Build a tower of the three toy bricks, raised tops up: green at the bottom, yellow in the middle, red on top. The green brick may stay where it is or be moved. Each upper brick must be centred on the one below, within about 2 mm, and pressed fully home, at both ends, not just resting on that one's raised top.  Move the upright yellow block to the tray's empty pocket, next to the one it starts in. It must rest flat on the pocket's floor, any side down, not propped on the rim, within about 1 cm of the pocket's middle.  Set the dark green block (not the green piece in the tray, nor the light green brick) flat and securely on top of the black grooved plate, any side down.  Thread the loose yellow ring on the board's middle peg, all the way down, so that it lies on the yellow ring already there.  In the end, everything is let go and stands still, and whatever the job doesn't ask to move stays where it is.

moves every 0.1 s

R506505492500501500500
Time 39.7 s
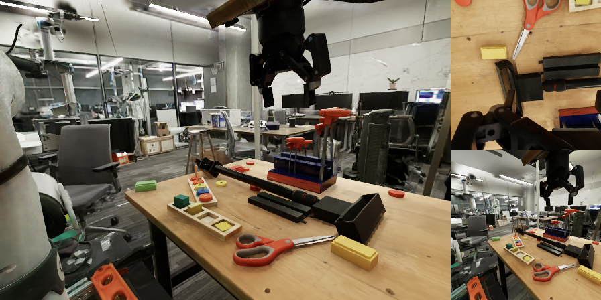C511 R527504351514599507443502582081e416412286

R512511484500502501500
R519518474499503501500
R525522467499504502500
R529525464498504501495
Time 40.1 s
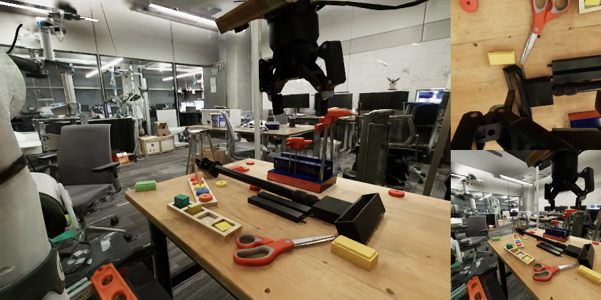C511 R531509344512599507446500584081e419412288

R530525463498504501495
R530525463498503501495
R530525463498503501500
R530524463497503501500
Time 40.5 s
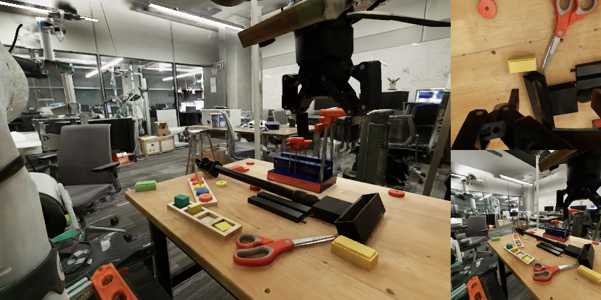C511 R538516334510599506450500587075e425410290

R531523463497504502500
R533522464497504502500
R534521464497503502500
R535522464498503502495
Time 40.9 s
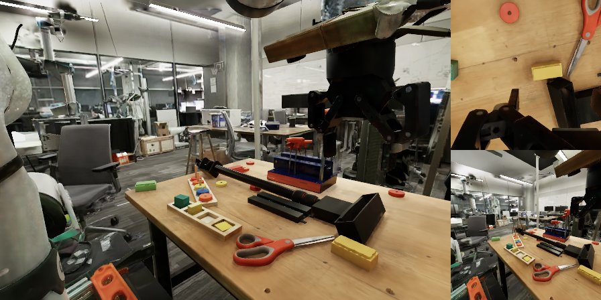C511 R544524323508600504455500589074e433410293

R535523464498503502495
R535523464498504502495
R535523465499504502500
R535523466499504502500
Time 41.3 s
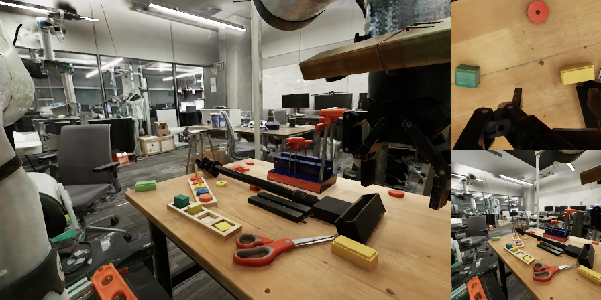C511 R552531312506600502459501591069e443410297

R535523466499504502500
R535523466499504502500
R535524465499504502500
R536524465499504502495
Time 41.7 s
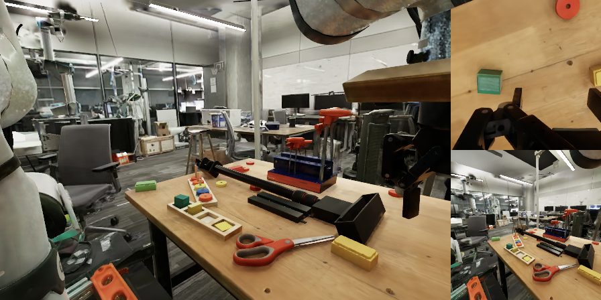C511 R558537304504600501463500593069e453412300

R536524465499504502495
R528517475
R527515477499502501500
R525513480500502501500
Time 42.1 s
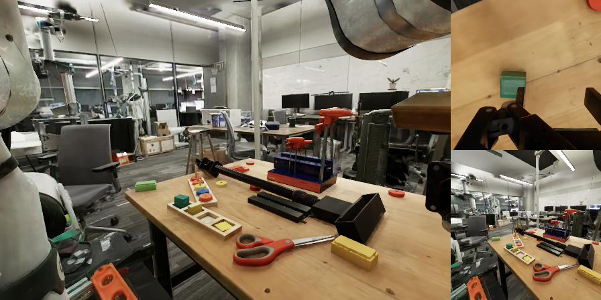C511 R565544294502600500467500594063e464415303

R524512480
R520509483
R517508485500501501500
R516506487
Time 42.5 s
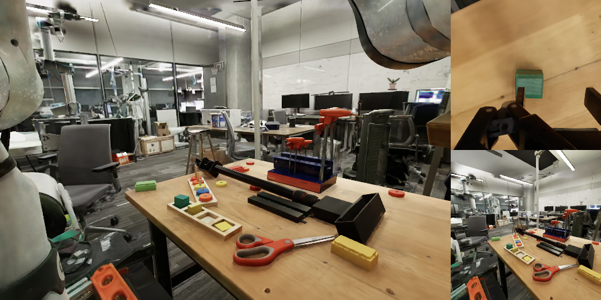C511 R569547289501600500469500595063e470418304

R515505489
R513504490500501501500
R512504491
R510502493
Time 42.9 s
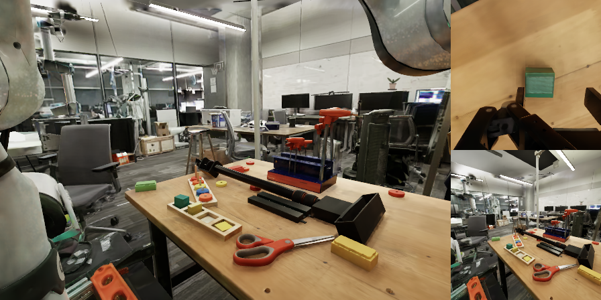C511 R572549287501600499470501595063e473419305

R510502493
R509502493
R509501493
R507500495
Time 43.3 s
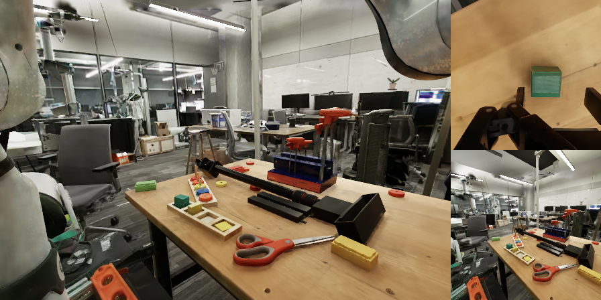C511 R573550285500600499471501596063e474420305

R506499497
R505498498
R505498499
R504498499
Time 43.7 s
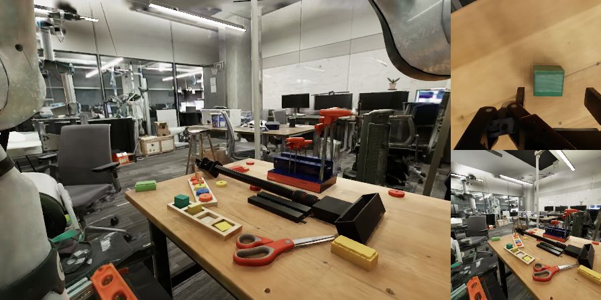C511 R574550285501600499470501596063e475421305

R503498499
R502499499
hold
hold
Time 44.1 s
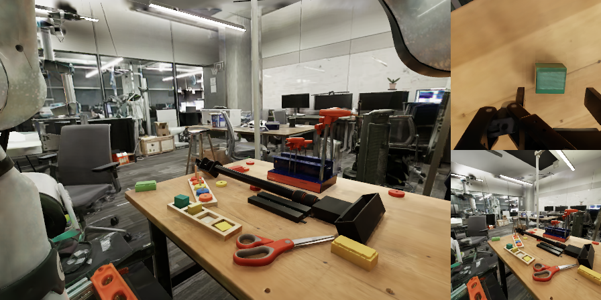C511 R575550284500600500470500595063e476421305

hold
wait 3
R500508502
R501516502
R502526502
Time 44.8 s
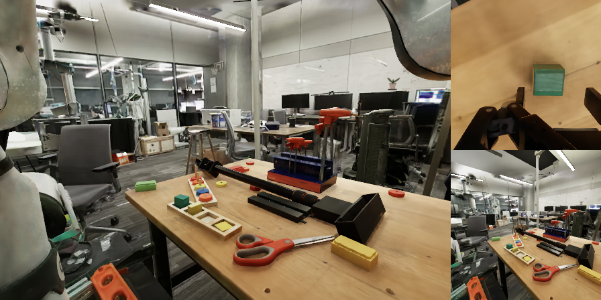C511 R574552285499600500470499595063e477422305

R503533500
R505532498
R506529497
R507521497
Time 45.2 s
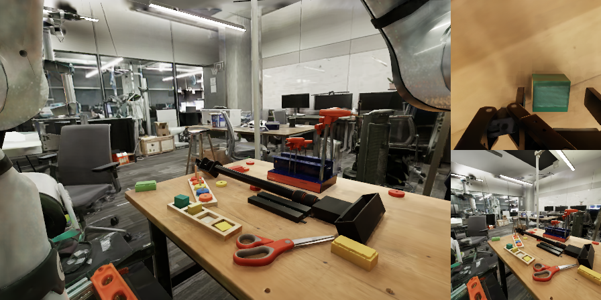C511 R574561286498600501470499595063e482425306

R507514497
R506507498499500497491
R506503498499500497491
R505501498500500498487
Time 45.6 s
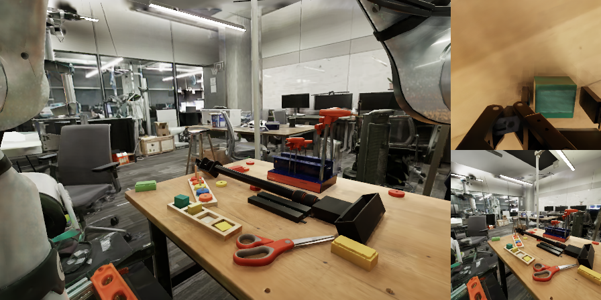C511 R574564285498600500470499595053e484427306

R504501498500500498494
R504501498499500498476
R503500498499500498480
R503500498499500498483
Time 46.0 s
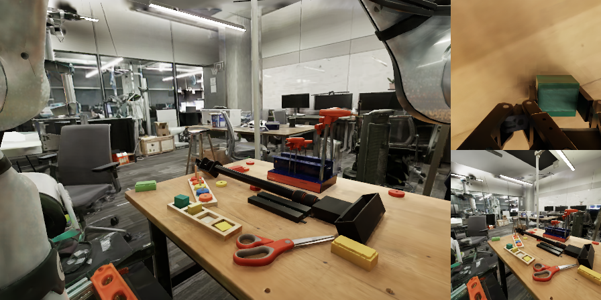C511 R575564285499600500470499595040e484427306

R502501499499500499489
R500501499500500499489
R499501500500500499489
R499491500
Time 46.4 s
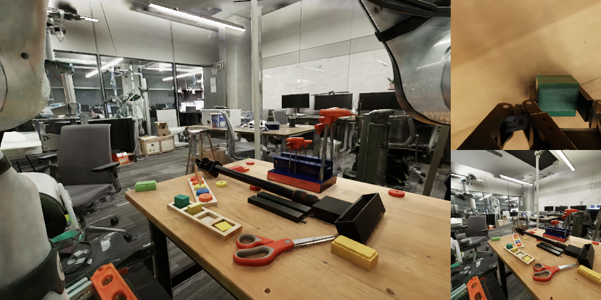C511 R576564285500600500470500595040e484427306

R498481500
R496476504500499500490
R493471507
R485471519500497501490
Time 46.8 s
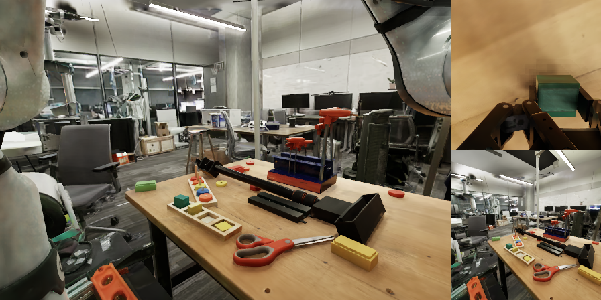C511 R577560286502600500469500595040e482426306

R477472529500496502490
R470475538500496503490
R466477543499497503490
R465478544499497503490
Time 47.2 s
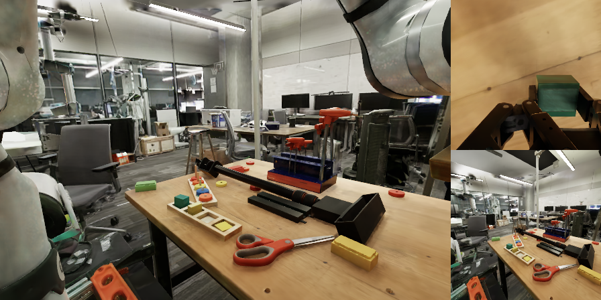C511 R574555296502600500464501593040e476422307

R464479543500497502490
R464480542500497502490
R464480540500497502490
R465481540500497502490
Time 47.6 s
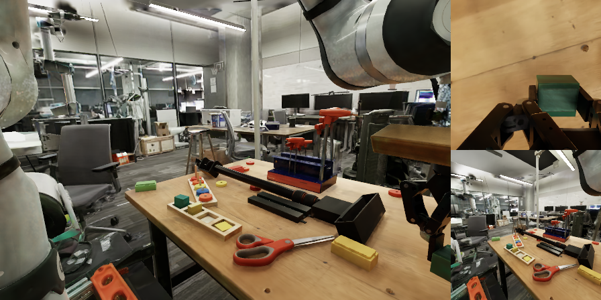C511 R568551310501600500459500591040e470418309

R465482540500497502490
R465483541499497502490
R465485540499497502490
R465486540499497502490
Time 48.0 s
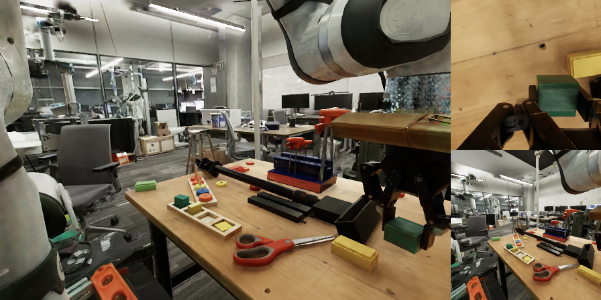C511 R561549323502600501454500589040e464416309

R465488539499497502490
R466489539499497502490
R466490538499497502490
R466491538499497502490
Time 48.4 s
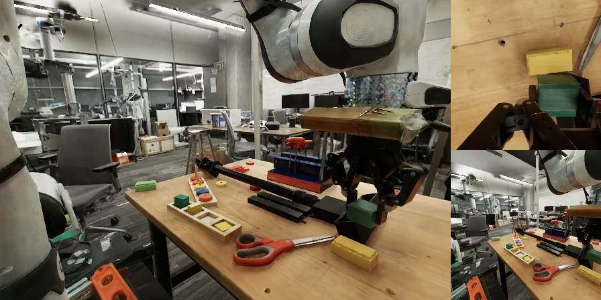C511 R555547336501600501450499587040e460414310

R467492537498497501490
R467494537498497501490
R468496537498497501490
R469497537499497501490
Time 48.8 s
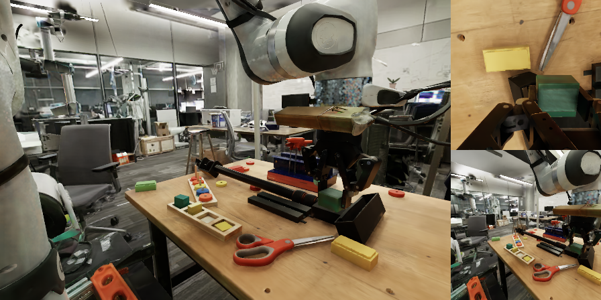C511 R548547350500600501446499584040e458414312

R470498536499497501490
R471499536498497500490
R472500537498497500490
R473502537498497500490
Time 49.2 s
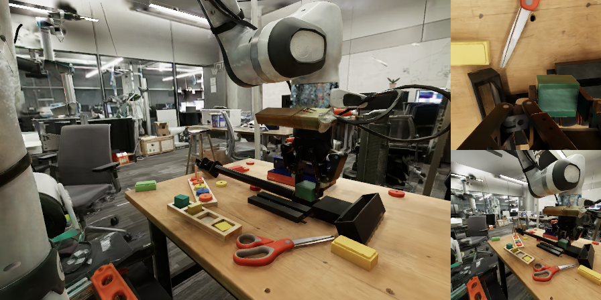C511 R540548362500600501442499581040e456414314

R475504536499497500490
R483504524
R486506521498499499490
R488507519498499499490
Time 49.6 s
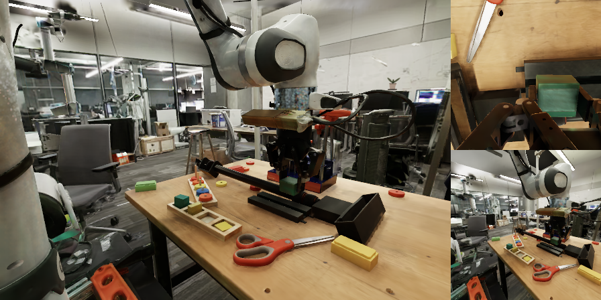C511 R535549372500600501438499579040e456414317

R488507519
R491506516
R493506513498500500490
R495505510
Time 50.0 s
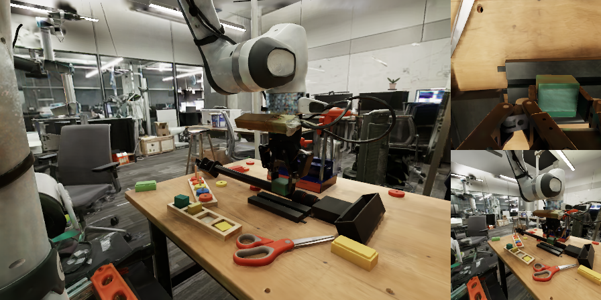C511 R532551376500600501437499578040e456415319

R497505509
R497505509498500499490
R497504510
R498503507
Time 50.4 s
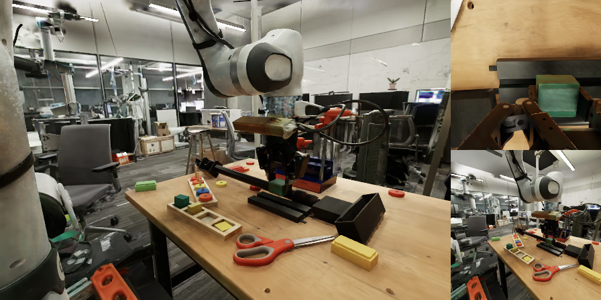C511 R530553379500600501436499577040e457415320

R498503507
R499504506
R500503505
R500502503
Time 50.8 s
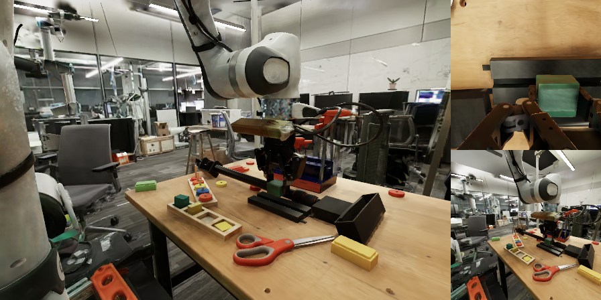C511 R530554381500600501436499577040e458416321

R501501502
hold
hold
hold
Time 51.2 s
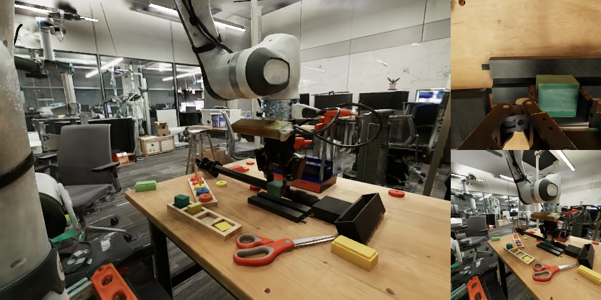C511 R530554381500600501436499577040e458416322

hold
hold
hold
R500500497
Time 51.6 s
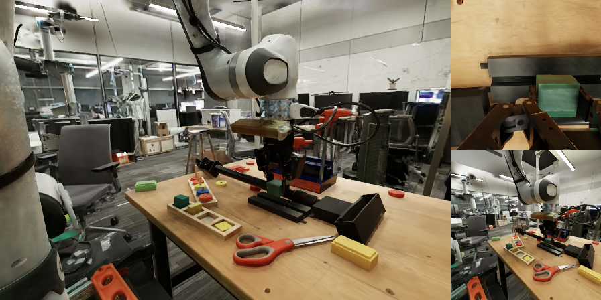C511 R530554382501600500437500577040e458416322

R500499497
R499499498
R499499499
hold
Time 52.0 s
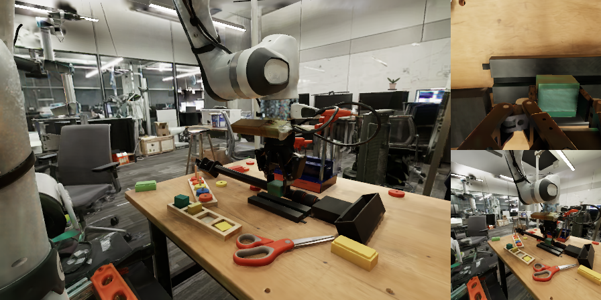C511 R530554381501600500437501578040e458416322

hold
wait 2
R500502500500499500490
R501505501
R502508501
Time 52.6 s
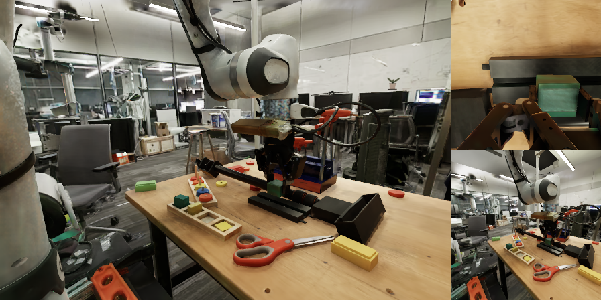C511 R530554381500600499437501577040e458416322

R502510501
R503511502
R504511502
R504511503
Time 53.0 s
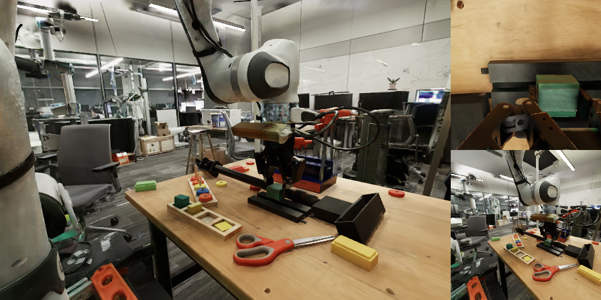C511 R530556381499600498437501577040e459417323

R505511503
R505511503
R504511503
R504509503
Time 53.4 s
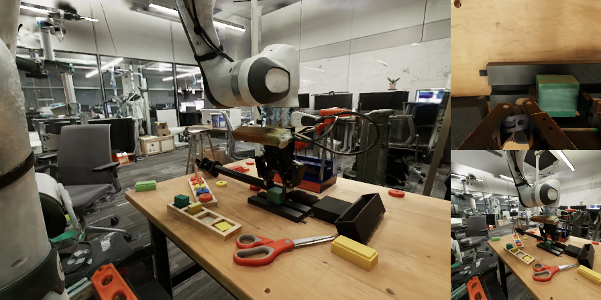C511 R530559381499600498437501577040e461418325

R504507503
R504505503502499499516
R504503504502499499516
R504502504503499499516
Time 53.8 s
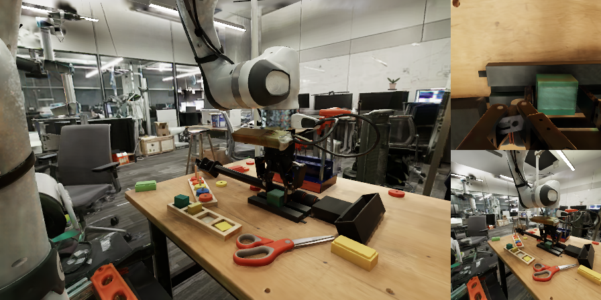C511 R530560381499600498437501577052e461418325

R504502503503499499507
R502493502
R501482501
R501474499
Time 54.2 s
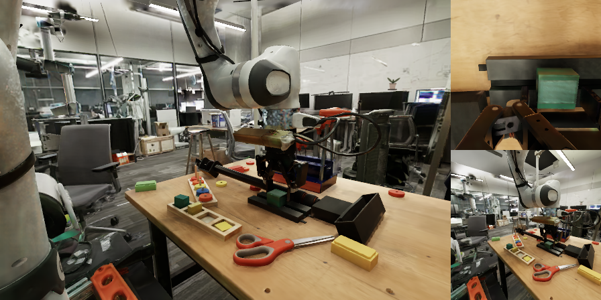C511 R532559382501600499436501577055e461418325

R500467496
R502468483500500501505
R505472471500501501505
R509478460499501502507
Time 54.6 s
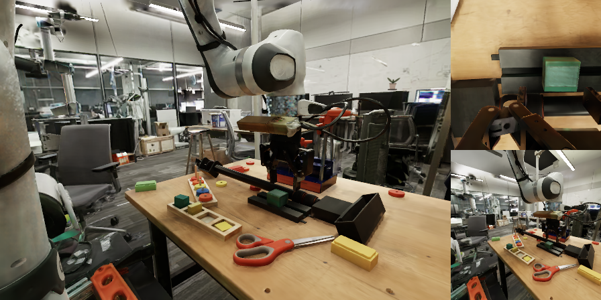C511 R535551379501600500437501577061e459416321

R509484453
R508489451499501502506
R507491451
R506492452500500501505
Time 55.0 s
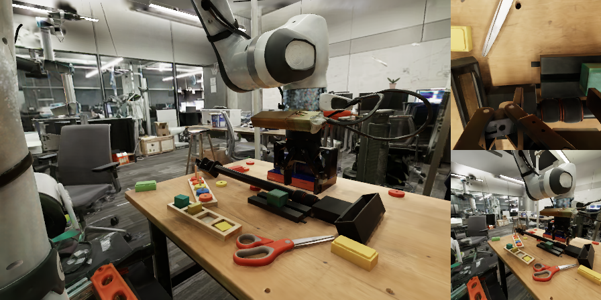C511 R541549366501600500438501578067e458415317

R505491453
R505491454500500501505
R506492455
R506493455501501501506
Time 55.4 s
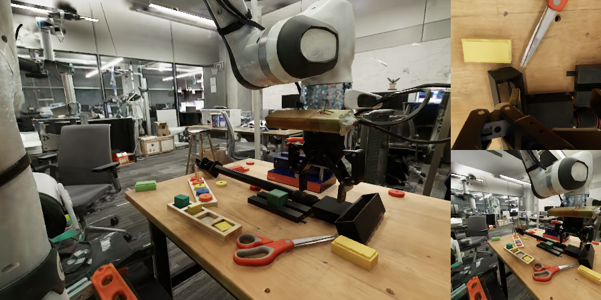C511 R546548353501600499439501579073e458414313

R506495456
R501495468
R499497473
R497498478
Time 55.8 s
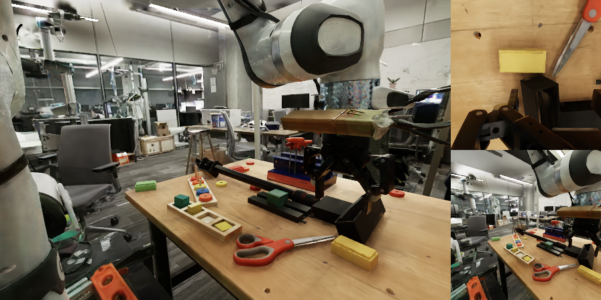C511 R550548343501600499439502579076e459414311

R497499479
R497499482501501502500
R497501484501501502505
R496502487501501501505
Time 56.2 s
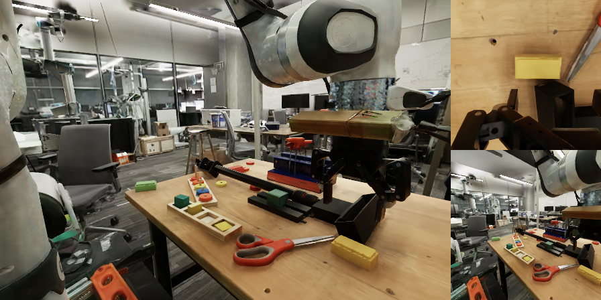C511 R552549337501600499440502580079e459414310

R496503489
R496505490
R497505492
R498506492
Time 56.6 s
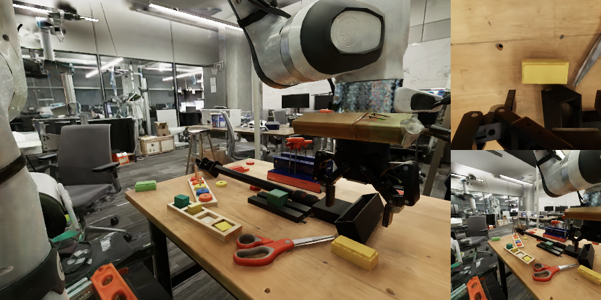C511 R552549335500600499440501580081e460414310

R499507493
R499505495
R498504496
R498502498
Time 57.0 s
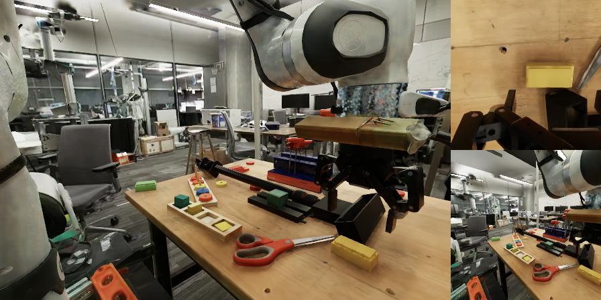C511 R552551333500600499440501580081e460414310

R497501499
R497501499
R497501499
R497501499
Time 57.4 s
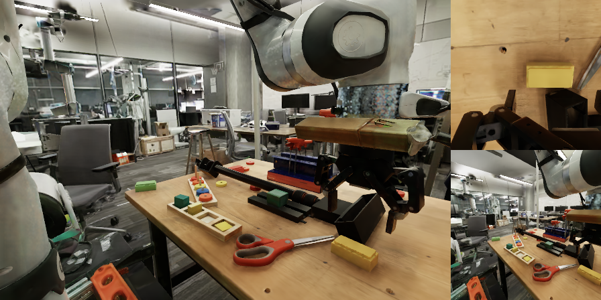C511 R552551333500600499440501580081e461414310

R497500499
R498500500
R498499501
R499498501
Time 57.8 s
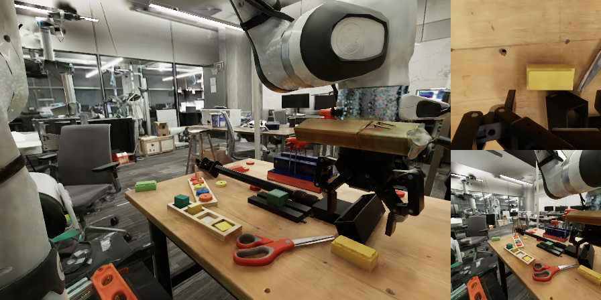C511 R552551333500600500440500580081e461414310

R499498501
R499498501
R499504501
R498510501
R498516501
R499521500
R501524500
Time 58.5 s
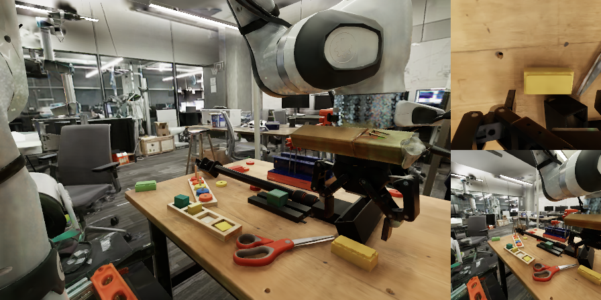C511 R551554333501600501440500580081e461415311

R502525500
R503521500
R503518500
R503516500
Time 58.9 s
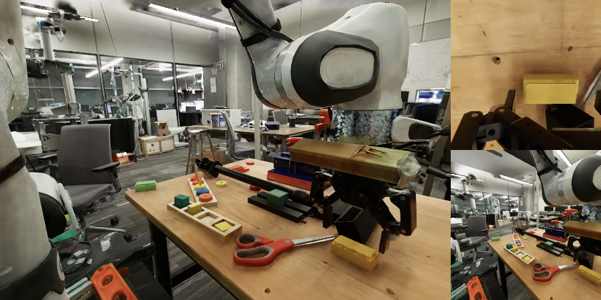C511 R550559333501600500440500580081e464416312

R504515500
R504514500
R503514501
R503514501
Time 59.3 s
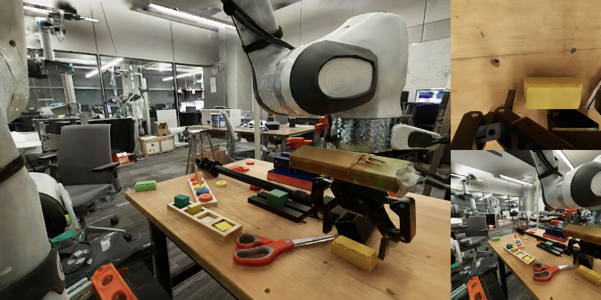C511 R550562333501600500440500580081e466417313

R503512501
R504509501
R504507500
R504505500
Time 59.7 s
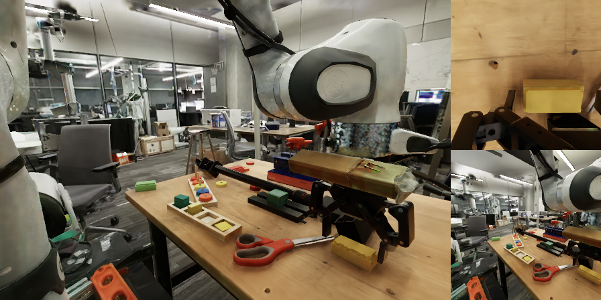C511 R550563333501600500440500580081e467418314

R504505501
R504505501
R504505501
R504504501
R504502501
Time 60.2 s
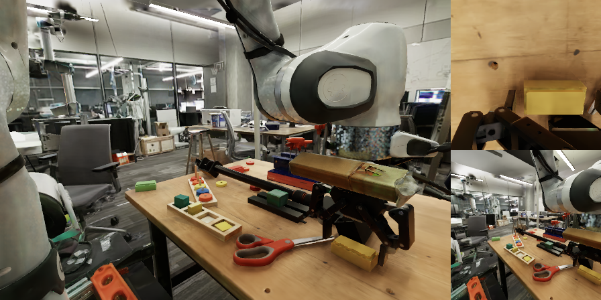C511 R551564333500600500440500580081e468418314

R503501501
hold
hold
hold
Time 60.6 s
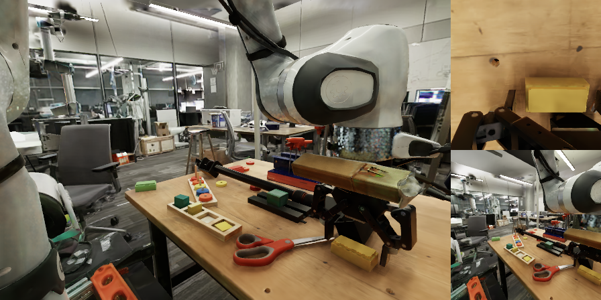C511 R552565333501600500440501580081e469419315

hold
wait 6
R499499500500500501471
R500500500500500501471
R500500500500500501474
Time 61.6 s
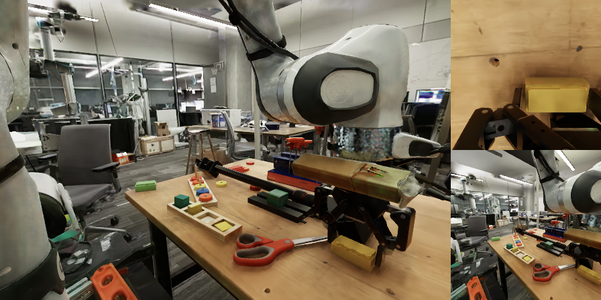C511 R552565333501600500440500580069e469419315

R500500500500500501483
R499500500500500501488
R499500500500500501489
R500490500500499501489
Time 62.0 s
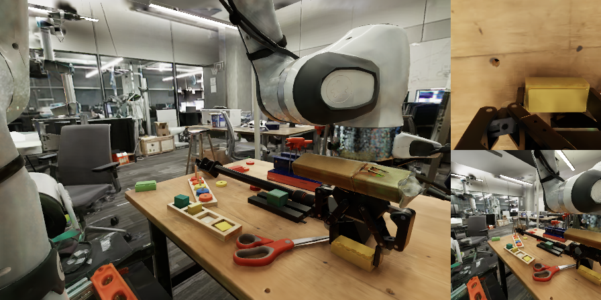C511 R551565333500600500440500580063e469419315

R500481500
R497476502500498500490
R494473504500496499490
R482476510499493499490
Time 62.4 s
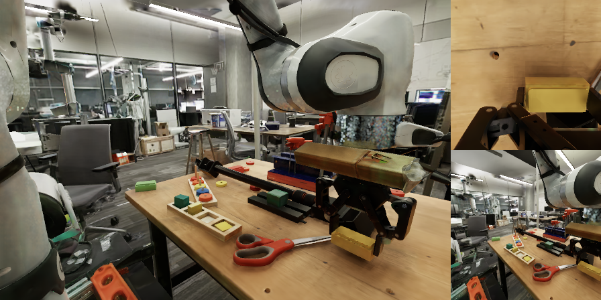C511 R552560335499600501439499579063e466417313

R471480516499491499490
R461485522499490499490
R455487524499489499490
R453488524499489499490
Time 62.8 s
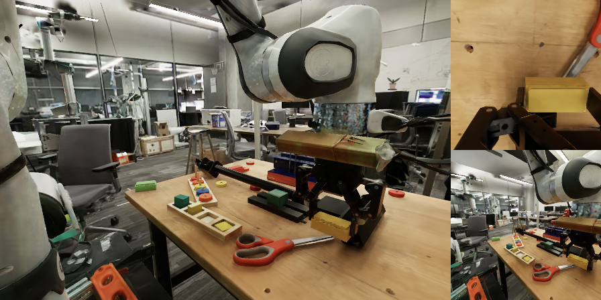C511 R544556342499600501430499572063e460415312

R453488523499490499490
R454488523499490499490
R454488523499491498490
R454489523499491498490
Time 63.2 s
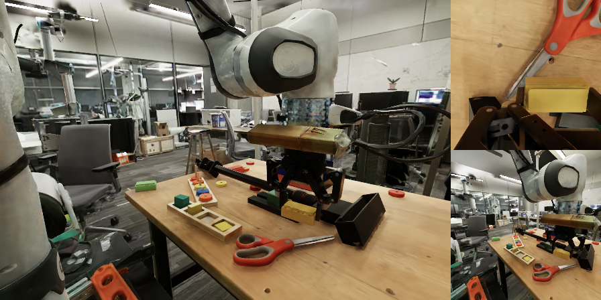C511 R532554351498600501422498563063e453412310

R454489523499491498490
R455489522499491498490
R456489522499491498490
R456490521499491498490
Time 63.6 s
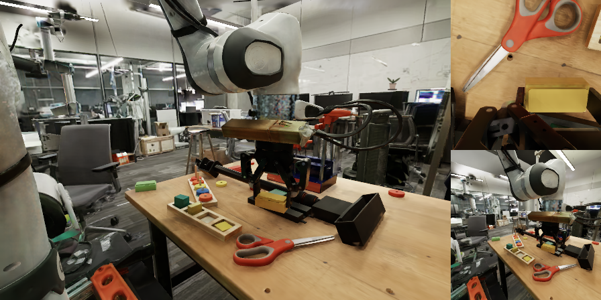C511 R520552359498600500416498554063e447411308

R456490522500491498490
R456492521500491498490
R457492522500491498490
R457493522499491498490
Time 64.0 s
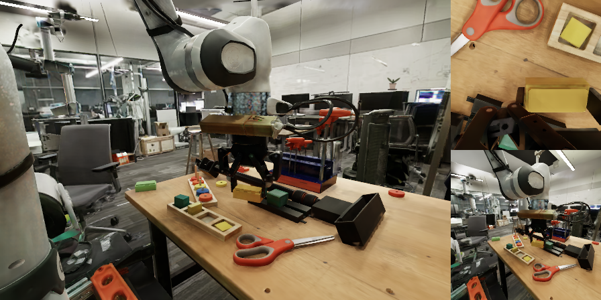C511 R509550367499600500410499544063e442410307

R457494523500491499490
R457495523500491499490
R457495523500492499490
R456496523500492499490
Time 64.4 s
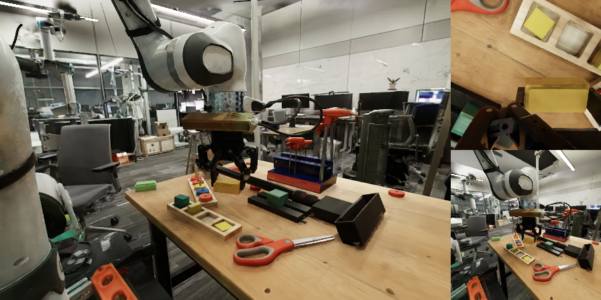C511 R497549376499600500406499533063e438410307

R456496524500492499490
R457497524501492499490
R457498523501492499490
R458498523501492499490
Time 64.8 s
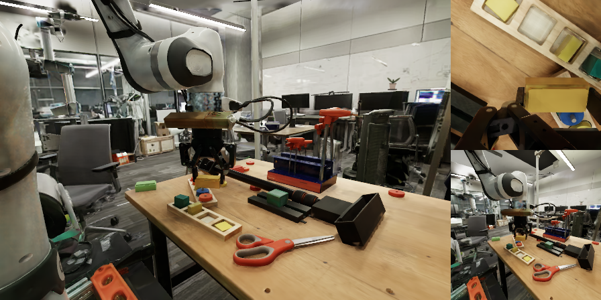C511 R485549384499600500403499522063e436410307

R459499523501492499490
R459499525501492499490
R460500526501492499490
R461500528501492499490
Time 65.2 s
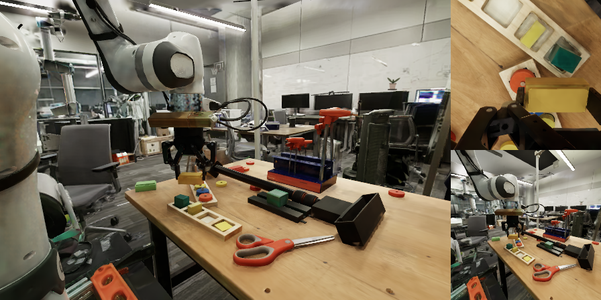C511 R473549391499600499401500511063e434410308

R462501530501492499490
R462503531500492500490
R462505532500492500490
R461507532500492500490
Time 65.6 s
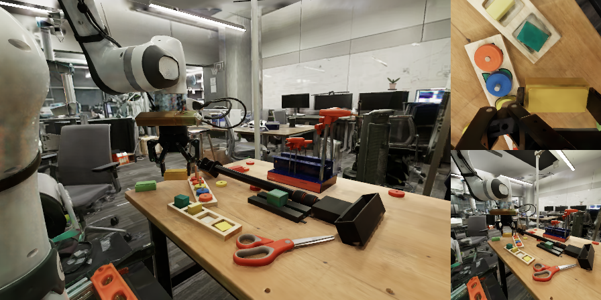C511 R462549399500600500400500500063e434410311

R461508532500492500490
R462508533500492500490
R463508533500492499490
R464508533500491499490
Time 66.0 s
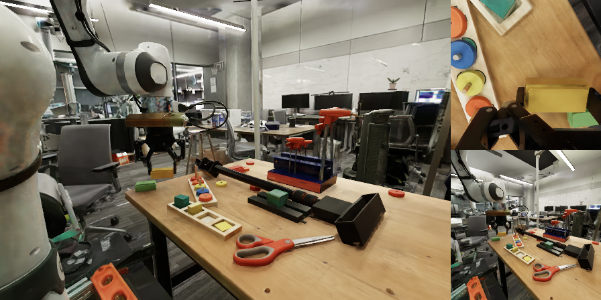C511 R450550407499600500401499490063e435411317

R464508532500491499490
R475507525500494499490
R478507522500495499490
R481506520500496498490
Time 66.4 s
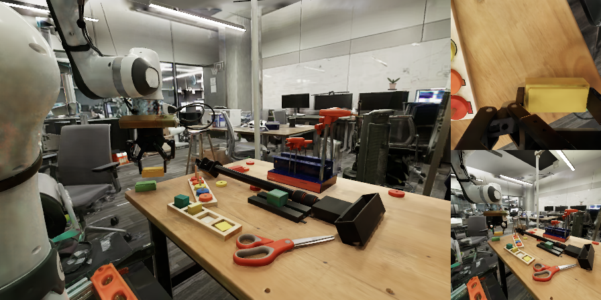C511 R441551414498600500402498481063e436412322

R481506519500496498490
R483505516500497498490
R485505514500498499490
R488504512500498499490
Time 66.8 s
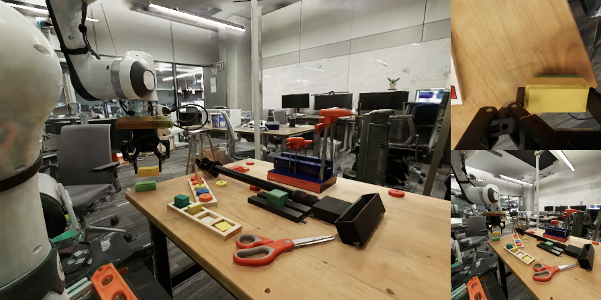C511 R436552418498600500403498477063e436413325

R490504511
R491504510500499498490
R491504509500499498490
R491503508500499498490
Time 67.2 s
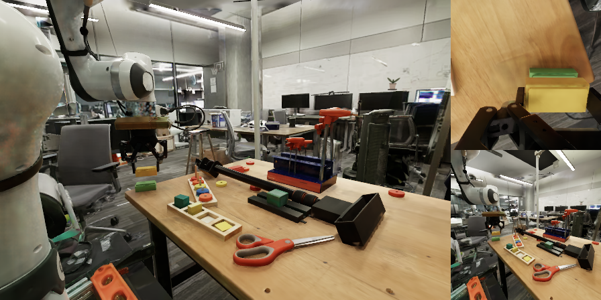C511 R434552420498600500403498475063e437414327

R491503508
R493503507500499498490
R496503505
R498503504
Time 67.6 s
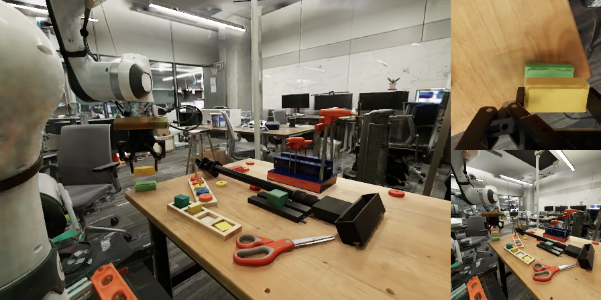C511 R432552422498600500404498473063e437414329

R499502503
R499502502
R499502502
R499502501
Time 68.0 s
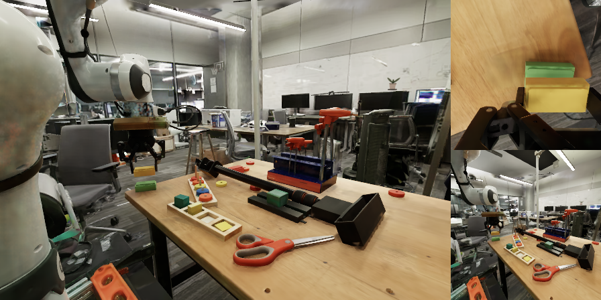C511 R432553422499600500404499473063e437415329

hold
hold
hold
hold
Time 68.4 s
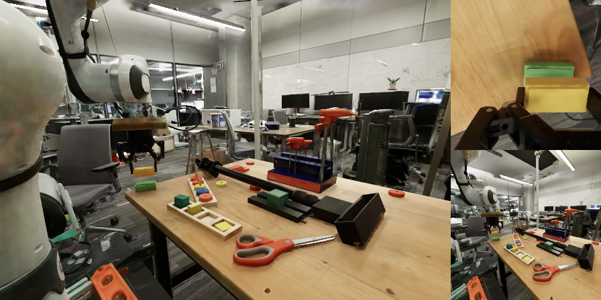C511 R432553422500600500404500473063e437415330

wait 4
R500501499
R500502498500501500490
R501503497
R501504496500502500490
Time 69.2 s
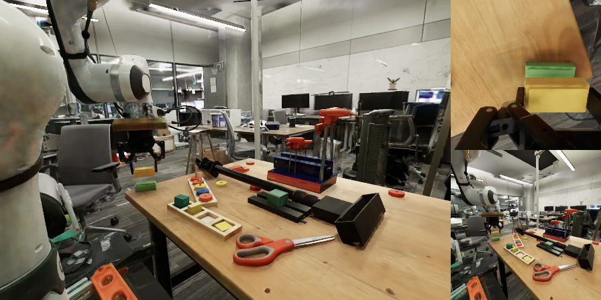C511 R432553422500600500403500474063e437415330

R501505495
R501505495500503500490
R500506495
R500506496
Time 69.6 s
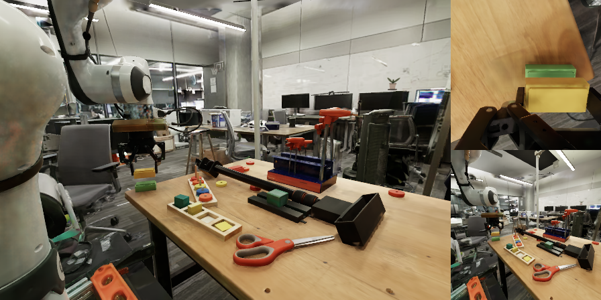C511 R432554422500600499403499476063e437415330

R500506496
R500506497
R500506498
R500506498
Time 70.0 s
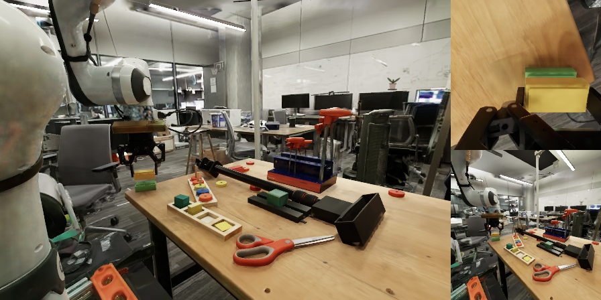C511 R432555421500600498403499477063e438415331

R500506499
R500506499
R500506500
R499506500
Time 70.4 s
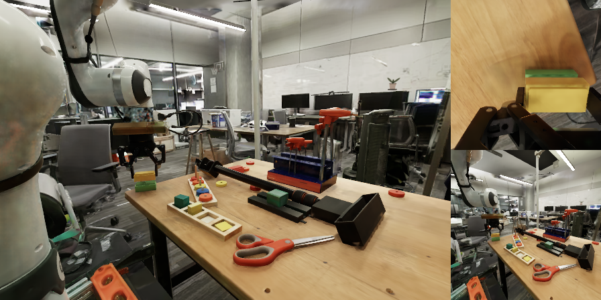C511 R432556421500600498403499477063e438416332

R499506500
R499506500
R500506500
R500506500
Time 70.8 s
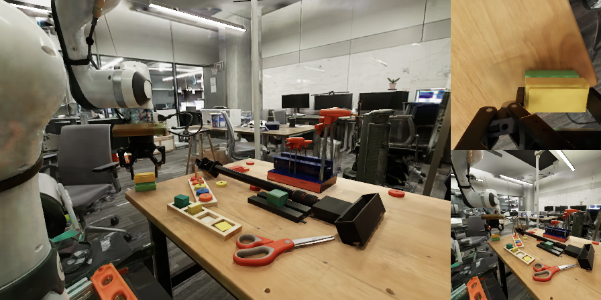C511 R432558421500600498403499477063e438416333

R500506500
R499506500
R499506500
R499506500
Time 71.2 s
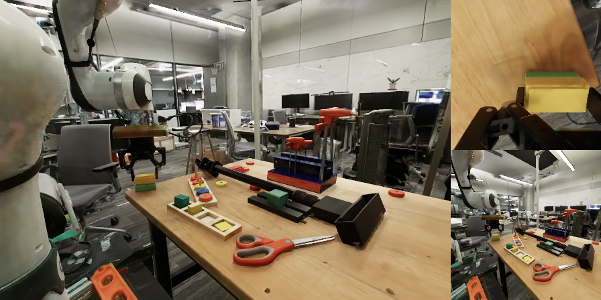C511 R432559421500600498403499477063e439416333

R499506500
R499506499
R499508498
R500509498
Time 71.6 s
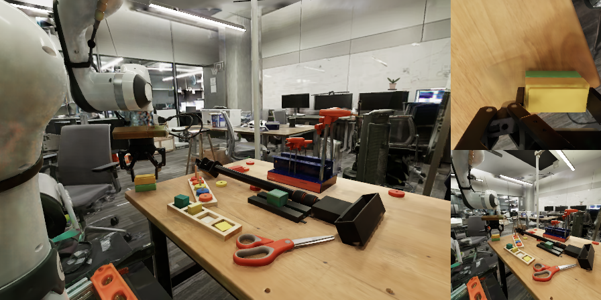C511 R432559421500600498403500477063e439417334

R500511497
R500513497
R500513497
R500513497
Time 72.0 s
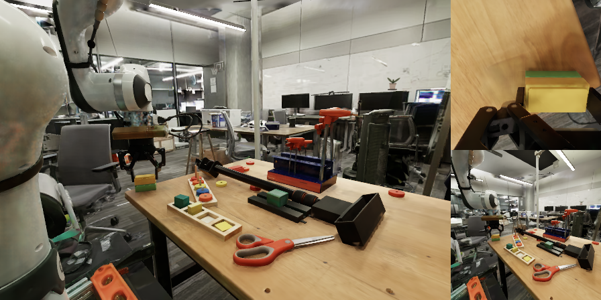C511 R432559421501600498403500477063e439417334

R500512497
R500512497
R499509497
R499509497
R499509497
R500509497
R500509497
R499509497
R500509497
R499509497
R499509497
R499509497
R500504499
R500499500
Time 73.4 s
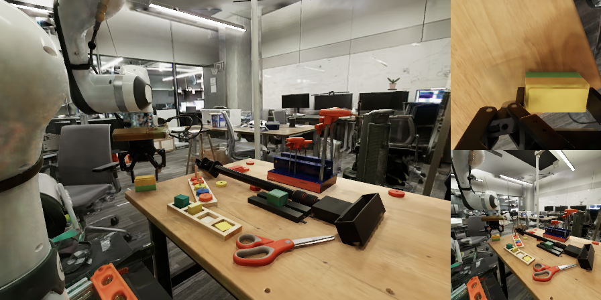C511 R432560421501600499403500477063e439417334

R500499500501500501516
R500499500501500501516
R500499500501500501516
R500498501501500501507
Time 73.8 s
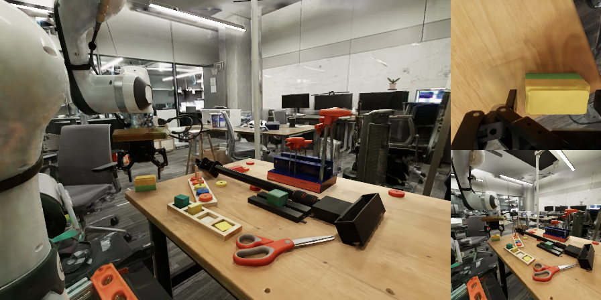C511 R433561421500600498403500477079e439417334

R500487501
R500477501
R504471503502504500500
R508467503501506500500
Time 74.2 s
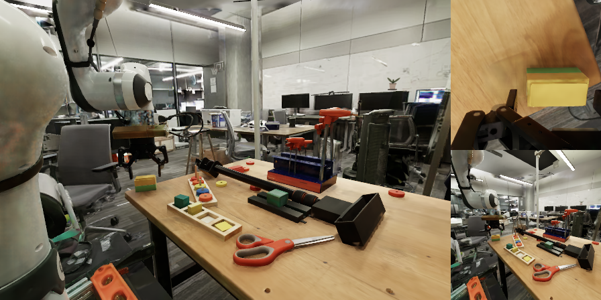C511 R433557422500600500402500479078e439416333

R519466506500511500500
R528467510499515500500
R535469514499518500494
R538472516499519501494
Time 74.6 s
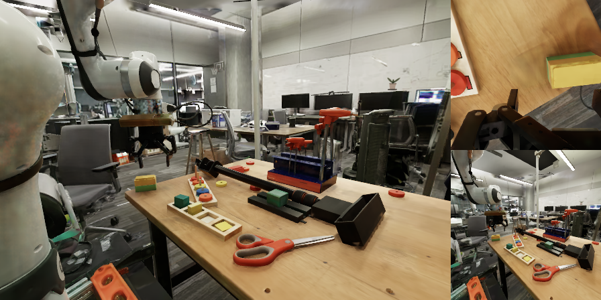C511 R442550426501600501400501492075e439415329

R538474518499520501494
R538475518498520501500
R537477519498520501500
R537480521498520502500
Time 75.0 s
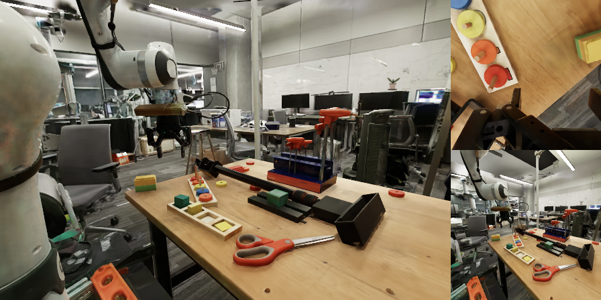C511 R454543431502600501401501512071e441415329

R538485522499520502495
R539489523498520502495
R539492524498520502495
R540494525498519502500
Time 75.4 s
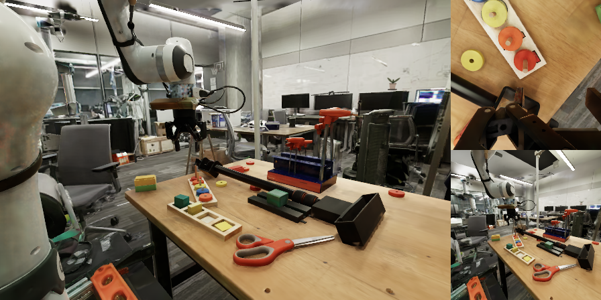C511 R467540436501600502405501531065e445417332

R539497525498519502500
R539499524498518501500
R534500522498516501500
R529501520498514501500
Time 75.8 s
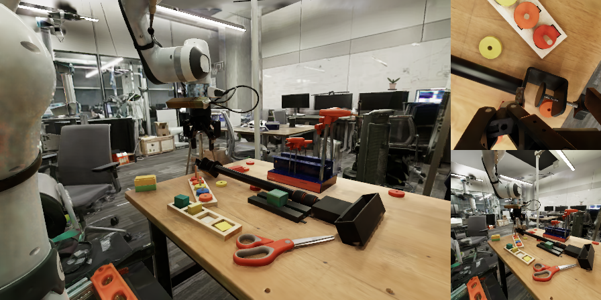C511 R479540442500600502412500547064e449420338

R531503520498515501494
R535505522498516501494
R539508523498518500494
R541511524498518500500
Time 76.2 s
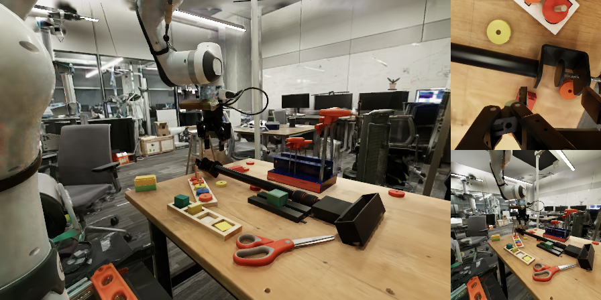C511 R489541447501600502421499561057e453424343

R529509519498513501500
R525510518498512501500
R522510516498512501500
R520509515498512501500
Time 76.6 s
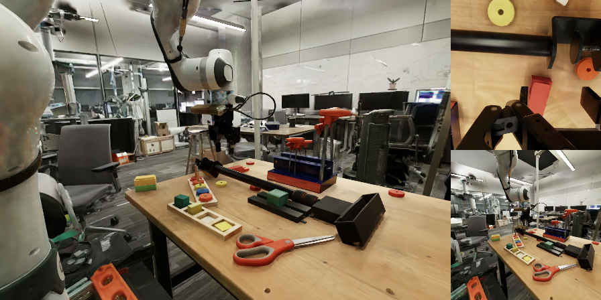C511 R498546451501600501429499571056e457429348

R516507512498509501500
R513506511498507501500
R510505509498507501500
R509504508499506501500
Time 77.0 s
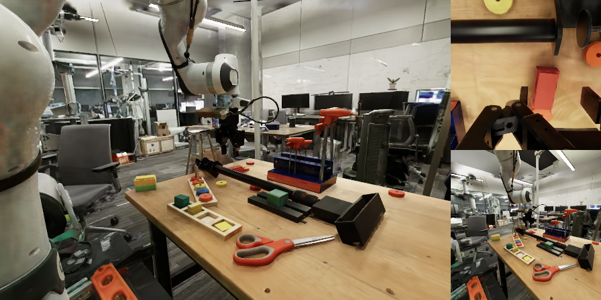C511 R502549453501600501435500576056e460433352

R508504507499506501500
R507503507499505501500
R505501506499504501500
R504501506499504501500
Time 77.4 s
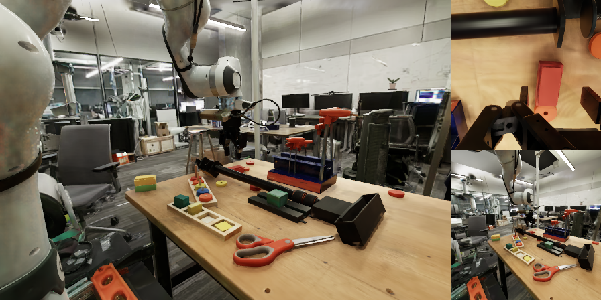C511 R504550454501600501438500579056e461435353

R504502506499504501500
R503501505499503501500
R502500504
R500498503
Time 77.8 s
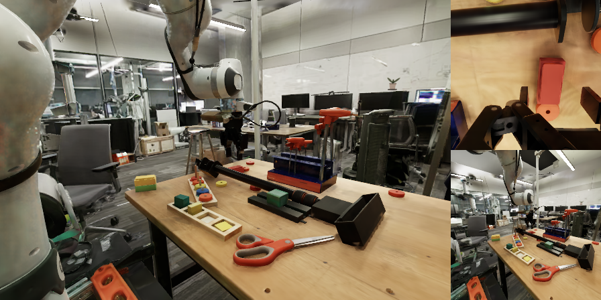C511 R506552455501600501440500580056e461436354

R499497503
R499496503
R498497502
R498498502
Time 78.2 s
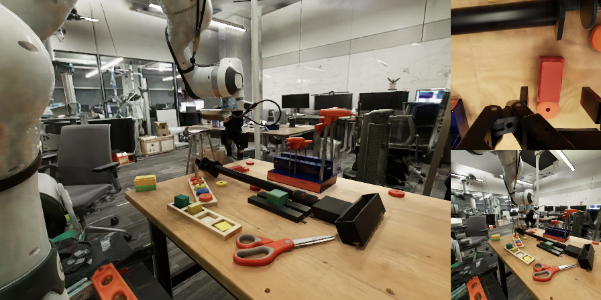C511 R506551456501600500440500580056e461437355

R498500501
R497501501
R497501501
R498500500
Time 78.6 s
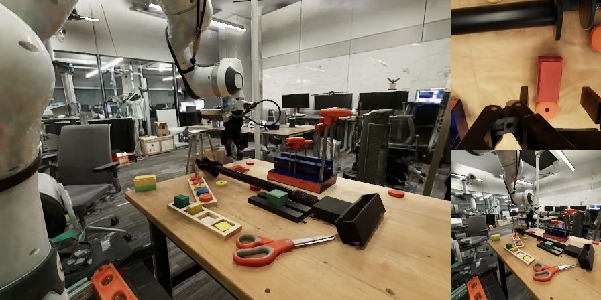C511 R506551456500600500440501580056e462437355

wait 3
R501508501500501500500
R502516502500502500500
R503523503
R504526504
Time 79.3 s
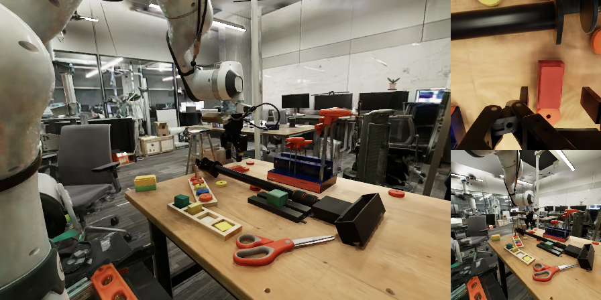C511 R505554455499600498442501581056e462438356

R505524506501502499500
R505519506
R505515506
R505512505
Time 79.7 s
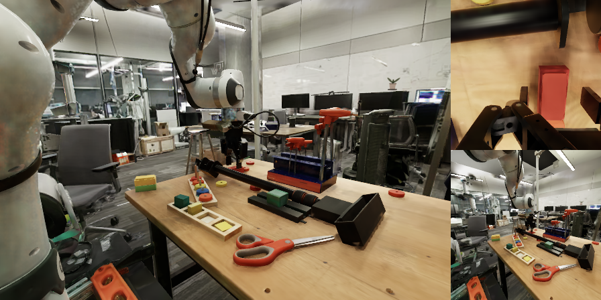C511 R505560456499600498443501582056e463441358

R505510505
R505510504
R505510504
R505511504
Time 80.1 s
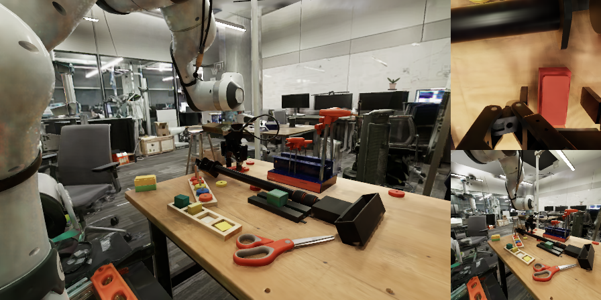C511 R505563456498600498443501582056e464443359

R505508504
R505506504
R505503503
R505502503
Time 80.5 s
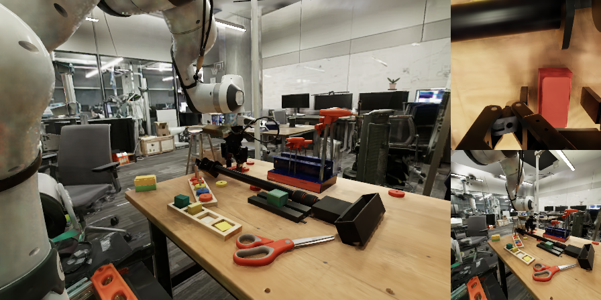C511 R505564456499600499443500582056e464443359

R505501502
R503501501
hold
hold
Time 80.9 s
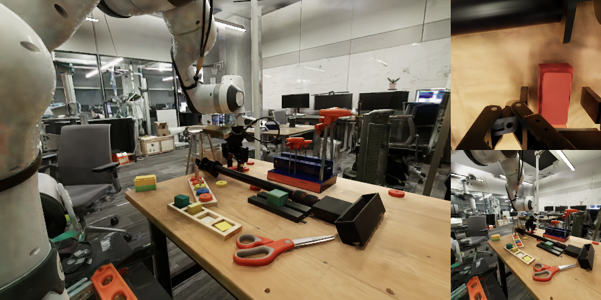C511 R506564457500600500443500582056e464444360

hold
hold
hold
R500500499500500500464
R500500500500500500464
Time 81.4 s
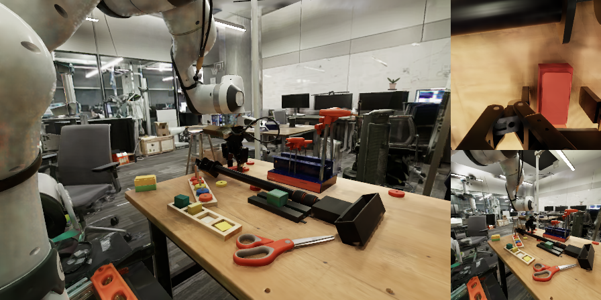C511 R506564457500600500443500582049e464444360

R500500500500500500467
R500500500500500500476
R500500500500500500484
R499500500500500500488
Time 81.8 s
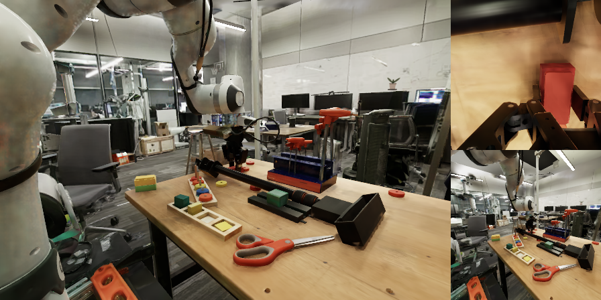C511 R506564457500600500443500582032e464443360

R499489500500500500488
R499478500500500500488
R499463500500502500490
R499450499500503501490
R490446493499505501490
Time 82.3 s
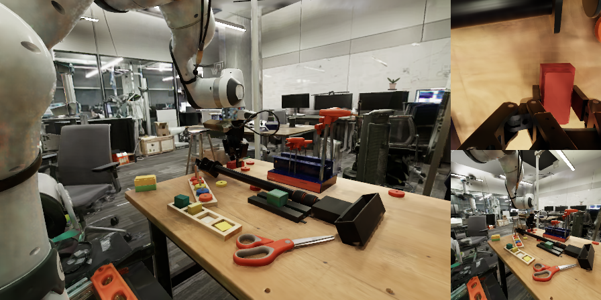C511 R507557459501600501445500583032e462441358

R481447487498505501490
R468456480498506502490
R458465474498505502490
R453474468498505502490
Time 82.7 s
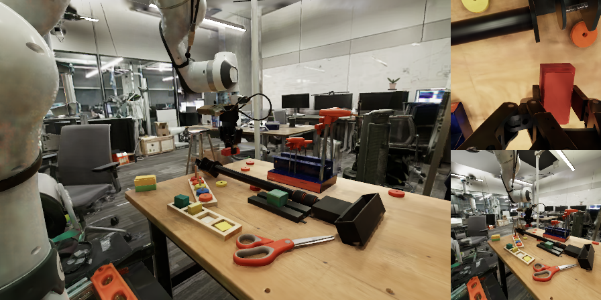C511 R501545457502600501449500586032e458434353

R451479465498505502490
R456483467498505502490
R462485470499505502490
R461487470500505502490
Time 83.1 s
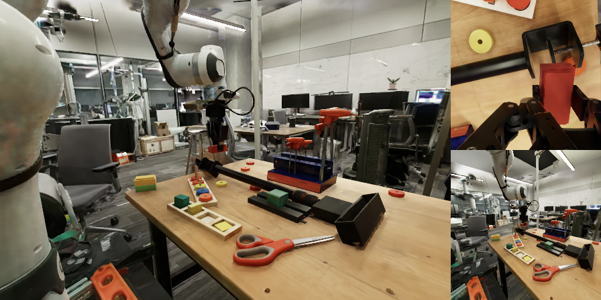C511 R490541451502600499453502588032e453427347

R458488470501505502490
R454490469501505502490
R450490468501506502490
R449492467501506502490
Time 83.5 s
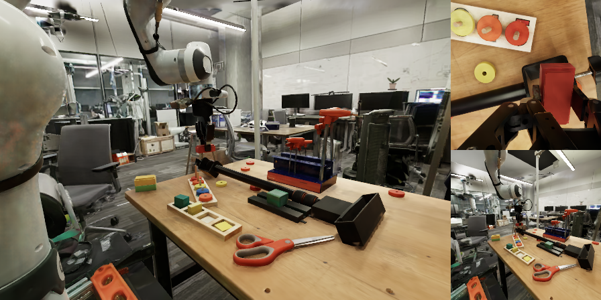C511 R478540445501600499458501591032e448422342

R449493466501506502490
R450496466501506501490
R451498466501506501490
R455500468501506501490
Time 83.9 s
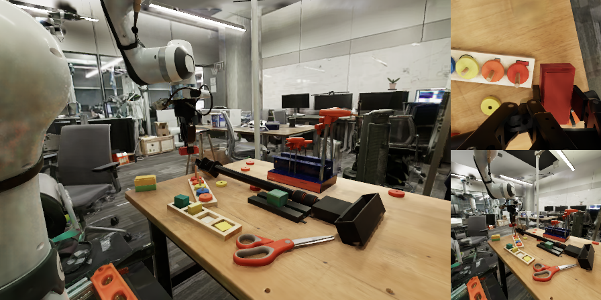C511 R464540439501600499463501593032e443418336

R458502470501505501490
R463502472501505501490
R466503474501505501490
R464505473501505501490
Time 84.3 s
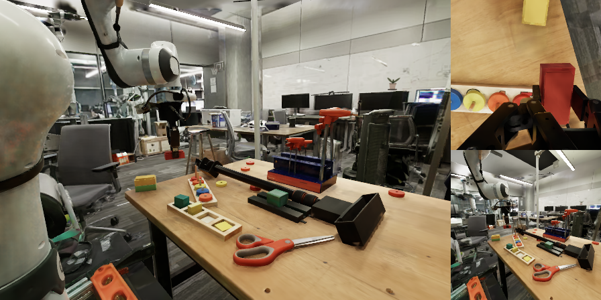C511 R453542433501600499467501594032e440416332

R461506473501505501490
R470503477501504501490
R471503478500504501490
R475503480501504501490
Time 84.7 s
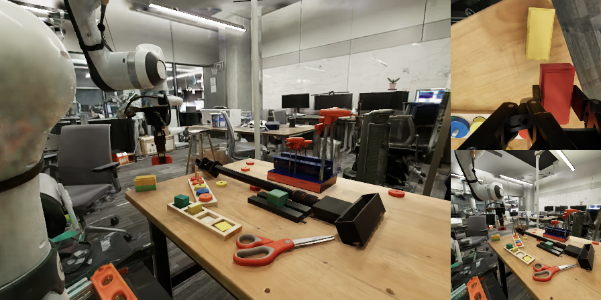C511 R444545428501600499471501596032e437415329

R476504481501504501490
R480503483501503501490
R483502485
R486501487500503501490
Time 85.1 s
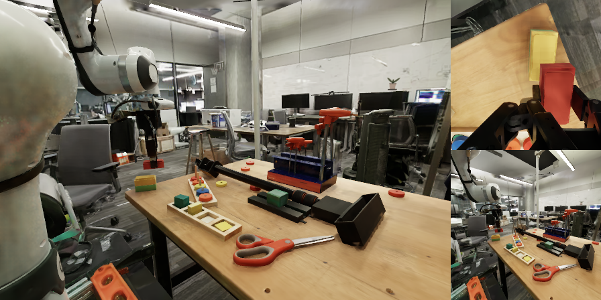C511 R439548425501600499473501596032e436414328

R488501488
R488501489
R489501490
R491500491
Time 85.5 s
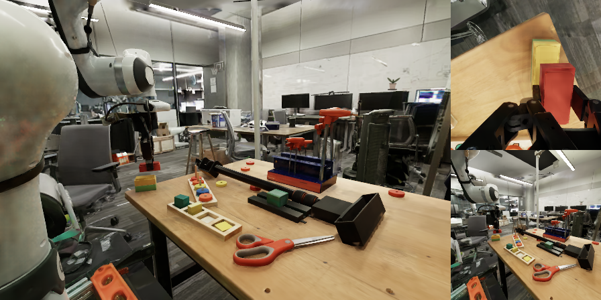C511 R436549423501600499475501597032e436414328

R491500491501502501490
R491501491
R492500491
R494499492
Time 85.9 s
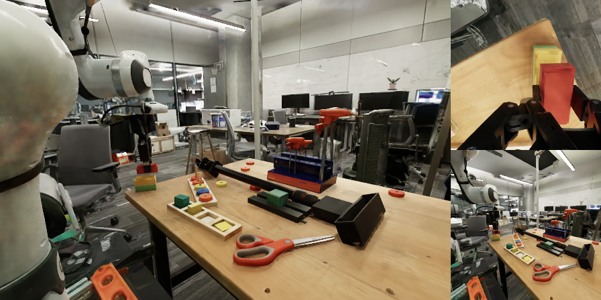C511 R434550422500600499476501597032e435414328

R496497493
R497496494
R497496495
R497496495
R497496495
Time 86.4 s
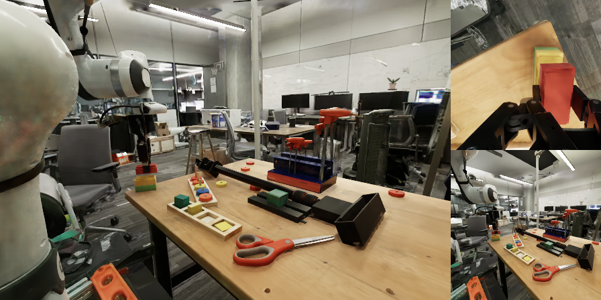C511 R434550422501600500476501597032e435414328

R498497496
R499498497
hold
hold
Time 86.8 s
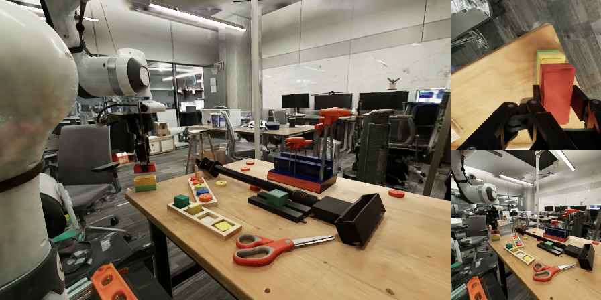C511 R433549421500600500477500597032e435413326

hold
hold
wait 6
R499502500
R499502500
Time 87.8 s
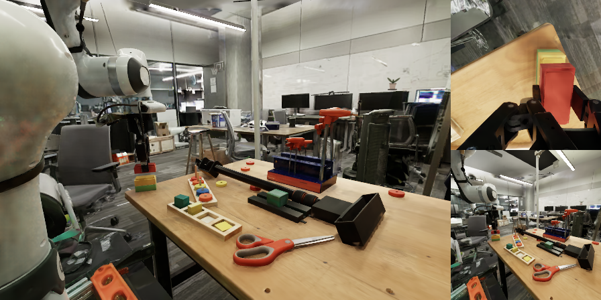C511 R433549421500600500477500597032e435413326

R498503500
R498504499
R497505499
R497506499
R498506500
R498506500
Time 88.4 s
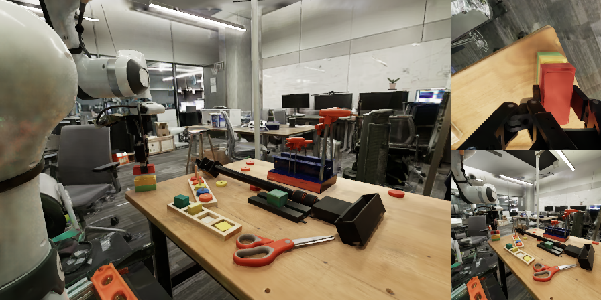C511 R433550420500600500476500597032e435413326

R499506500
R499506500
R500506500
R500506500
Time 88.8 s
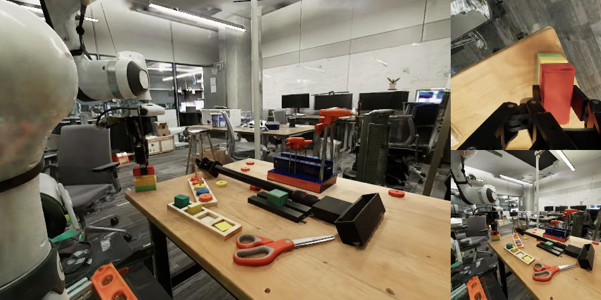C511 R433551420499600500476500597032e435414327

R500506500
R500506500
R500506500
R500506500
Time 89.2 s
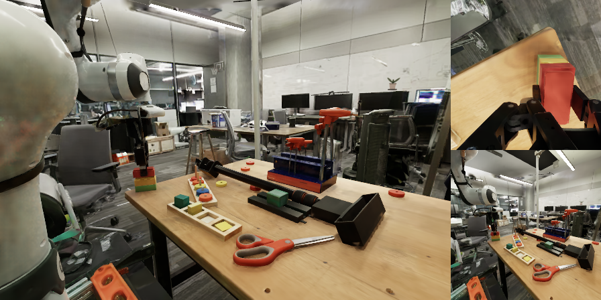C511 R432553420499600500476500597032e435414328

R501506500
R501506500
R501507500
R501507500
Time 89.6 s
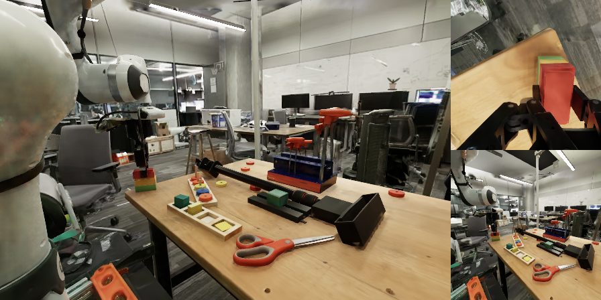C511 R432554420499600500476500597032e435414329

R501508500
R501509499
R501511499
R501513498
R501513498
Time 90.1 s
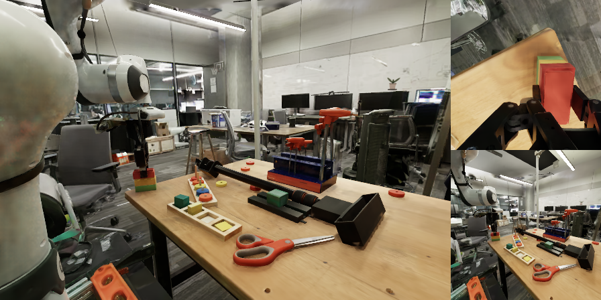C511 R432554421499600501476499597032e435414329

R501512498
R501512498
R501512497
R502512497
R501512497
R502512497
R502512497
R502512497
R502512497
R502512497
R502512497
R502512497
R502513497
R502514497
R502515496
R502516496
R502516496
R502516496
R502516496
R502516496
R502516496
R502516496
R502516496
R502516496
R502516496
R502516496
R502516496
R502516496
R502516496
R501508498
R500499500
R501494500
R502489500
R504486500
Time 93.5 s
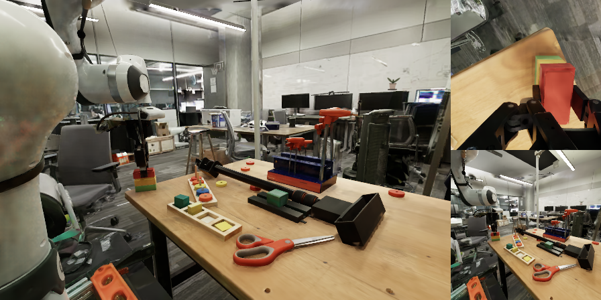C511 R432553421499600501476498597032e435414328

R506484500
R505487499
R504490498
R502493498
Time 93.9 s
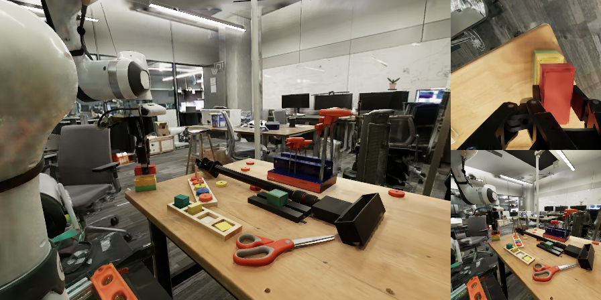C511 R433551422499600502477498597032e435414327

R501494498
R501494498
R501494498
R501495499
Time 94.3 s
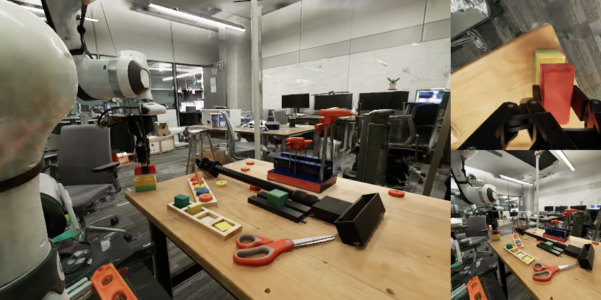C511 R433550421500600501476499597032e435414327

R501496499
hold
hold
hold
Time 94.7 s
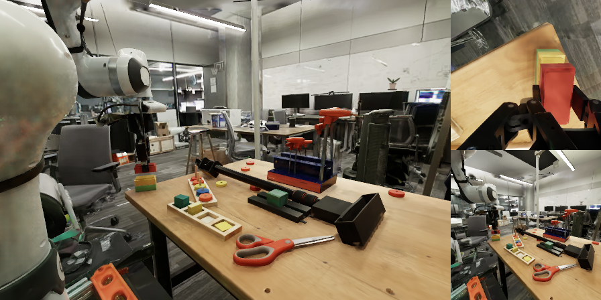C511 R434549421500600500476500597032e435413326

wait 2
R499502500
R498502499
R498503499
R497504499
R496505498
R495506498
R495508498
R496509498
R496509498
R497509499
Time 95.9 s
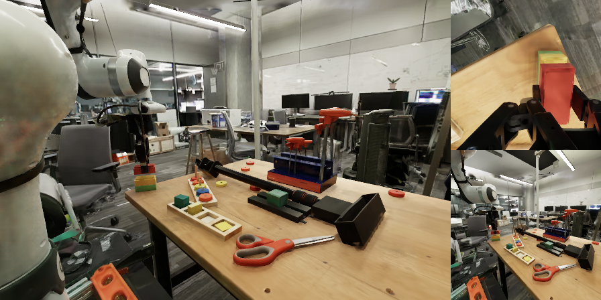C511 R433550420500600499476501597032e435414326

R497510500
R497510501
R497510501
R497510502
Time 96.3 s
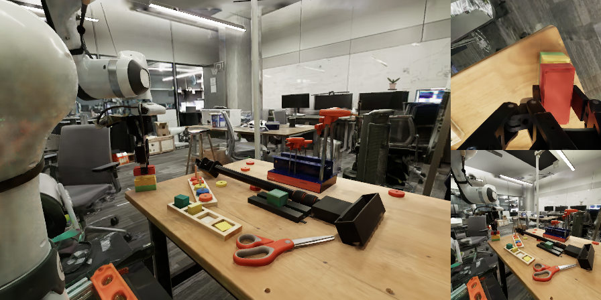C511 R433551420500600498476502597032e435414327

R497510502
R497510503
R497510503
R498511503
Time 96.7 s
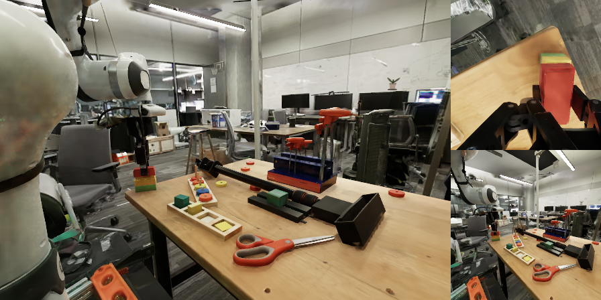C511 R433552420499600498476502597032e435414328

R498511503
R498511502
R498512502
R498512502
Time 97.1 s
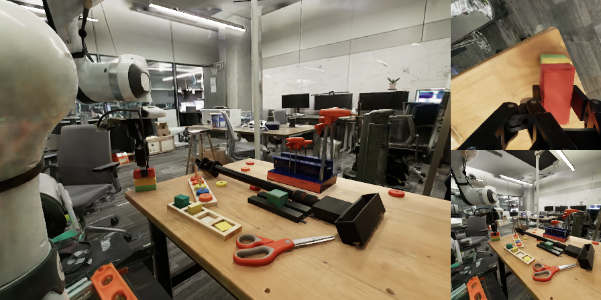C511 R433553420499600498476502597032e435414329

R498513501
R499513501
R499513500
R499513500
R499513500
R499513500
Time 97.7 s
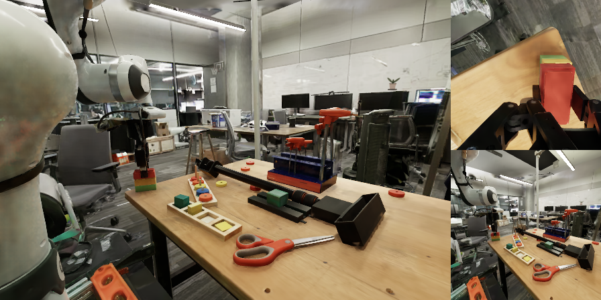C511 R433554420499600499476501597032e435414329

R499513500
R499513499
R499512498
R499512497
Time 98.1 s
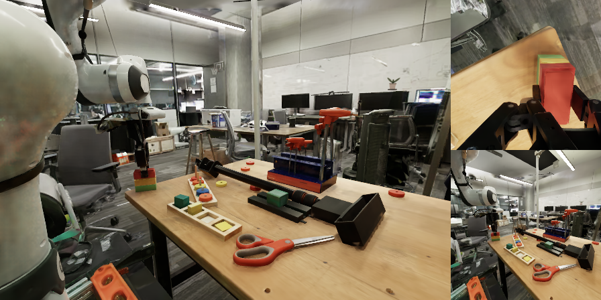C511 R433554421500600500476500597032e435414329

R499512497
R499512497
R499512497
R499512497
R500511496
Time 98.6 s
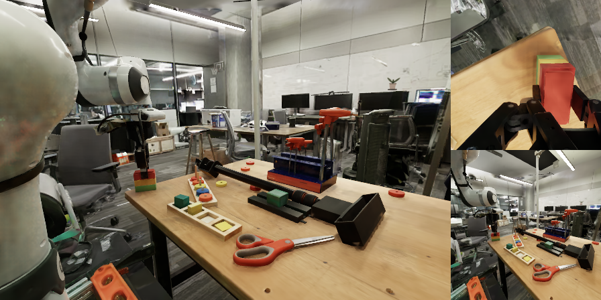C511 R432555421499600501476499597032e435415330

R500509496
R500508496
R500508496
R500508496
R500508496
R500508496
R500508496
R500508496
R500508496
R500508496
R500504498
R500499500
R500499500499502500515
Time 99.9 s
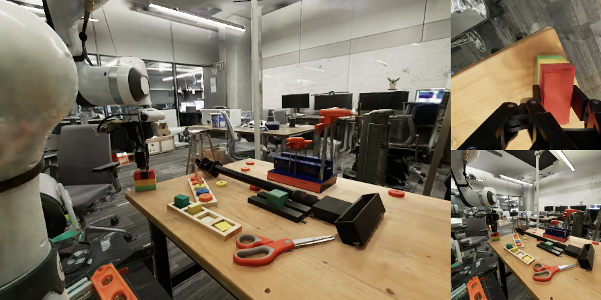C511 R432555421500600501476499597032e435415330

R500499500499502500515
R500499500499502500515
R500497501499501499507
R501485503
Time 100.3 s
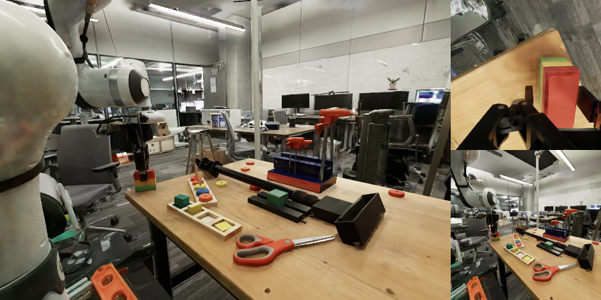C511 R432556420499600499477500597047e436415331

R501474503
R504470503500499499500
R507468501500497499500
R519471501501494498500
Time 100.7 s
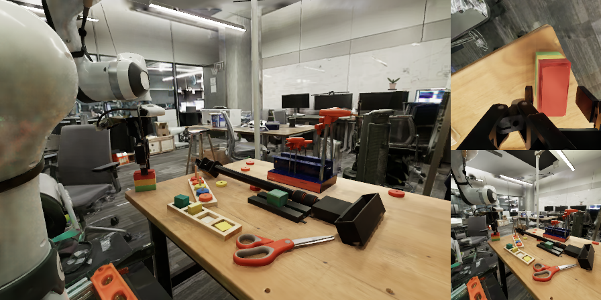C511 R433551421501600500476500597047e435414328

R530475500501492498500
R541480500500490498500
R548483499500489497500
R550485500500489497500
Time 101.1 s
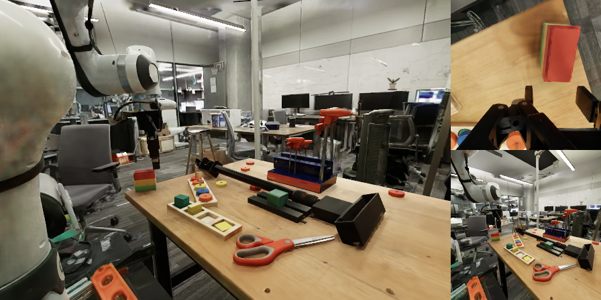C511 R444547422503600501469500595047e436413325

R549486501500488497500
R548486502501488497505
R547486502501488497505
R547486503501488497500
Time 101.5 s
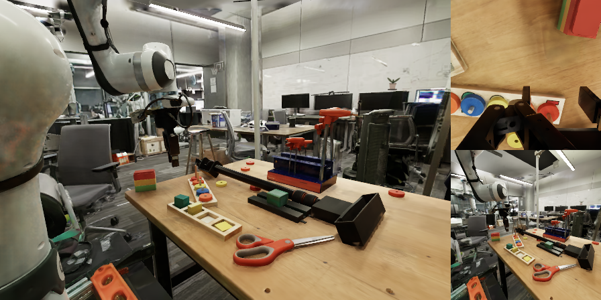C511 R458546421505600502460500592052e439413324

R547487504501488497500
R548490504502488497500
R548493505502487497500
R548498506502487497500
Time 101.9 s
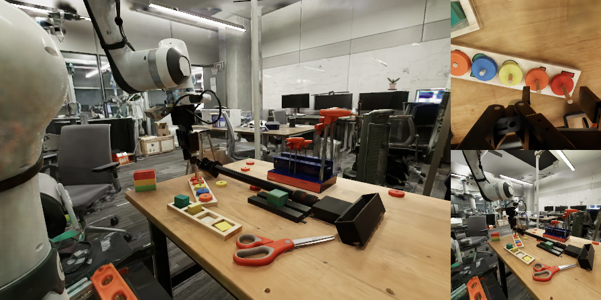C511 R471544421507600503451500587052e441413324

R547502508502488497500
R534502508502490497500
R530506509502491498500
R526507509502492498500
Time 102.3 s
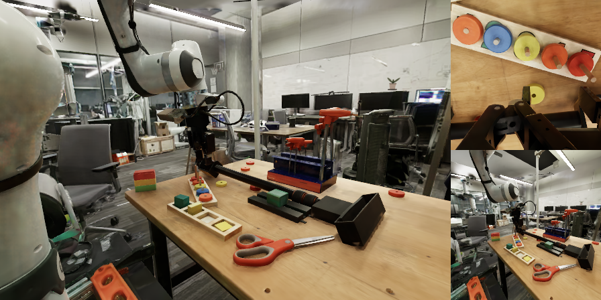C511 R481546421509599505445501583052e444414326

R526507509502492498500
R524505508502493498500
R521505508502493498500
R518504507501494498500
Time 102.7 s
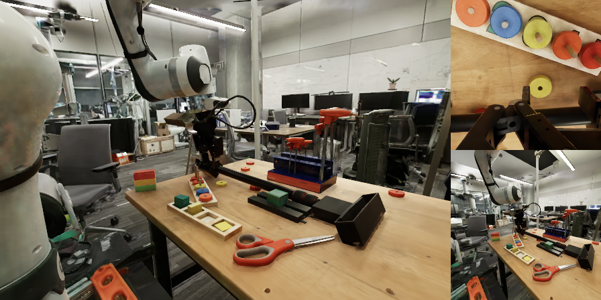C511 R487549421510599507441500581052e446415328

R515503507501495499500
R514503507501495499500
R514502507502495499500
R514502507502495499505
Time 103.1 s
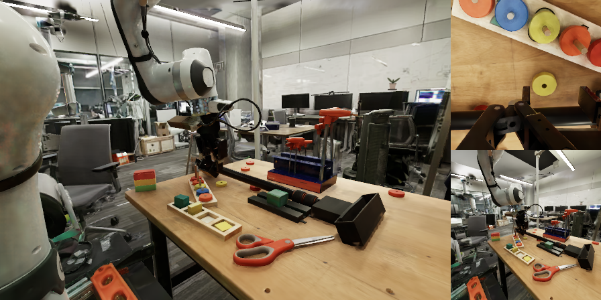C511 R489551422510599507439501579053e447416330

R514502507502496499505
R511501506501496499500
R509499507501497499500
R507498507501497499500
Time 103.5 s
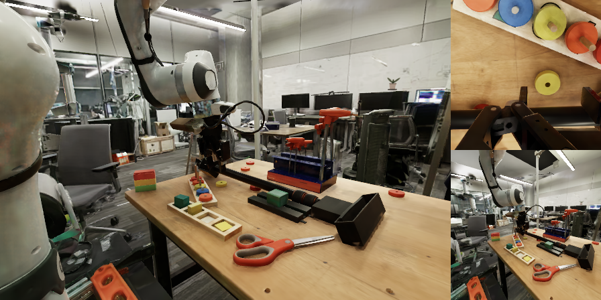C511 R490552422510599507438501579057e448417331

R507497507501497499500
R507496506501497499500
R507496506501497499500
R506497505
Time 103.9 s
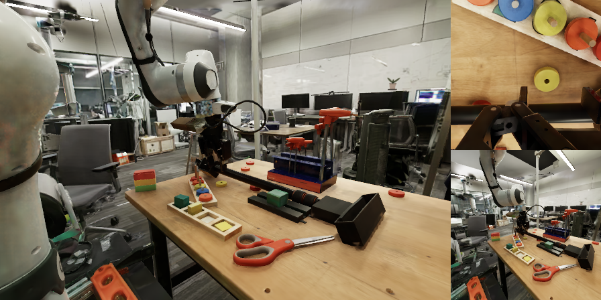C511 R491551423510599508437501577057e448417331

R504498503
R502500501
hold
hold
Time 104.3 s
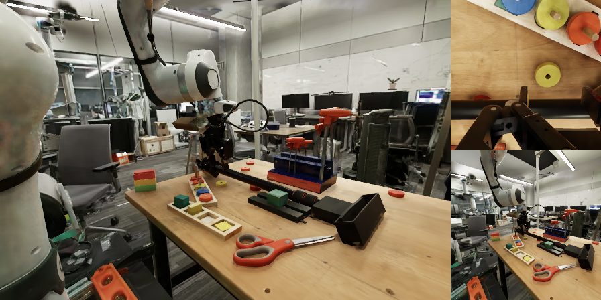C511 R492551423511599508436501577057e449417332

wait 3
R500508501
R500516502
R501523502
R502525502
R503523502
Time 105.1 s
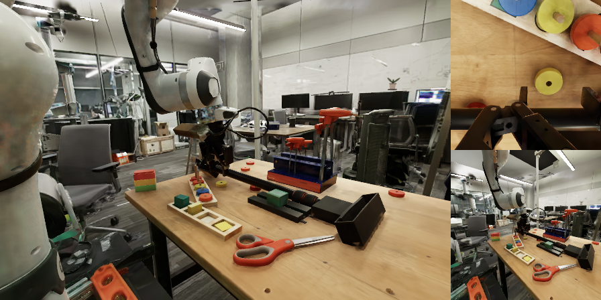C511 R492557424511599508435500576057e450419335

R503518502
R503513503
R503511503
R503509502
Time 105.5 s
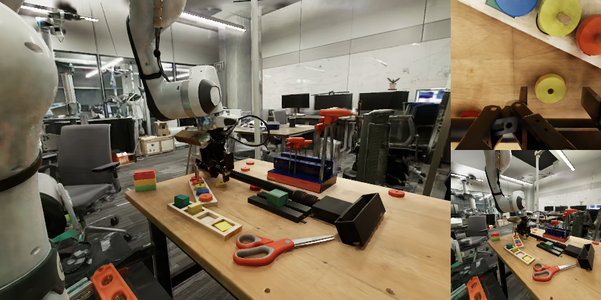C511 R493561424510599508434500576057e452421338

R504509502
R504509501
R504509501
R503506501
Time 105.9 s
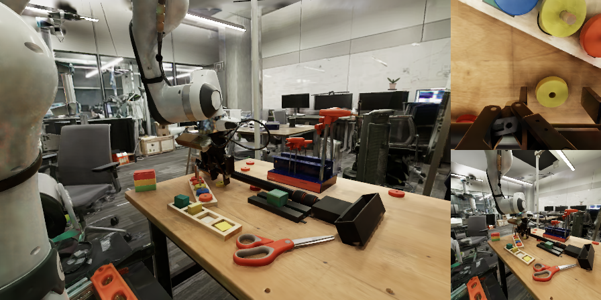C511 R493564424510599509434500575057e453422340

R503504501500503500500
R502501501500503499500
R502500500501503499500
hold
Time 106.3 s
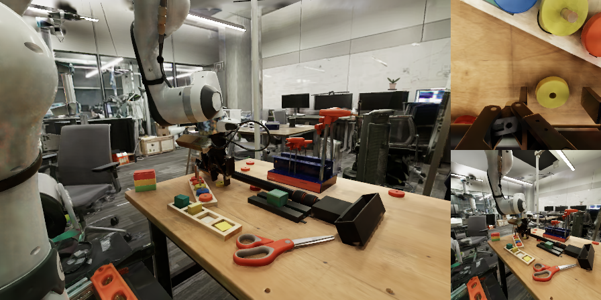C511 R493564425510599509435500576057e453423340

hold
hold
hold
R498500499
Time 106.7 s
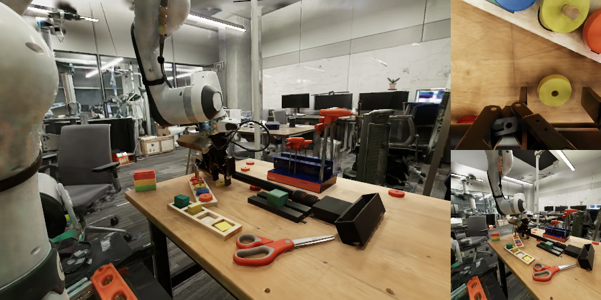C511 R494564425511599509436500577057e453423340

R498500499
hold
hold
hold
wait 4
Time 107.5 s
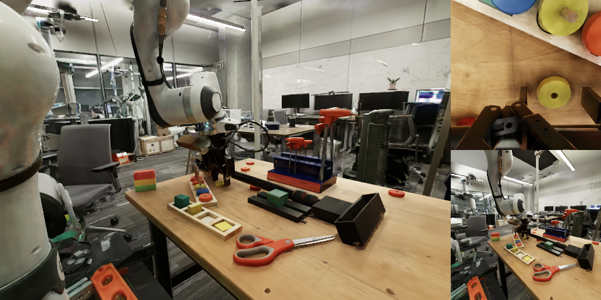C511 R494565425511599509436500577057e453423341

R500499500500500500468
R500500500500500500468
R500500500500500500471
R500500500500500500480
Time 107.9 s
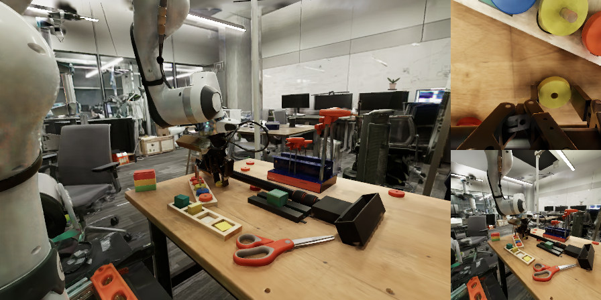C511 R494565425511599509436500577036e453423341

R500500500500500500488
R500500500500500500489
R500500500500500500489
R500500500500500500489
R500491500
R500481500500499500490
R499472499499491500490
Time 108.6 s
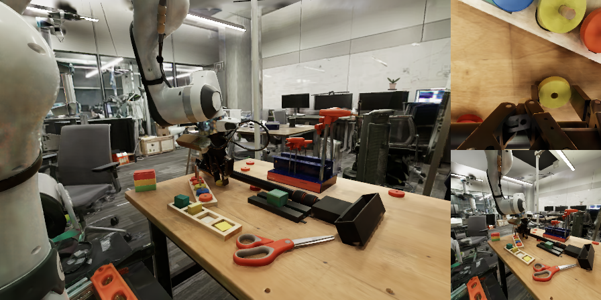C511 R494563425512599510436500577035e453422340

R498465497499484501490
R491464491498478501490
R486466485498475502490
R481472479498475502490
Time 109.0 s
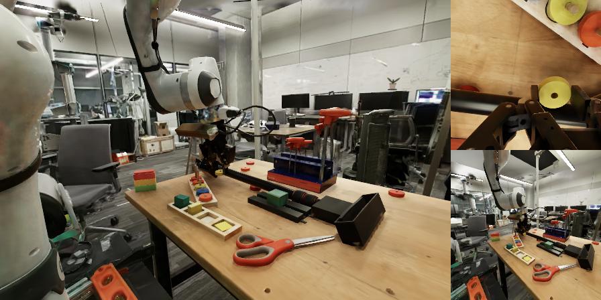C511 R493554425510599512422501562035e451418333

R478476477498475502490
R477480475499476502490
R476482475499476502490
R476486475499476502490
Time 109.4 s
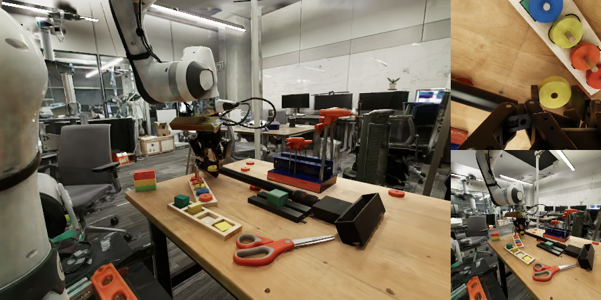C511 R488550421507599513411501545035e447415327

R478490476499478501490
R480493478499481501490
R483496482499484501490
R486498486499486501490
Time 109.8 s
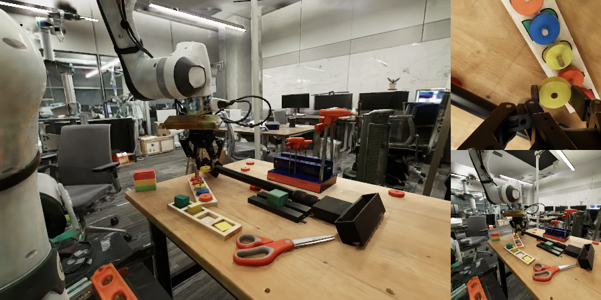C511 R482549415505599514403501525035e443413322

R489500489500488501490
R491500491500490501490
R492500493500492501490
R493500494501492501490
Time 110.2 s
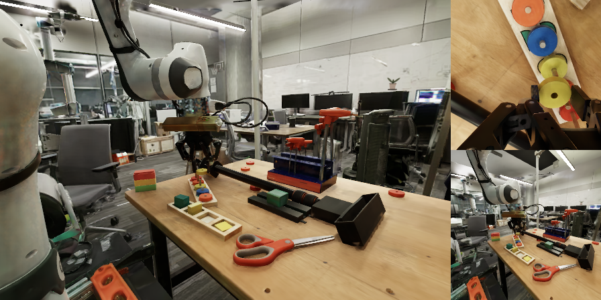C511 R479550412503599513401501516035e442412321

R493501495501492501490
R495500497501494501490
R496498499501496501490
R497497501502497501490
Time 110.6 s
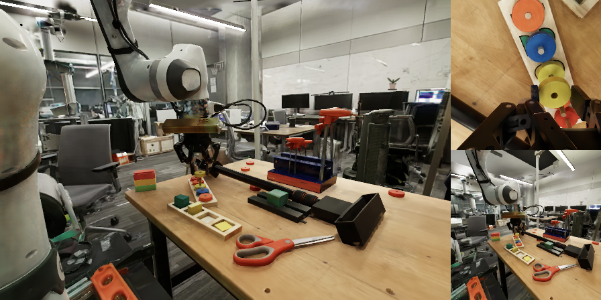C511 R478551411503599512401501511035e442412320

R498496501502498501490
R498496501
R498496501
R499496501
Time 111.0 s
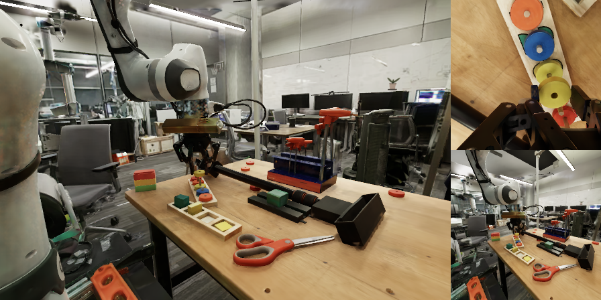C511 R478550411502599513400500510035e442412320

R500497500
hold
hold
hold
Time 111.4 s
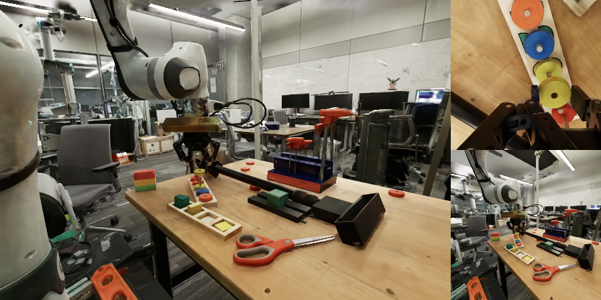C511 R478550411502599514400500509035e441412319

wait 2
R500501500
R499502499
R499503498
R499504498
R499504499
R499505500
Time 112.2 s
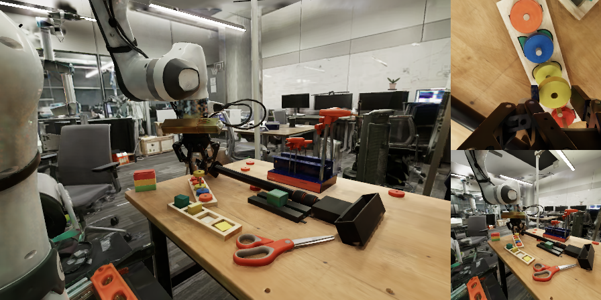C511 R478550410502599514400500509035e441412319

R500505501
R500505501
R500506502
R500507502
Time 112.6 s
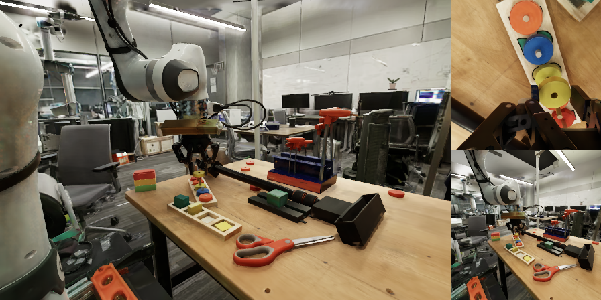C511 R477551410502599514400500509035e441412319

R500508502
R500508503
R500509503
R501509503
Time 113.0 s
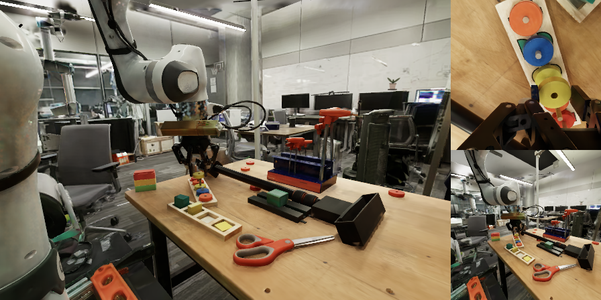C511 R477552410502599514400500510035e442412320

R501509503
R501509503
R501509503
R501509503
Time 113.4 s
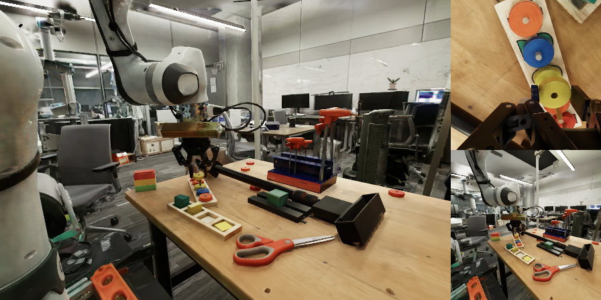C511 R477553410502599514400500510035e442412321

R501509503
R501509503
R501508503
R501507503
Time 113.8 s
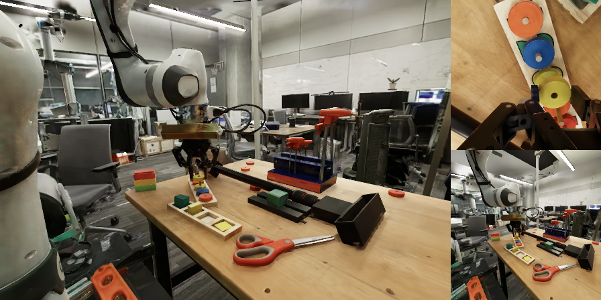C511 R477554410502599514400500510035e443413321

R501506503
R501506503
R501506502
R501506502
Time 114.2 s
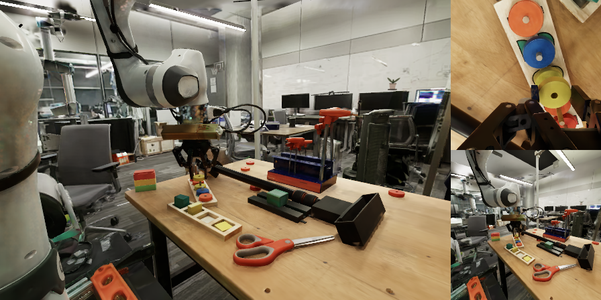C511 R477554410502599515400500510035e443413322

R500506502
R500506502
R500506502
R500506501
R500506501
R500506501
R500506501
R500503500
R500499500
R500494500
R500490500
R501487501
R501485502
R501485501
R500486500
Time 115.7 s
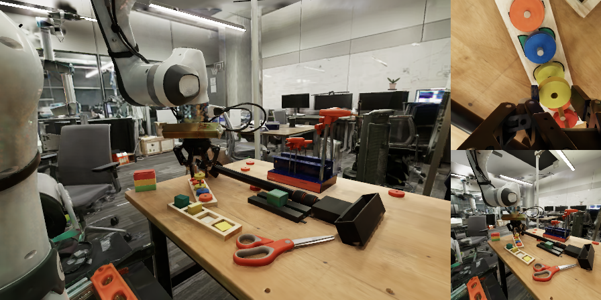C511 R478553411502599515400500510035e443413322

R500488498
R499489497
R499489497
R499489497
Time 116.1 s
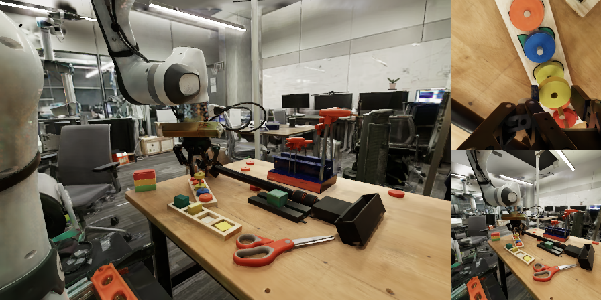C511 R478552411502599515400500510035e443412321

R500490498
R500492498
R500496499
hold
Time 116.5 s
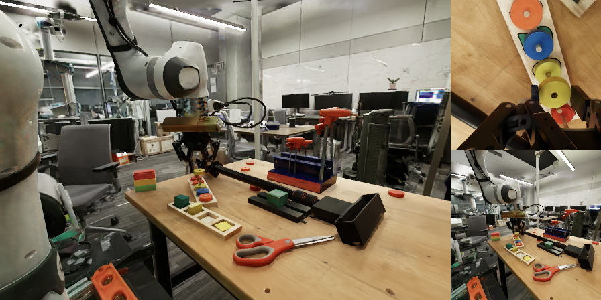C511 R478549411502599514400500509035e441412319

R500502499
R500503499
R500503499
R500503500
R500503500
R500503500
R500503500
R500502500
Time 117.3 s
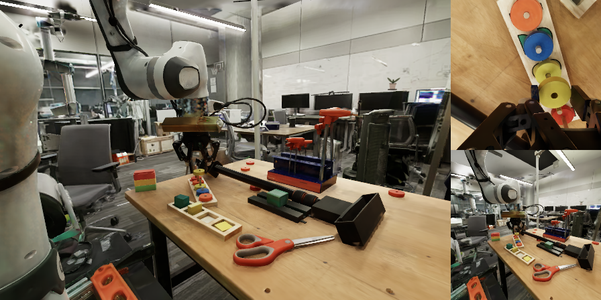C511 R478550410501599514400500509035e441412319

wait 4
R501501501
R500502500
R500503501
R500505501
R500505501
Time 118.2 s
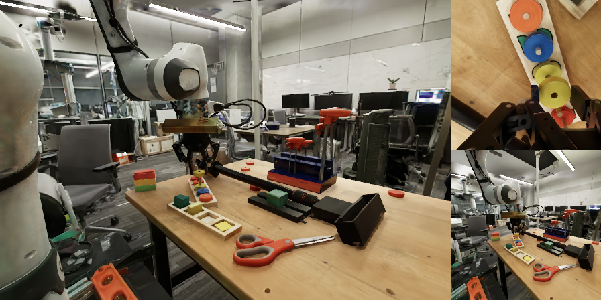C511 R478551410501599513400500509035e442412320

R500505501
R500505501
R500505501
R500505501
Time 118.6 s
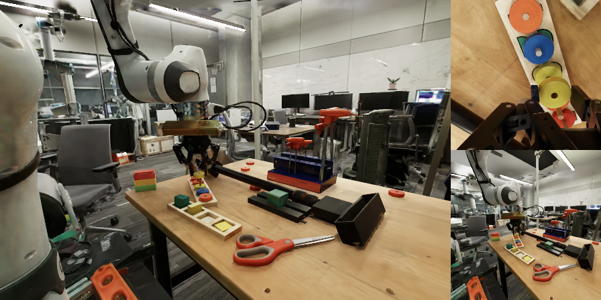C511 R477552410501599514400500510035e442412321

R500505500
R500505500
R500505500
R501504500
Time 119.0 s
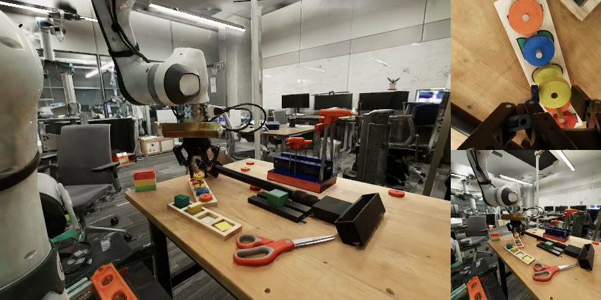C511 R477553410501599514400500510035e443413322

R501504501
R501504501
R501505501
R501505500
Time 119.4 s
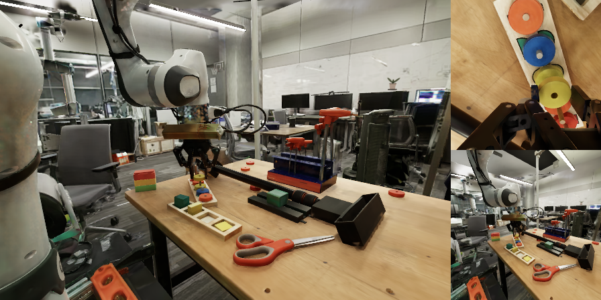C511 R478554411501599514400500510035e443413322

R500506500
R500504500
R501503500
hold
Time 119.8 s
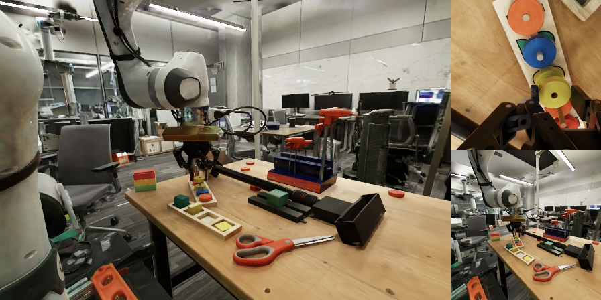C511 R477555410501599514400500510035e444413323

hold
hold
R501503500
R501506500
R500507499
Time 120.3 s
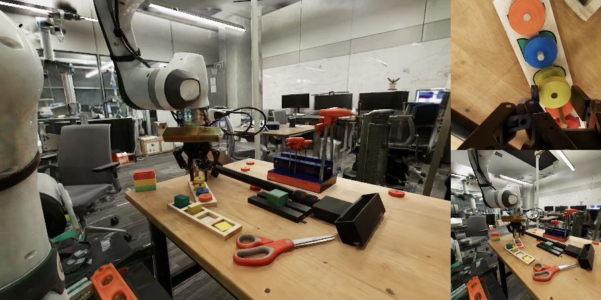C511 R478556411501599514400500509035e444413324

R500509499
R501509499
R501507500
R501505500
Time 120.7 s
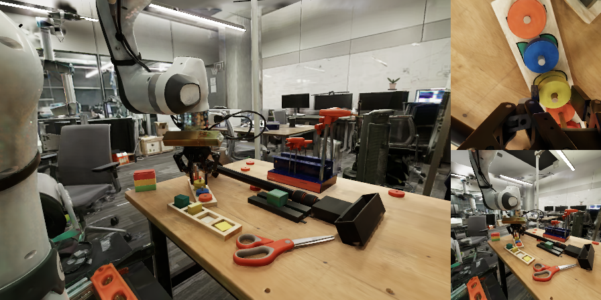C511 R477558410501599514400500509035e445414325

R501502500
hold
hold
hold
hold
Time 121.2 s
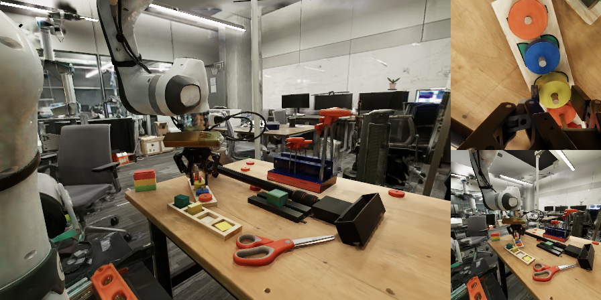C511 R478559410501599514400500509035e446414326

R499500500
R499499500500501500516
R499499500500501500516
R499499500500501500516
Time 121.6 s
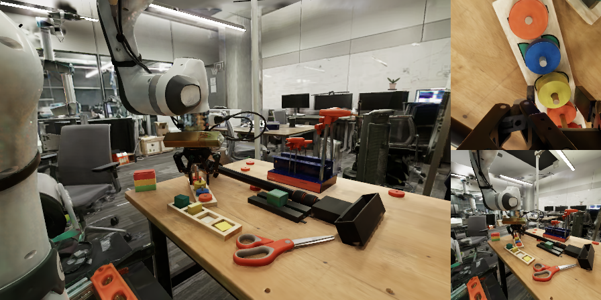C511 R478559410501599514400500509047e446414326

R499499500500501500508
R499490499
R499481498500499500500
R499476493499494500500
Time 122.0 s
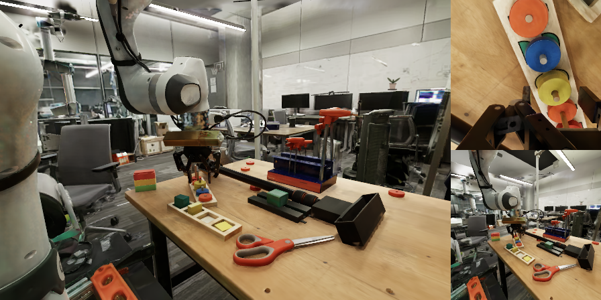C511 R478557411502599514400501509052e445414325

R498473488498489501500
R497476477496482501500
R497480468496478501500
R497485460495475501500
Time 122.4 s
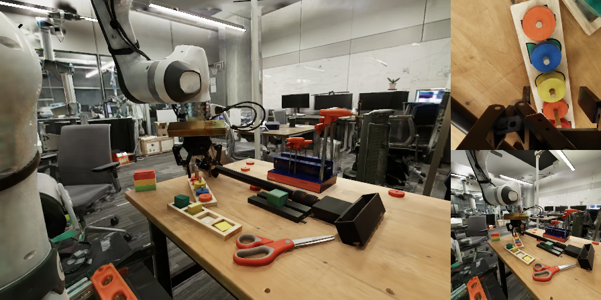C511 R478552406501599511400501493052e442412319

R496488456495474501500
R495489455496474501500
R495489456496473501500
R494490456496473500500
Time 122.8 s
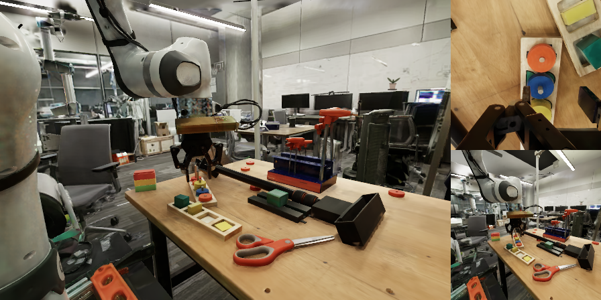C511 R479551395499600506405501468052e438410312

R494490457497473500500
R495491468498480500500
R496491469498481500500
R496491472498482500500
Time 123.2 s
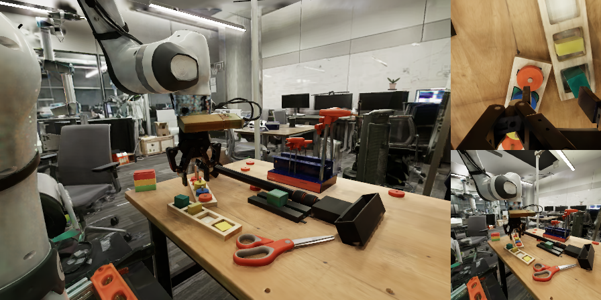C511 R478550386499600504413501450052e434409306

R497492472497482500500
R497493479498487500500
R497493481498488500500
R496493483499489500500
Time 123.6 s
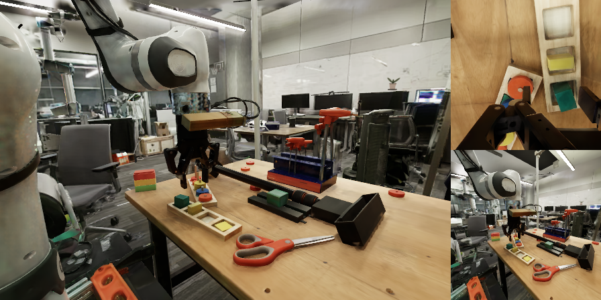C511 R478549381500600502420501440052e432409302

R497494483499489500500
R497494484499490500500
R497494485499491500500
R497494486499491500500
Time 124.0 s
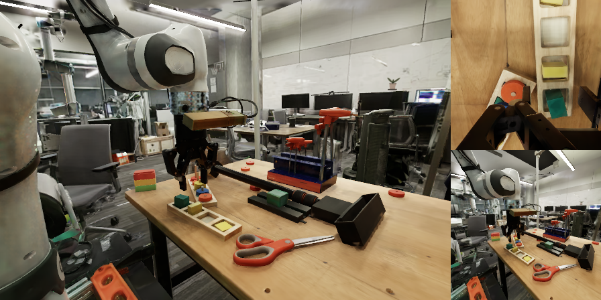C511 R478549378501600501425501434052e431409299

R497494486499491501500
R497494488499493501500
R497494491499495501500
R497495493499496501500
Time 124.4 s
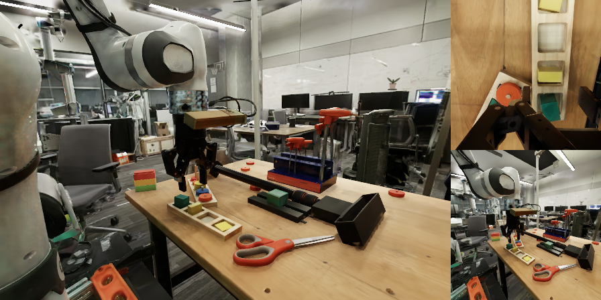C511 R478548376501600500428501431052e430409297

R497495495499497501500
R497496495500497501500
R497496496500497501500
R497496496
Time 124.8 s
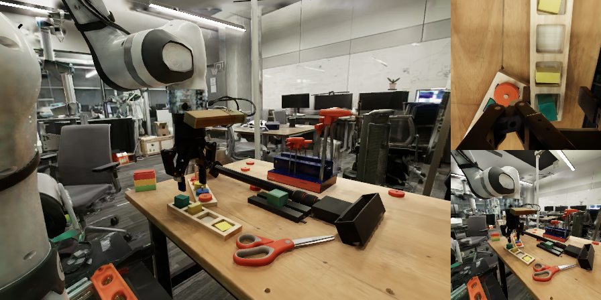C511 R478548375501600500429500430052e429409297

R498497498
R498498499
hold
hold
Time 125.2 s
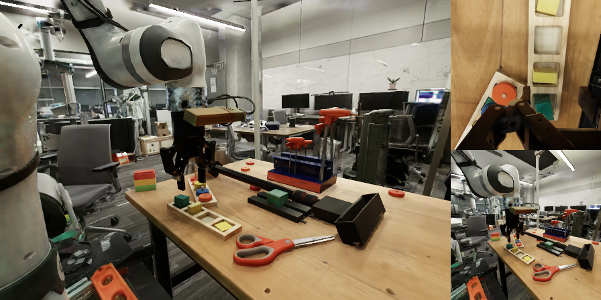C511 R478547374501600500430500429052e428410295

R498501501
R499501502
R499501502
R499501502
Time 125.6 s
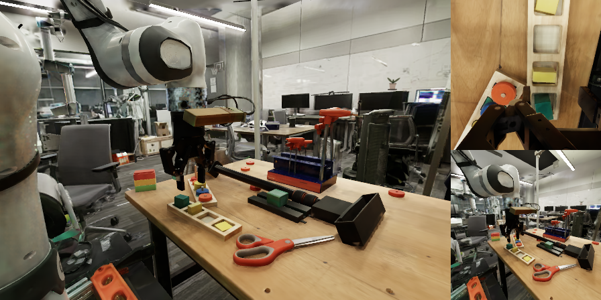C511 R477547374500600500430500429052e428410295

hold
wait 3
R502509501500502500500
R504517502500504500500
R504524502500504500500
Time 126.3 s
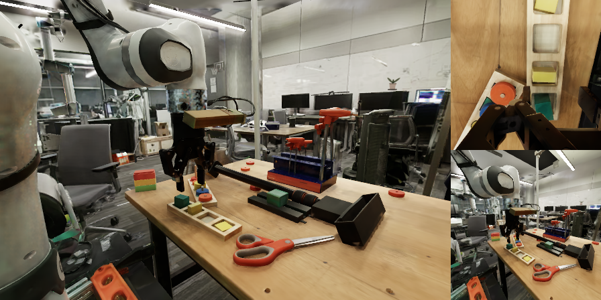C511 R477548374500600500429500429052e429410296

R504527503500504500500
R504527502500504500500
R504522503500504499500
R504518503500503499500
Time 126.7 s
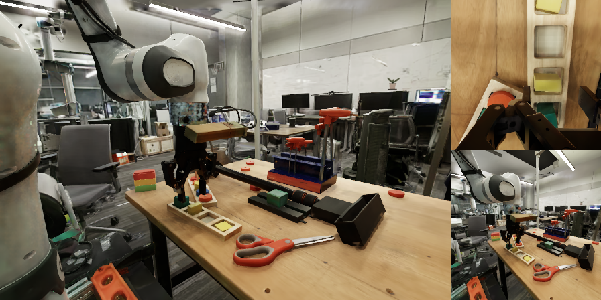C511 R477555374499600500428499430052e434409303

R503515503
R503513503
R503512503
R503511503
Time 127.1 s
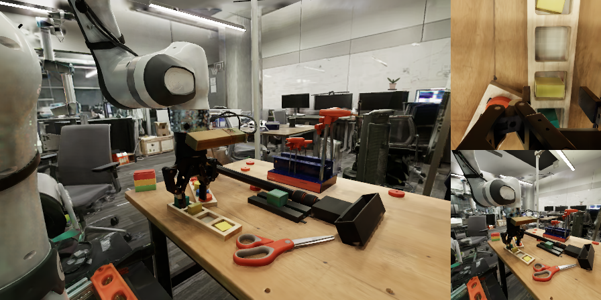C511 R477558374499600500428499431052e436409306

R503511502
R503509502
R503506502
R503504503
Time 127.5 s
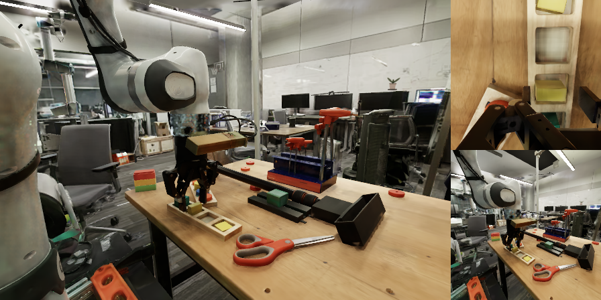C511 R477560374499600500428499431052e437410308

R503502503
R503502503
R503502503
R503502502
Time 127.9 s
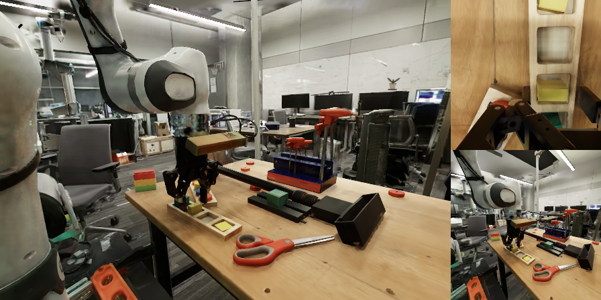C511 R478560375499600500427500432052e437410308

R502502501
hold
hold
hold
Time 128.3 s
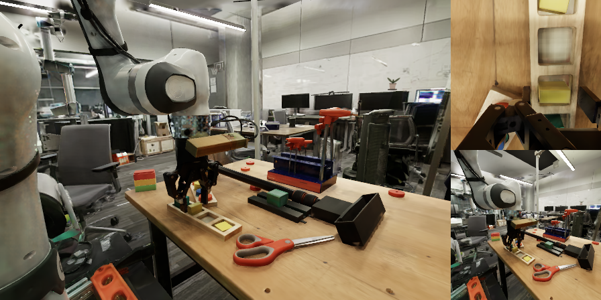C511 R478561375500600500426500432052e438410309

hold
hold
R500500500500500500468
R500500500500500500468
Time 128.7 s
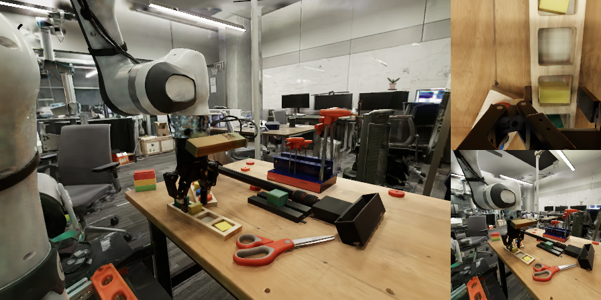C511 R478561375500600500427500432044e438410309

R500500500500500500471
R500500500500500500480
R500500500500500500488
R500500500500500500488
R499499499500500500489
R498497498
R497494497
R497491497
R497487497
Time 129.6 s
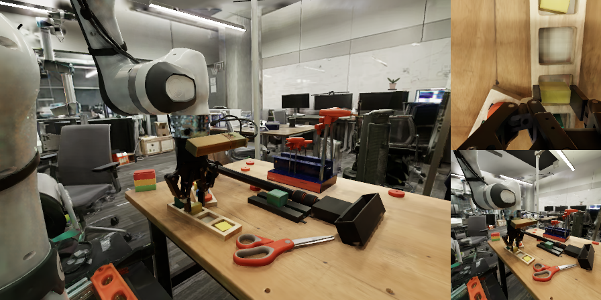C511 R478561375500600500427500432032e438410309

R497483496
R497476495
R498471494
R505477488499499500490
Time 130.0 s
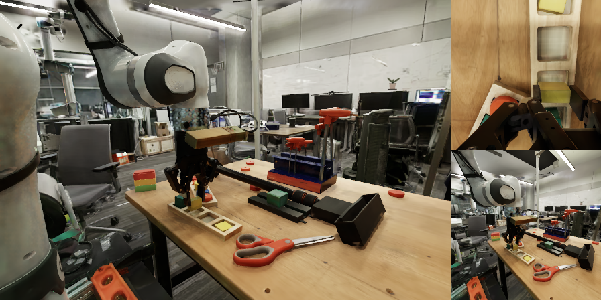C511 R478556375500600500427501432032e435409305

R511485483499498500490
R513493480
R513499479499497502490
R510501479500497502490
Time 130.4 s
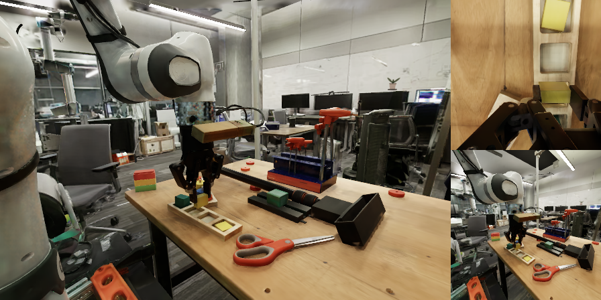C511 R483554372501600500427501432031e434409302

R507501482500496502490
R505501484500496501490
R504501486500496501490
R502501489500497501490
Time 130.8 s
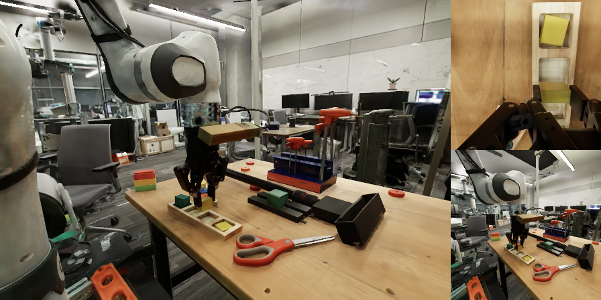C511 R485555369501600500428500431032e434409302

R503501489500497501490
R503501489500497501490
R503501490500497501490
R501501492
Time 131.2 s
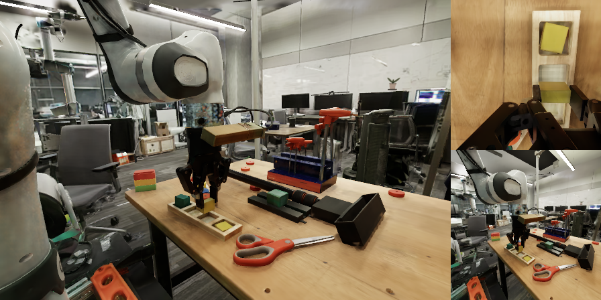C511 R487555367501600500428500431032e434409301

R499501493
R498501494
R498501494
R498501494
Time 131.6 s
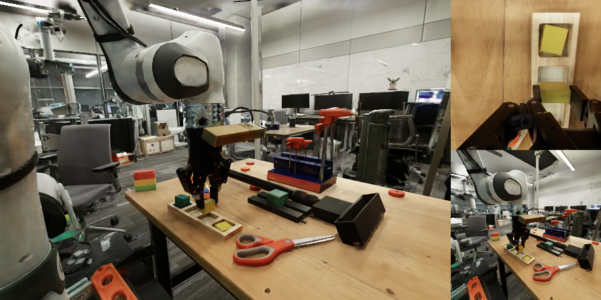C511 R487555367500600499428500430032e434409301

R498500495
R498500497
R498499499
R498498501
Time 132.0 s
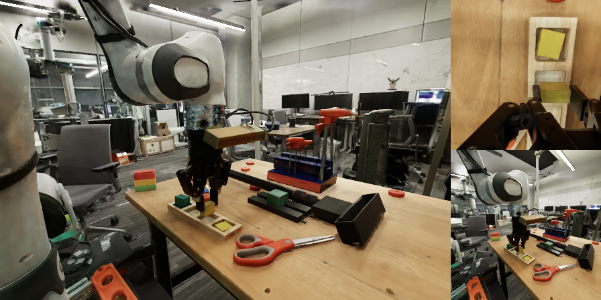C511 R487556365500600499429499429032e435409301

R498498502
R498498502
R498498501
hold
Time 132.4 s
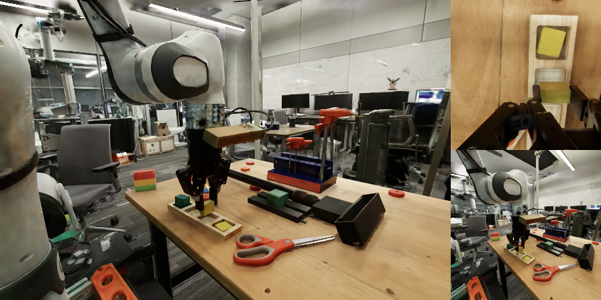C511 R487555366500600500430500429032e434409301

hold
hold
hold
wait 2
R500501500
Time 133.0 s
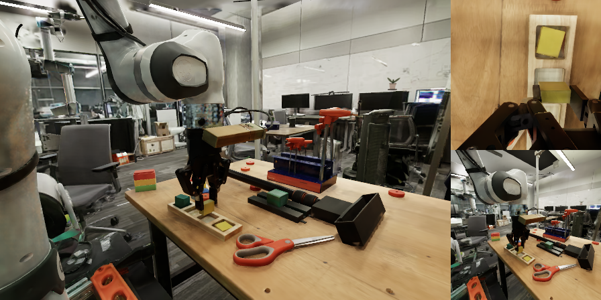C511 R486555366500600500430500429031e434409300

R500502500
R500503500
R500504500
R500505501
R501506501
R501507501
R501508502
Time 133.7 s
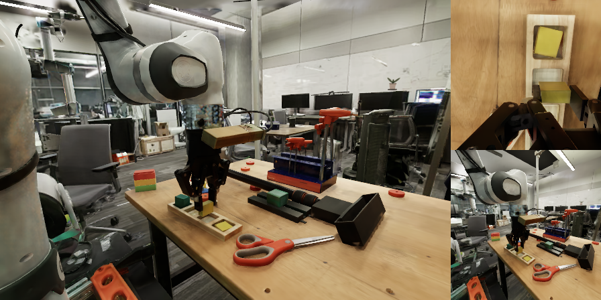C511 R486556365499600500430499429031e434409300

R502509502
R502509503
R502509503
R502509503
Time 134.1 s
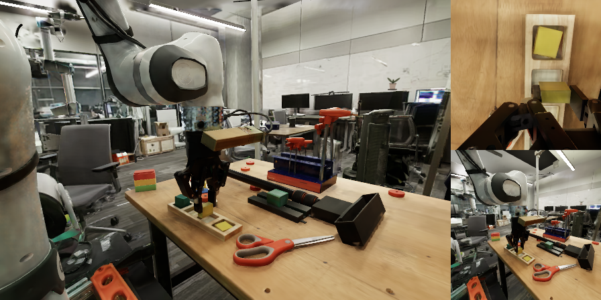C511 R486557365499600499429499429031e435409301

R503510503
R503510503
R503511503
R503511503
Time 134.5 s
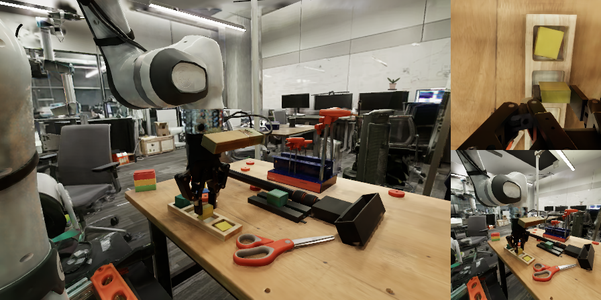C511 R486558365499600500429499429031e436409302

R502511503
R502511503
R502511502
R502510502
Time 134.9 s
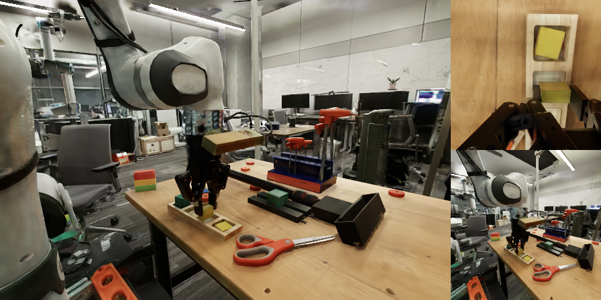C511 R486558365500600500429500429031e436409303

R502510502
R502510502
R502510502
R502510501
R501509501
R501505501
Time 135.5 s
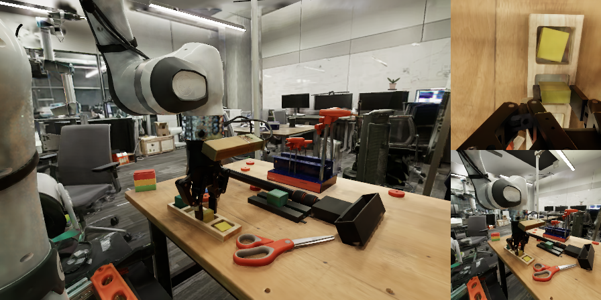C511 R486561365500600500429500429031e438410305

R502500502
R501500502
R501500502
R501500502
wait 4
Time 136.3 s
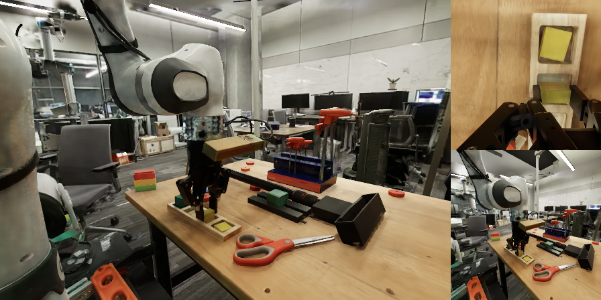C511 R486561366500600500429500429031e439410306

R500500500
R499500499
R499499498500500500516
R499499498500500500516
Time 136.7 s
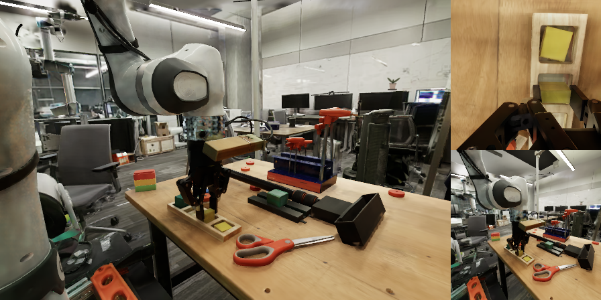C511 R486561366500600500429500429036e439410306

R499499498500500500516
R500498499500500500507
R500487500
R500476500
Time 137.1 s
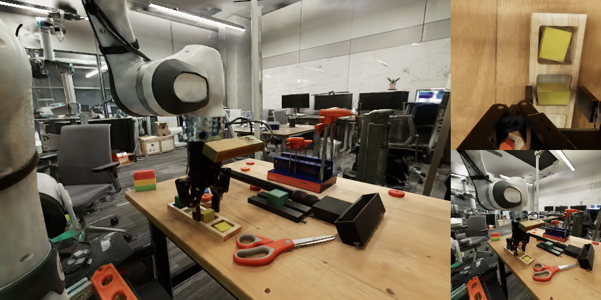C511 R486561366499600499429499429047e438410306

R500462500
R499451499
R499443498
R499441496
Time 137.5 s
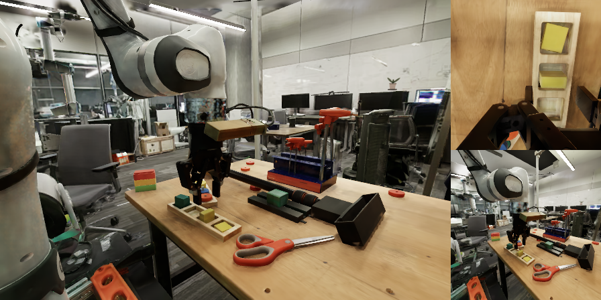C511 R487553367499600500430499429047e433409299

R498447494
R498454493
R498466492
R499475492
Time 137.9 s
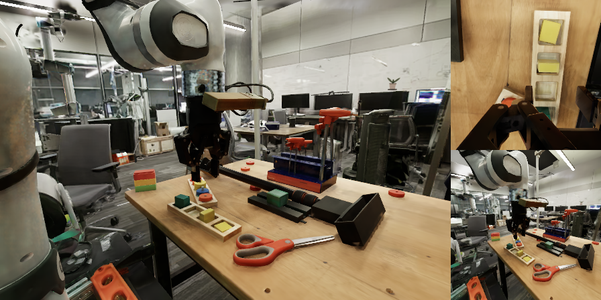C511 R487539368499600501430500429047e425411289

R499484492
R500490492
R500493492
R500494493
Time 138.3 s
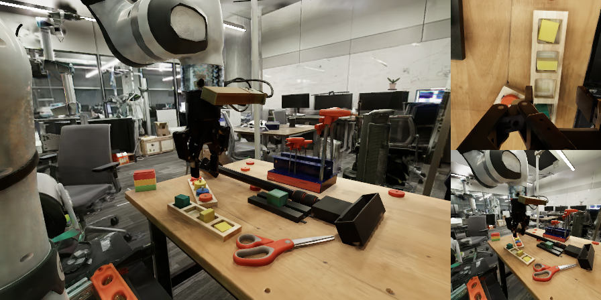C511 R486537367499600501430500429047e423411287

R500494493
R500494493
R501494494
R502495495
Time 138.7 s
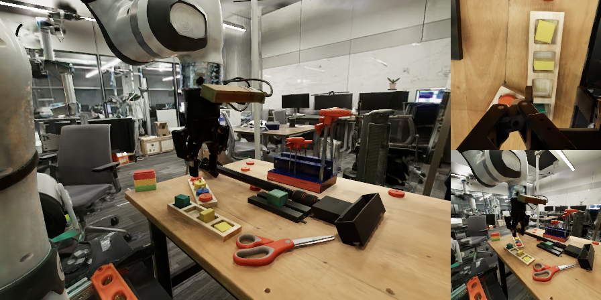C511 R486536367499600500430499429047e423411286

R503497496
R502499497
R501500498
hold
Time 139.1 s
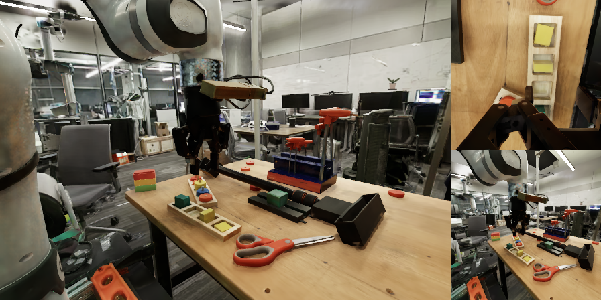C511 R486535366500600500429500429047e422412285

hold
hold
hold
hold
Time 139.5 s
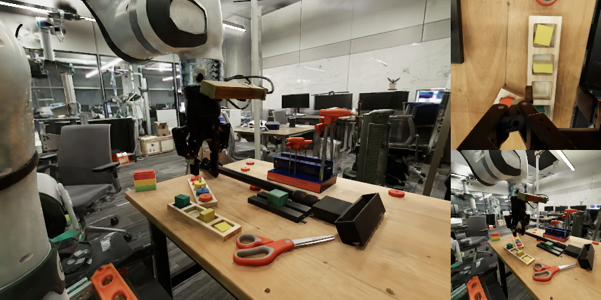C511 R487535366500600500429500429047e422412285

hold
hold
hold
hold
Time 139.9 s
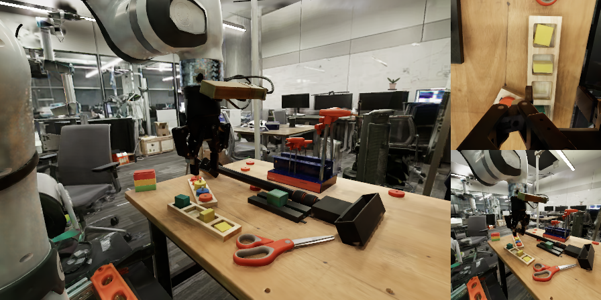C511 R486535366500600500429500429047e422412285

hold
hold
hold
hold
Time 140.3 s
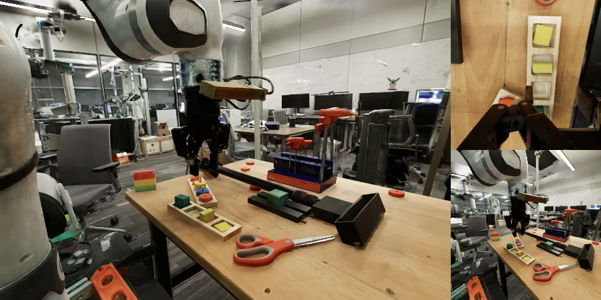C511 R486536365500600500429499429047e422412285

done
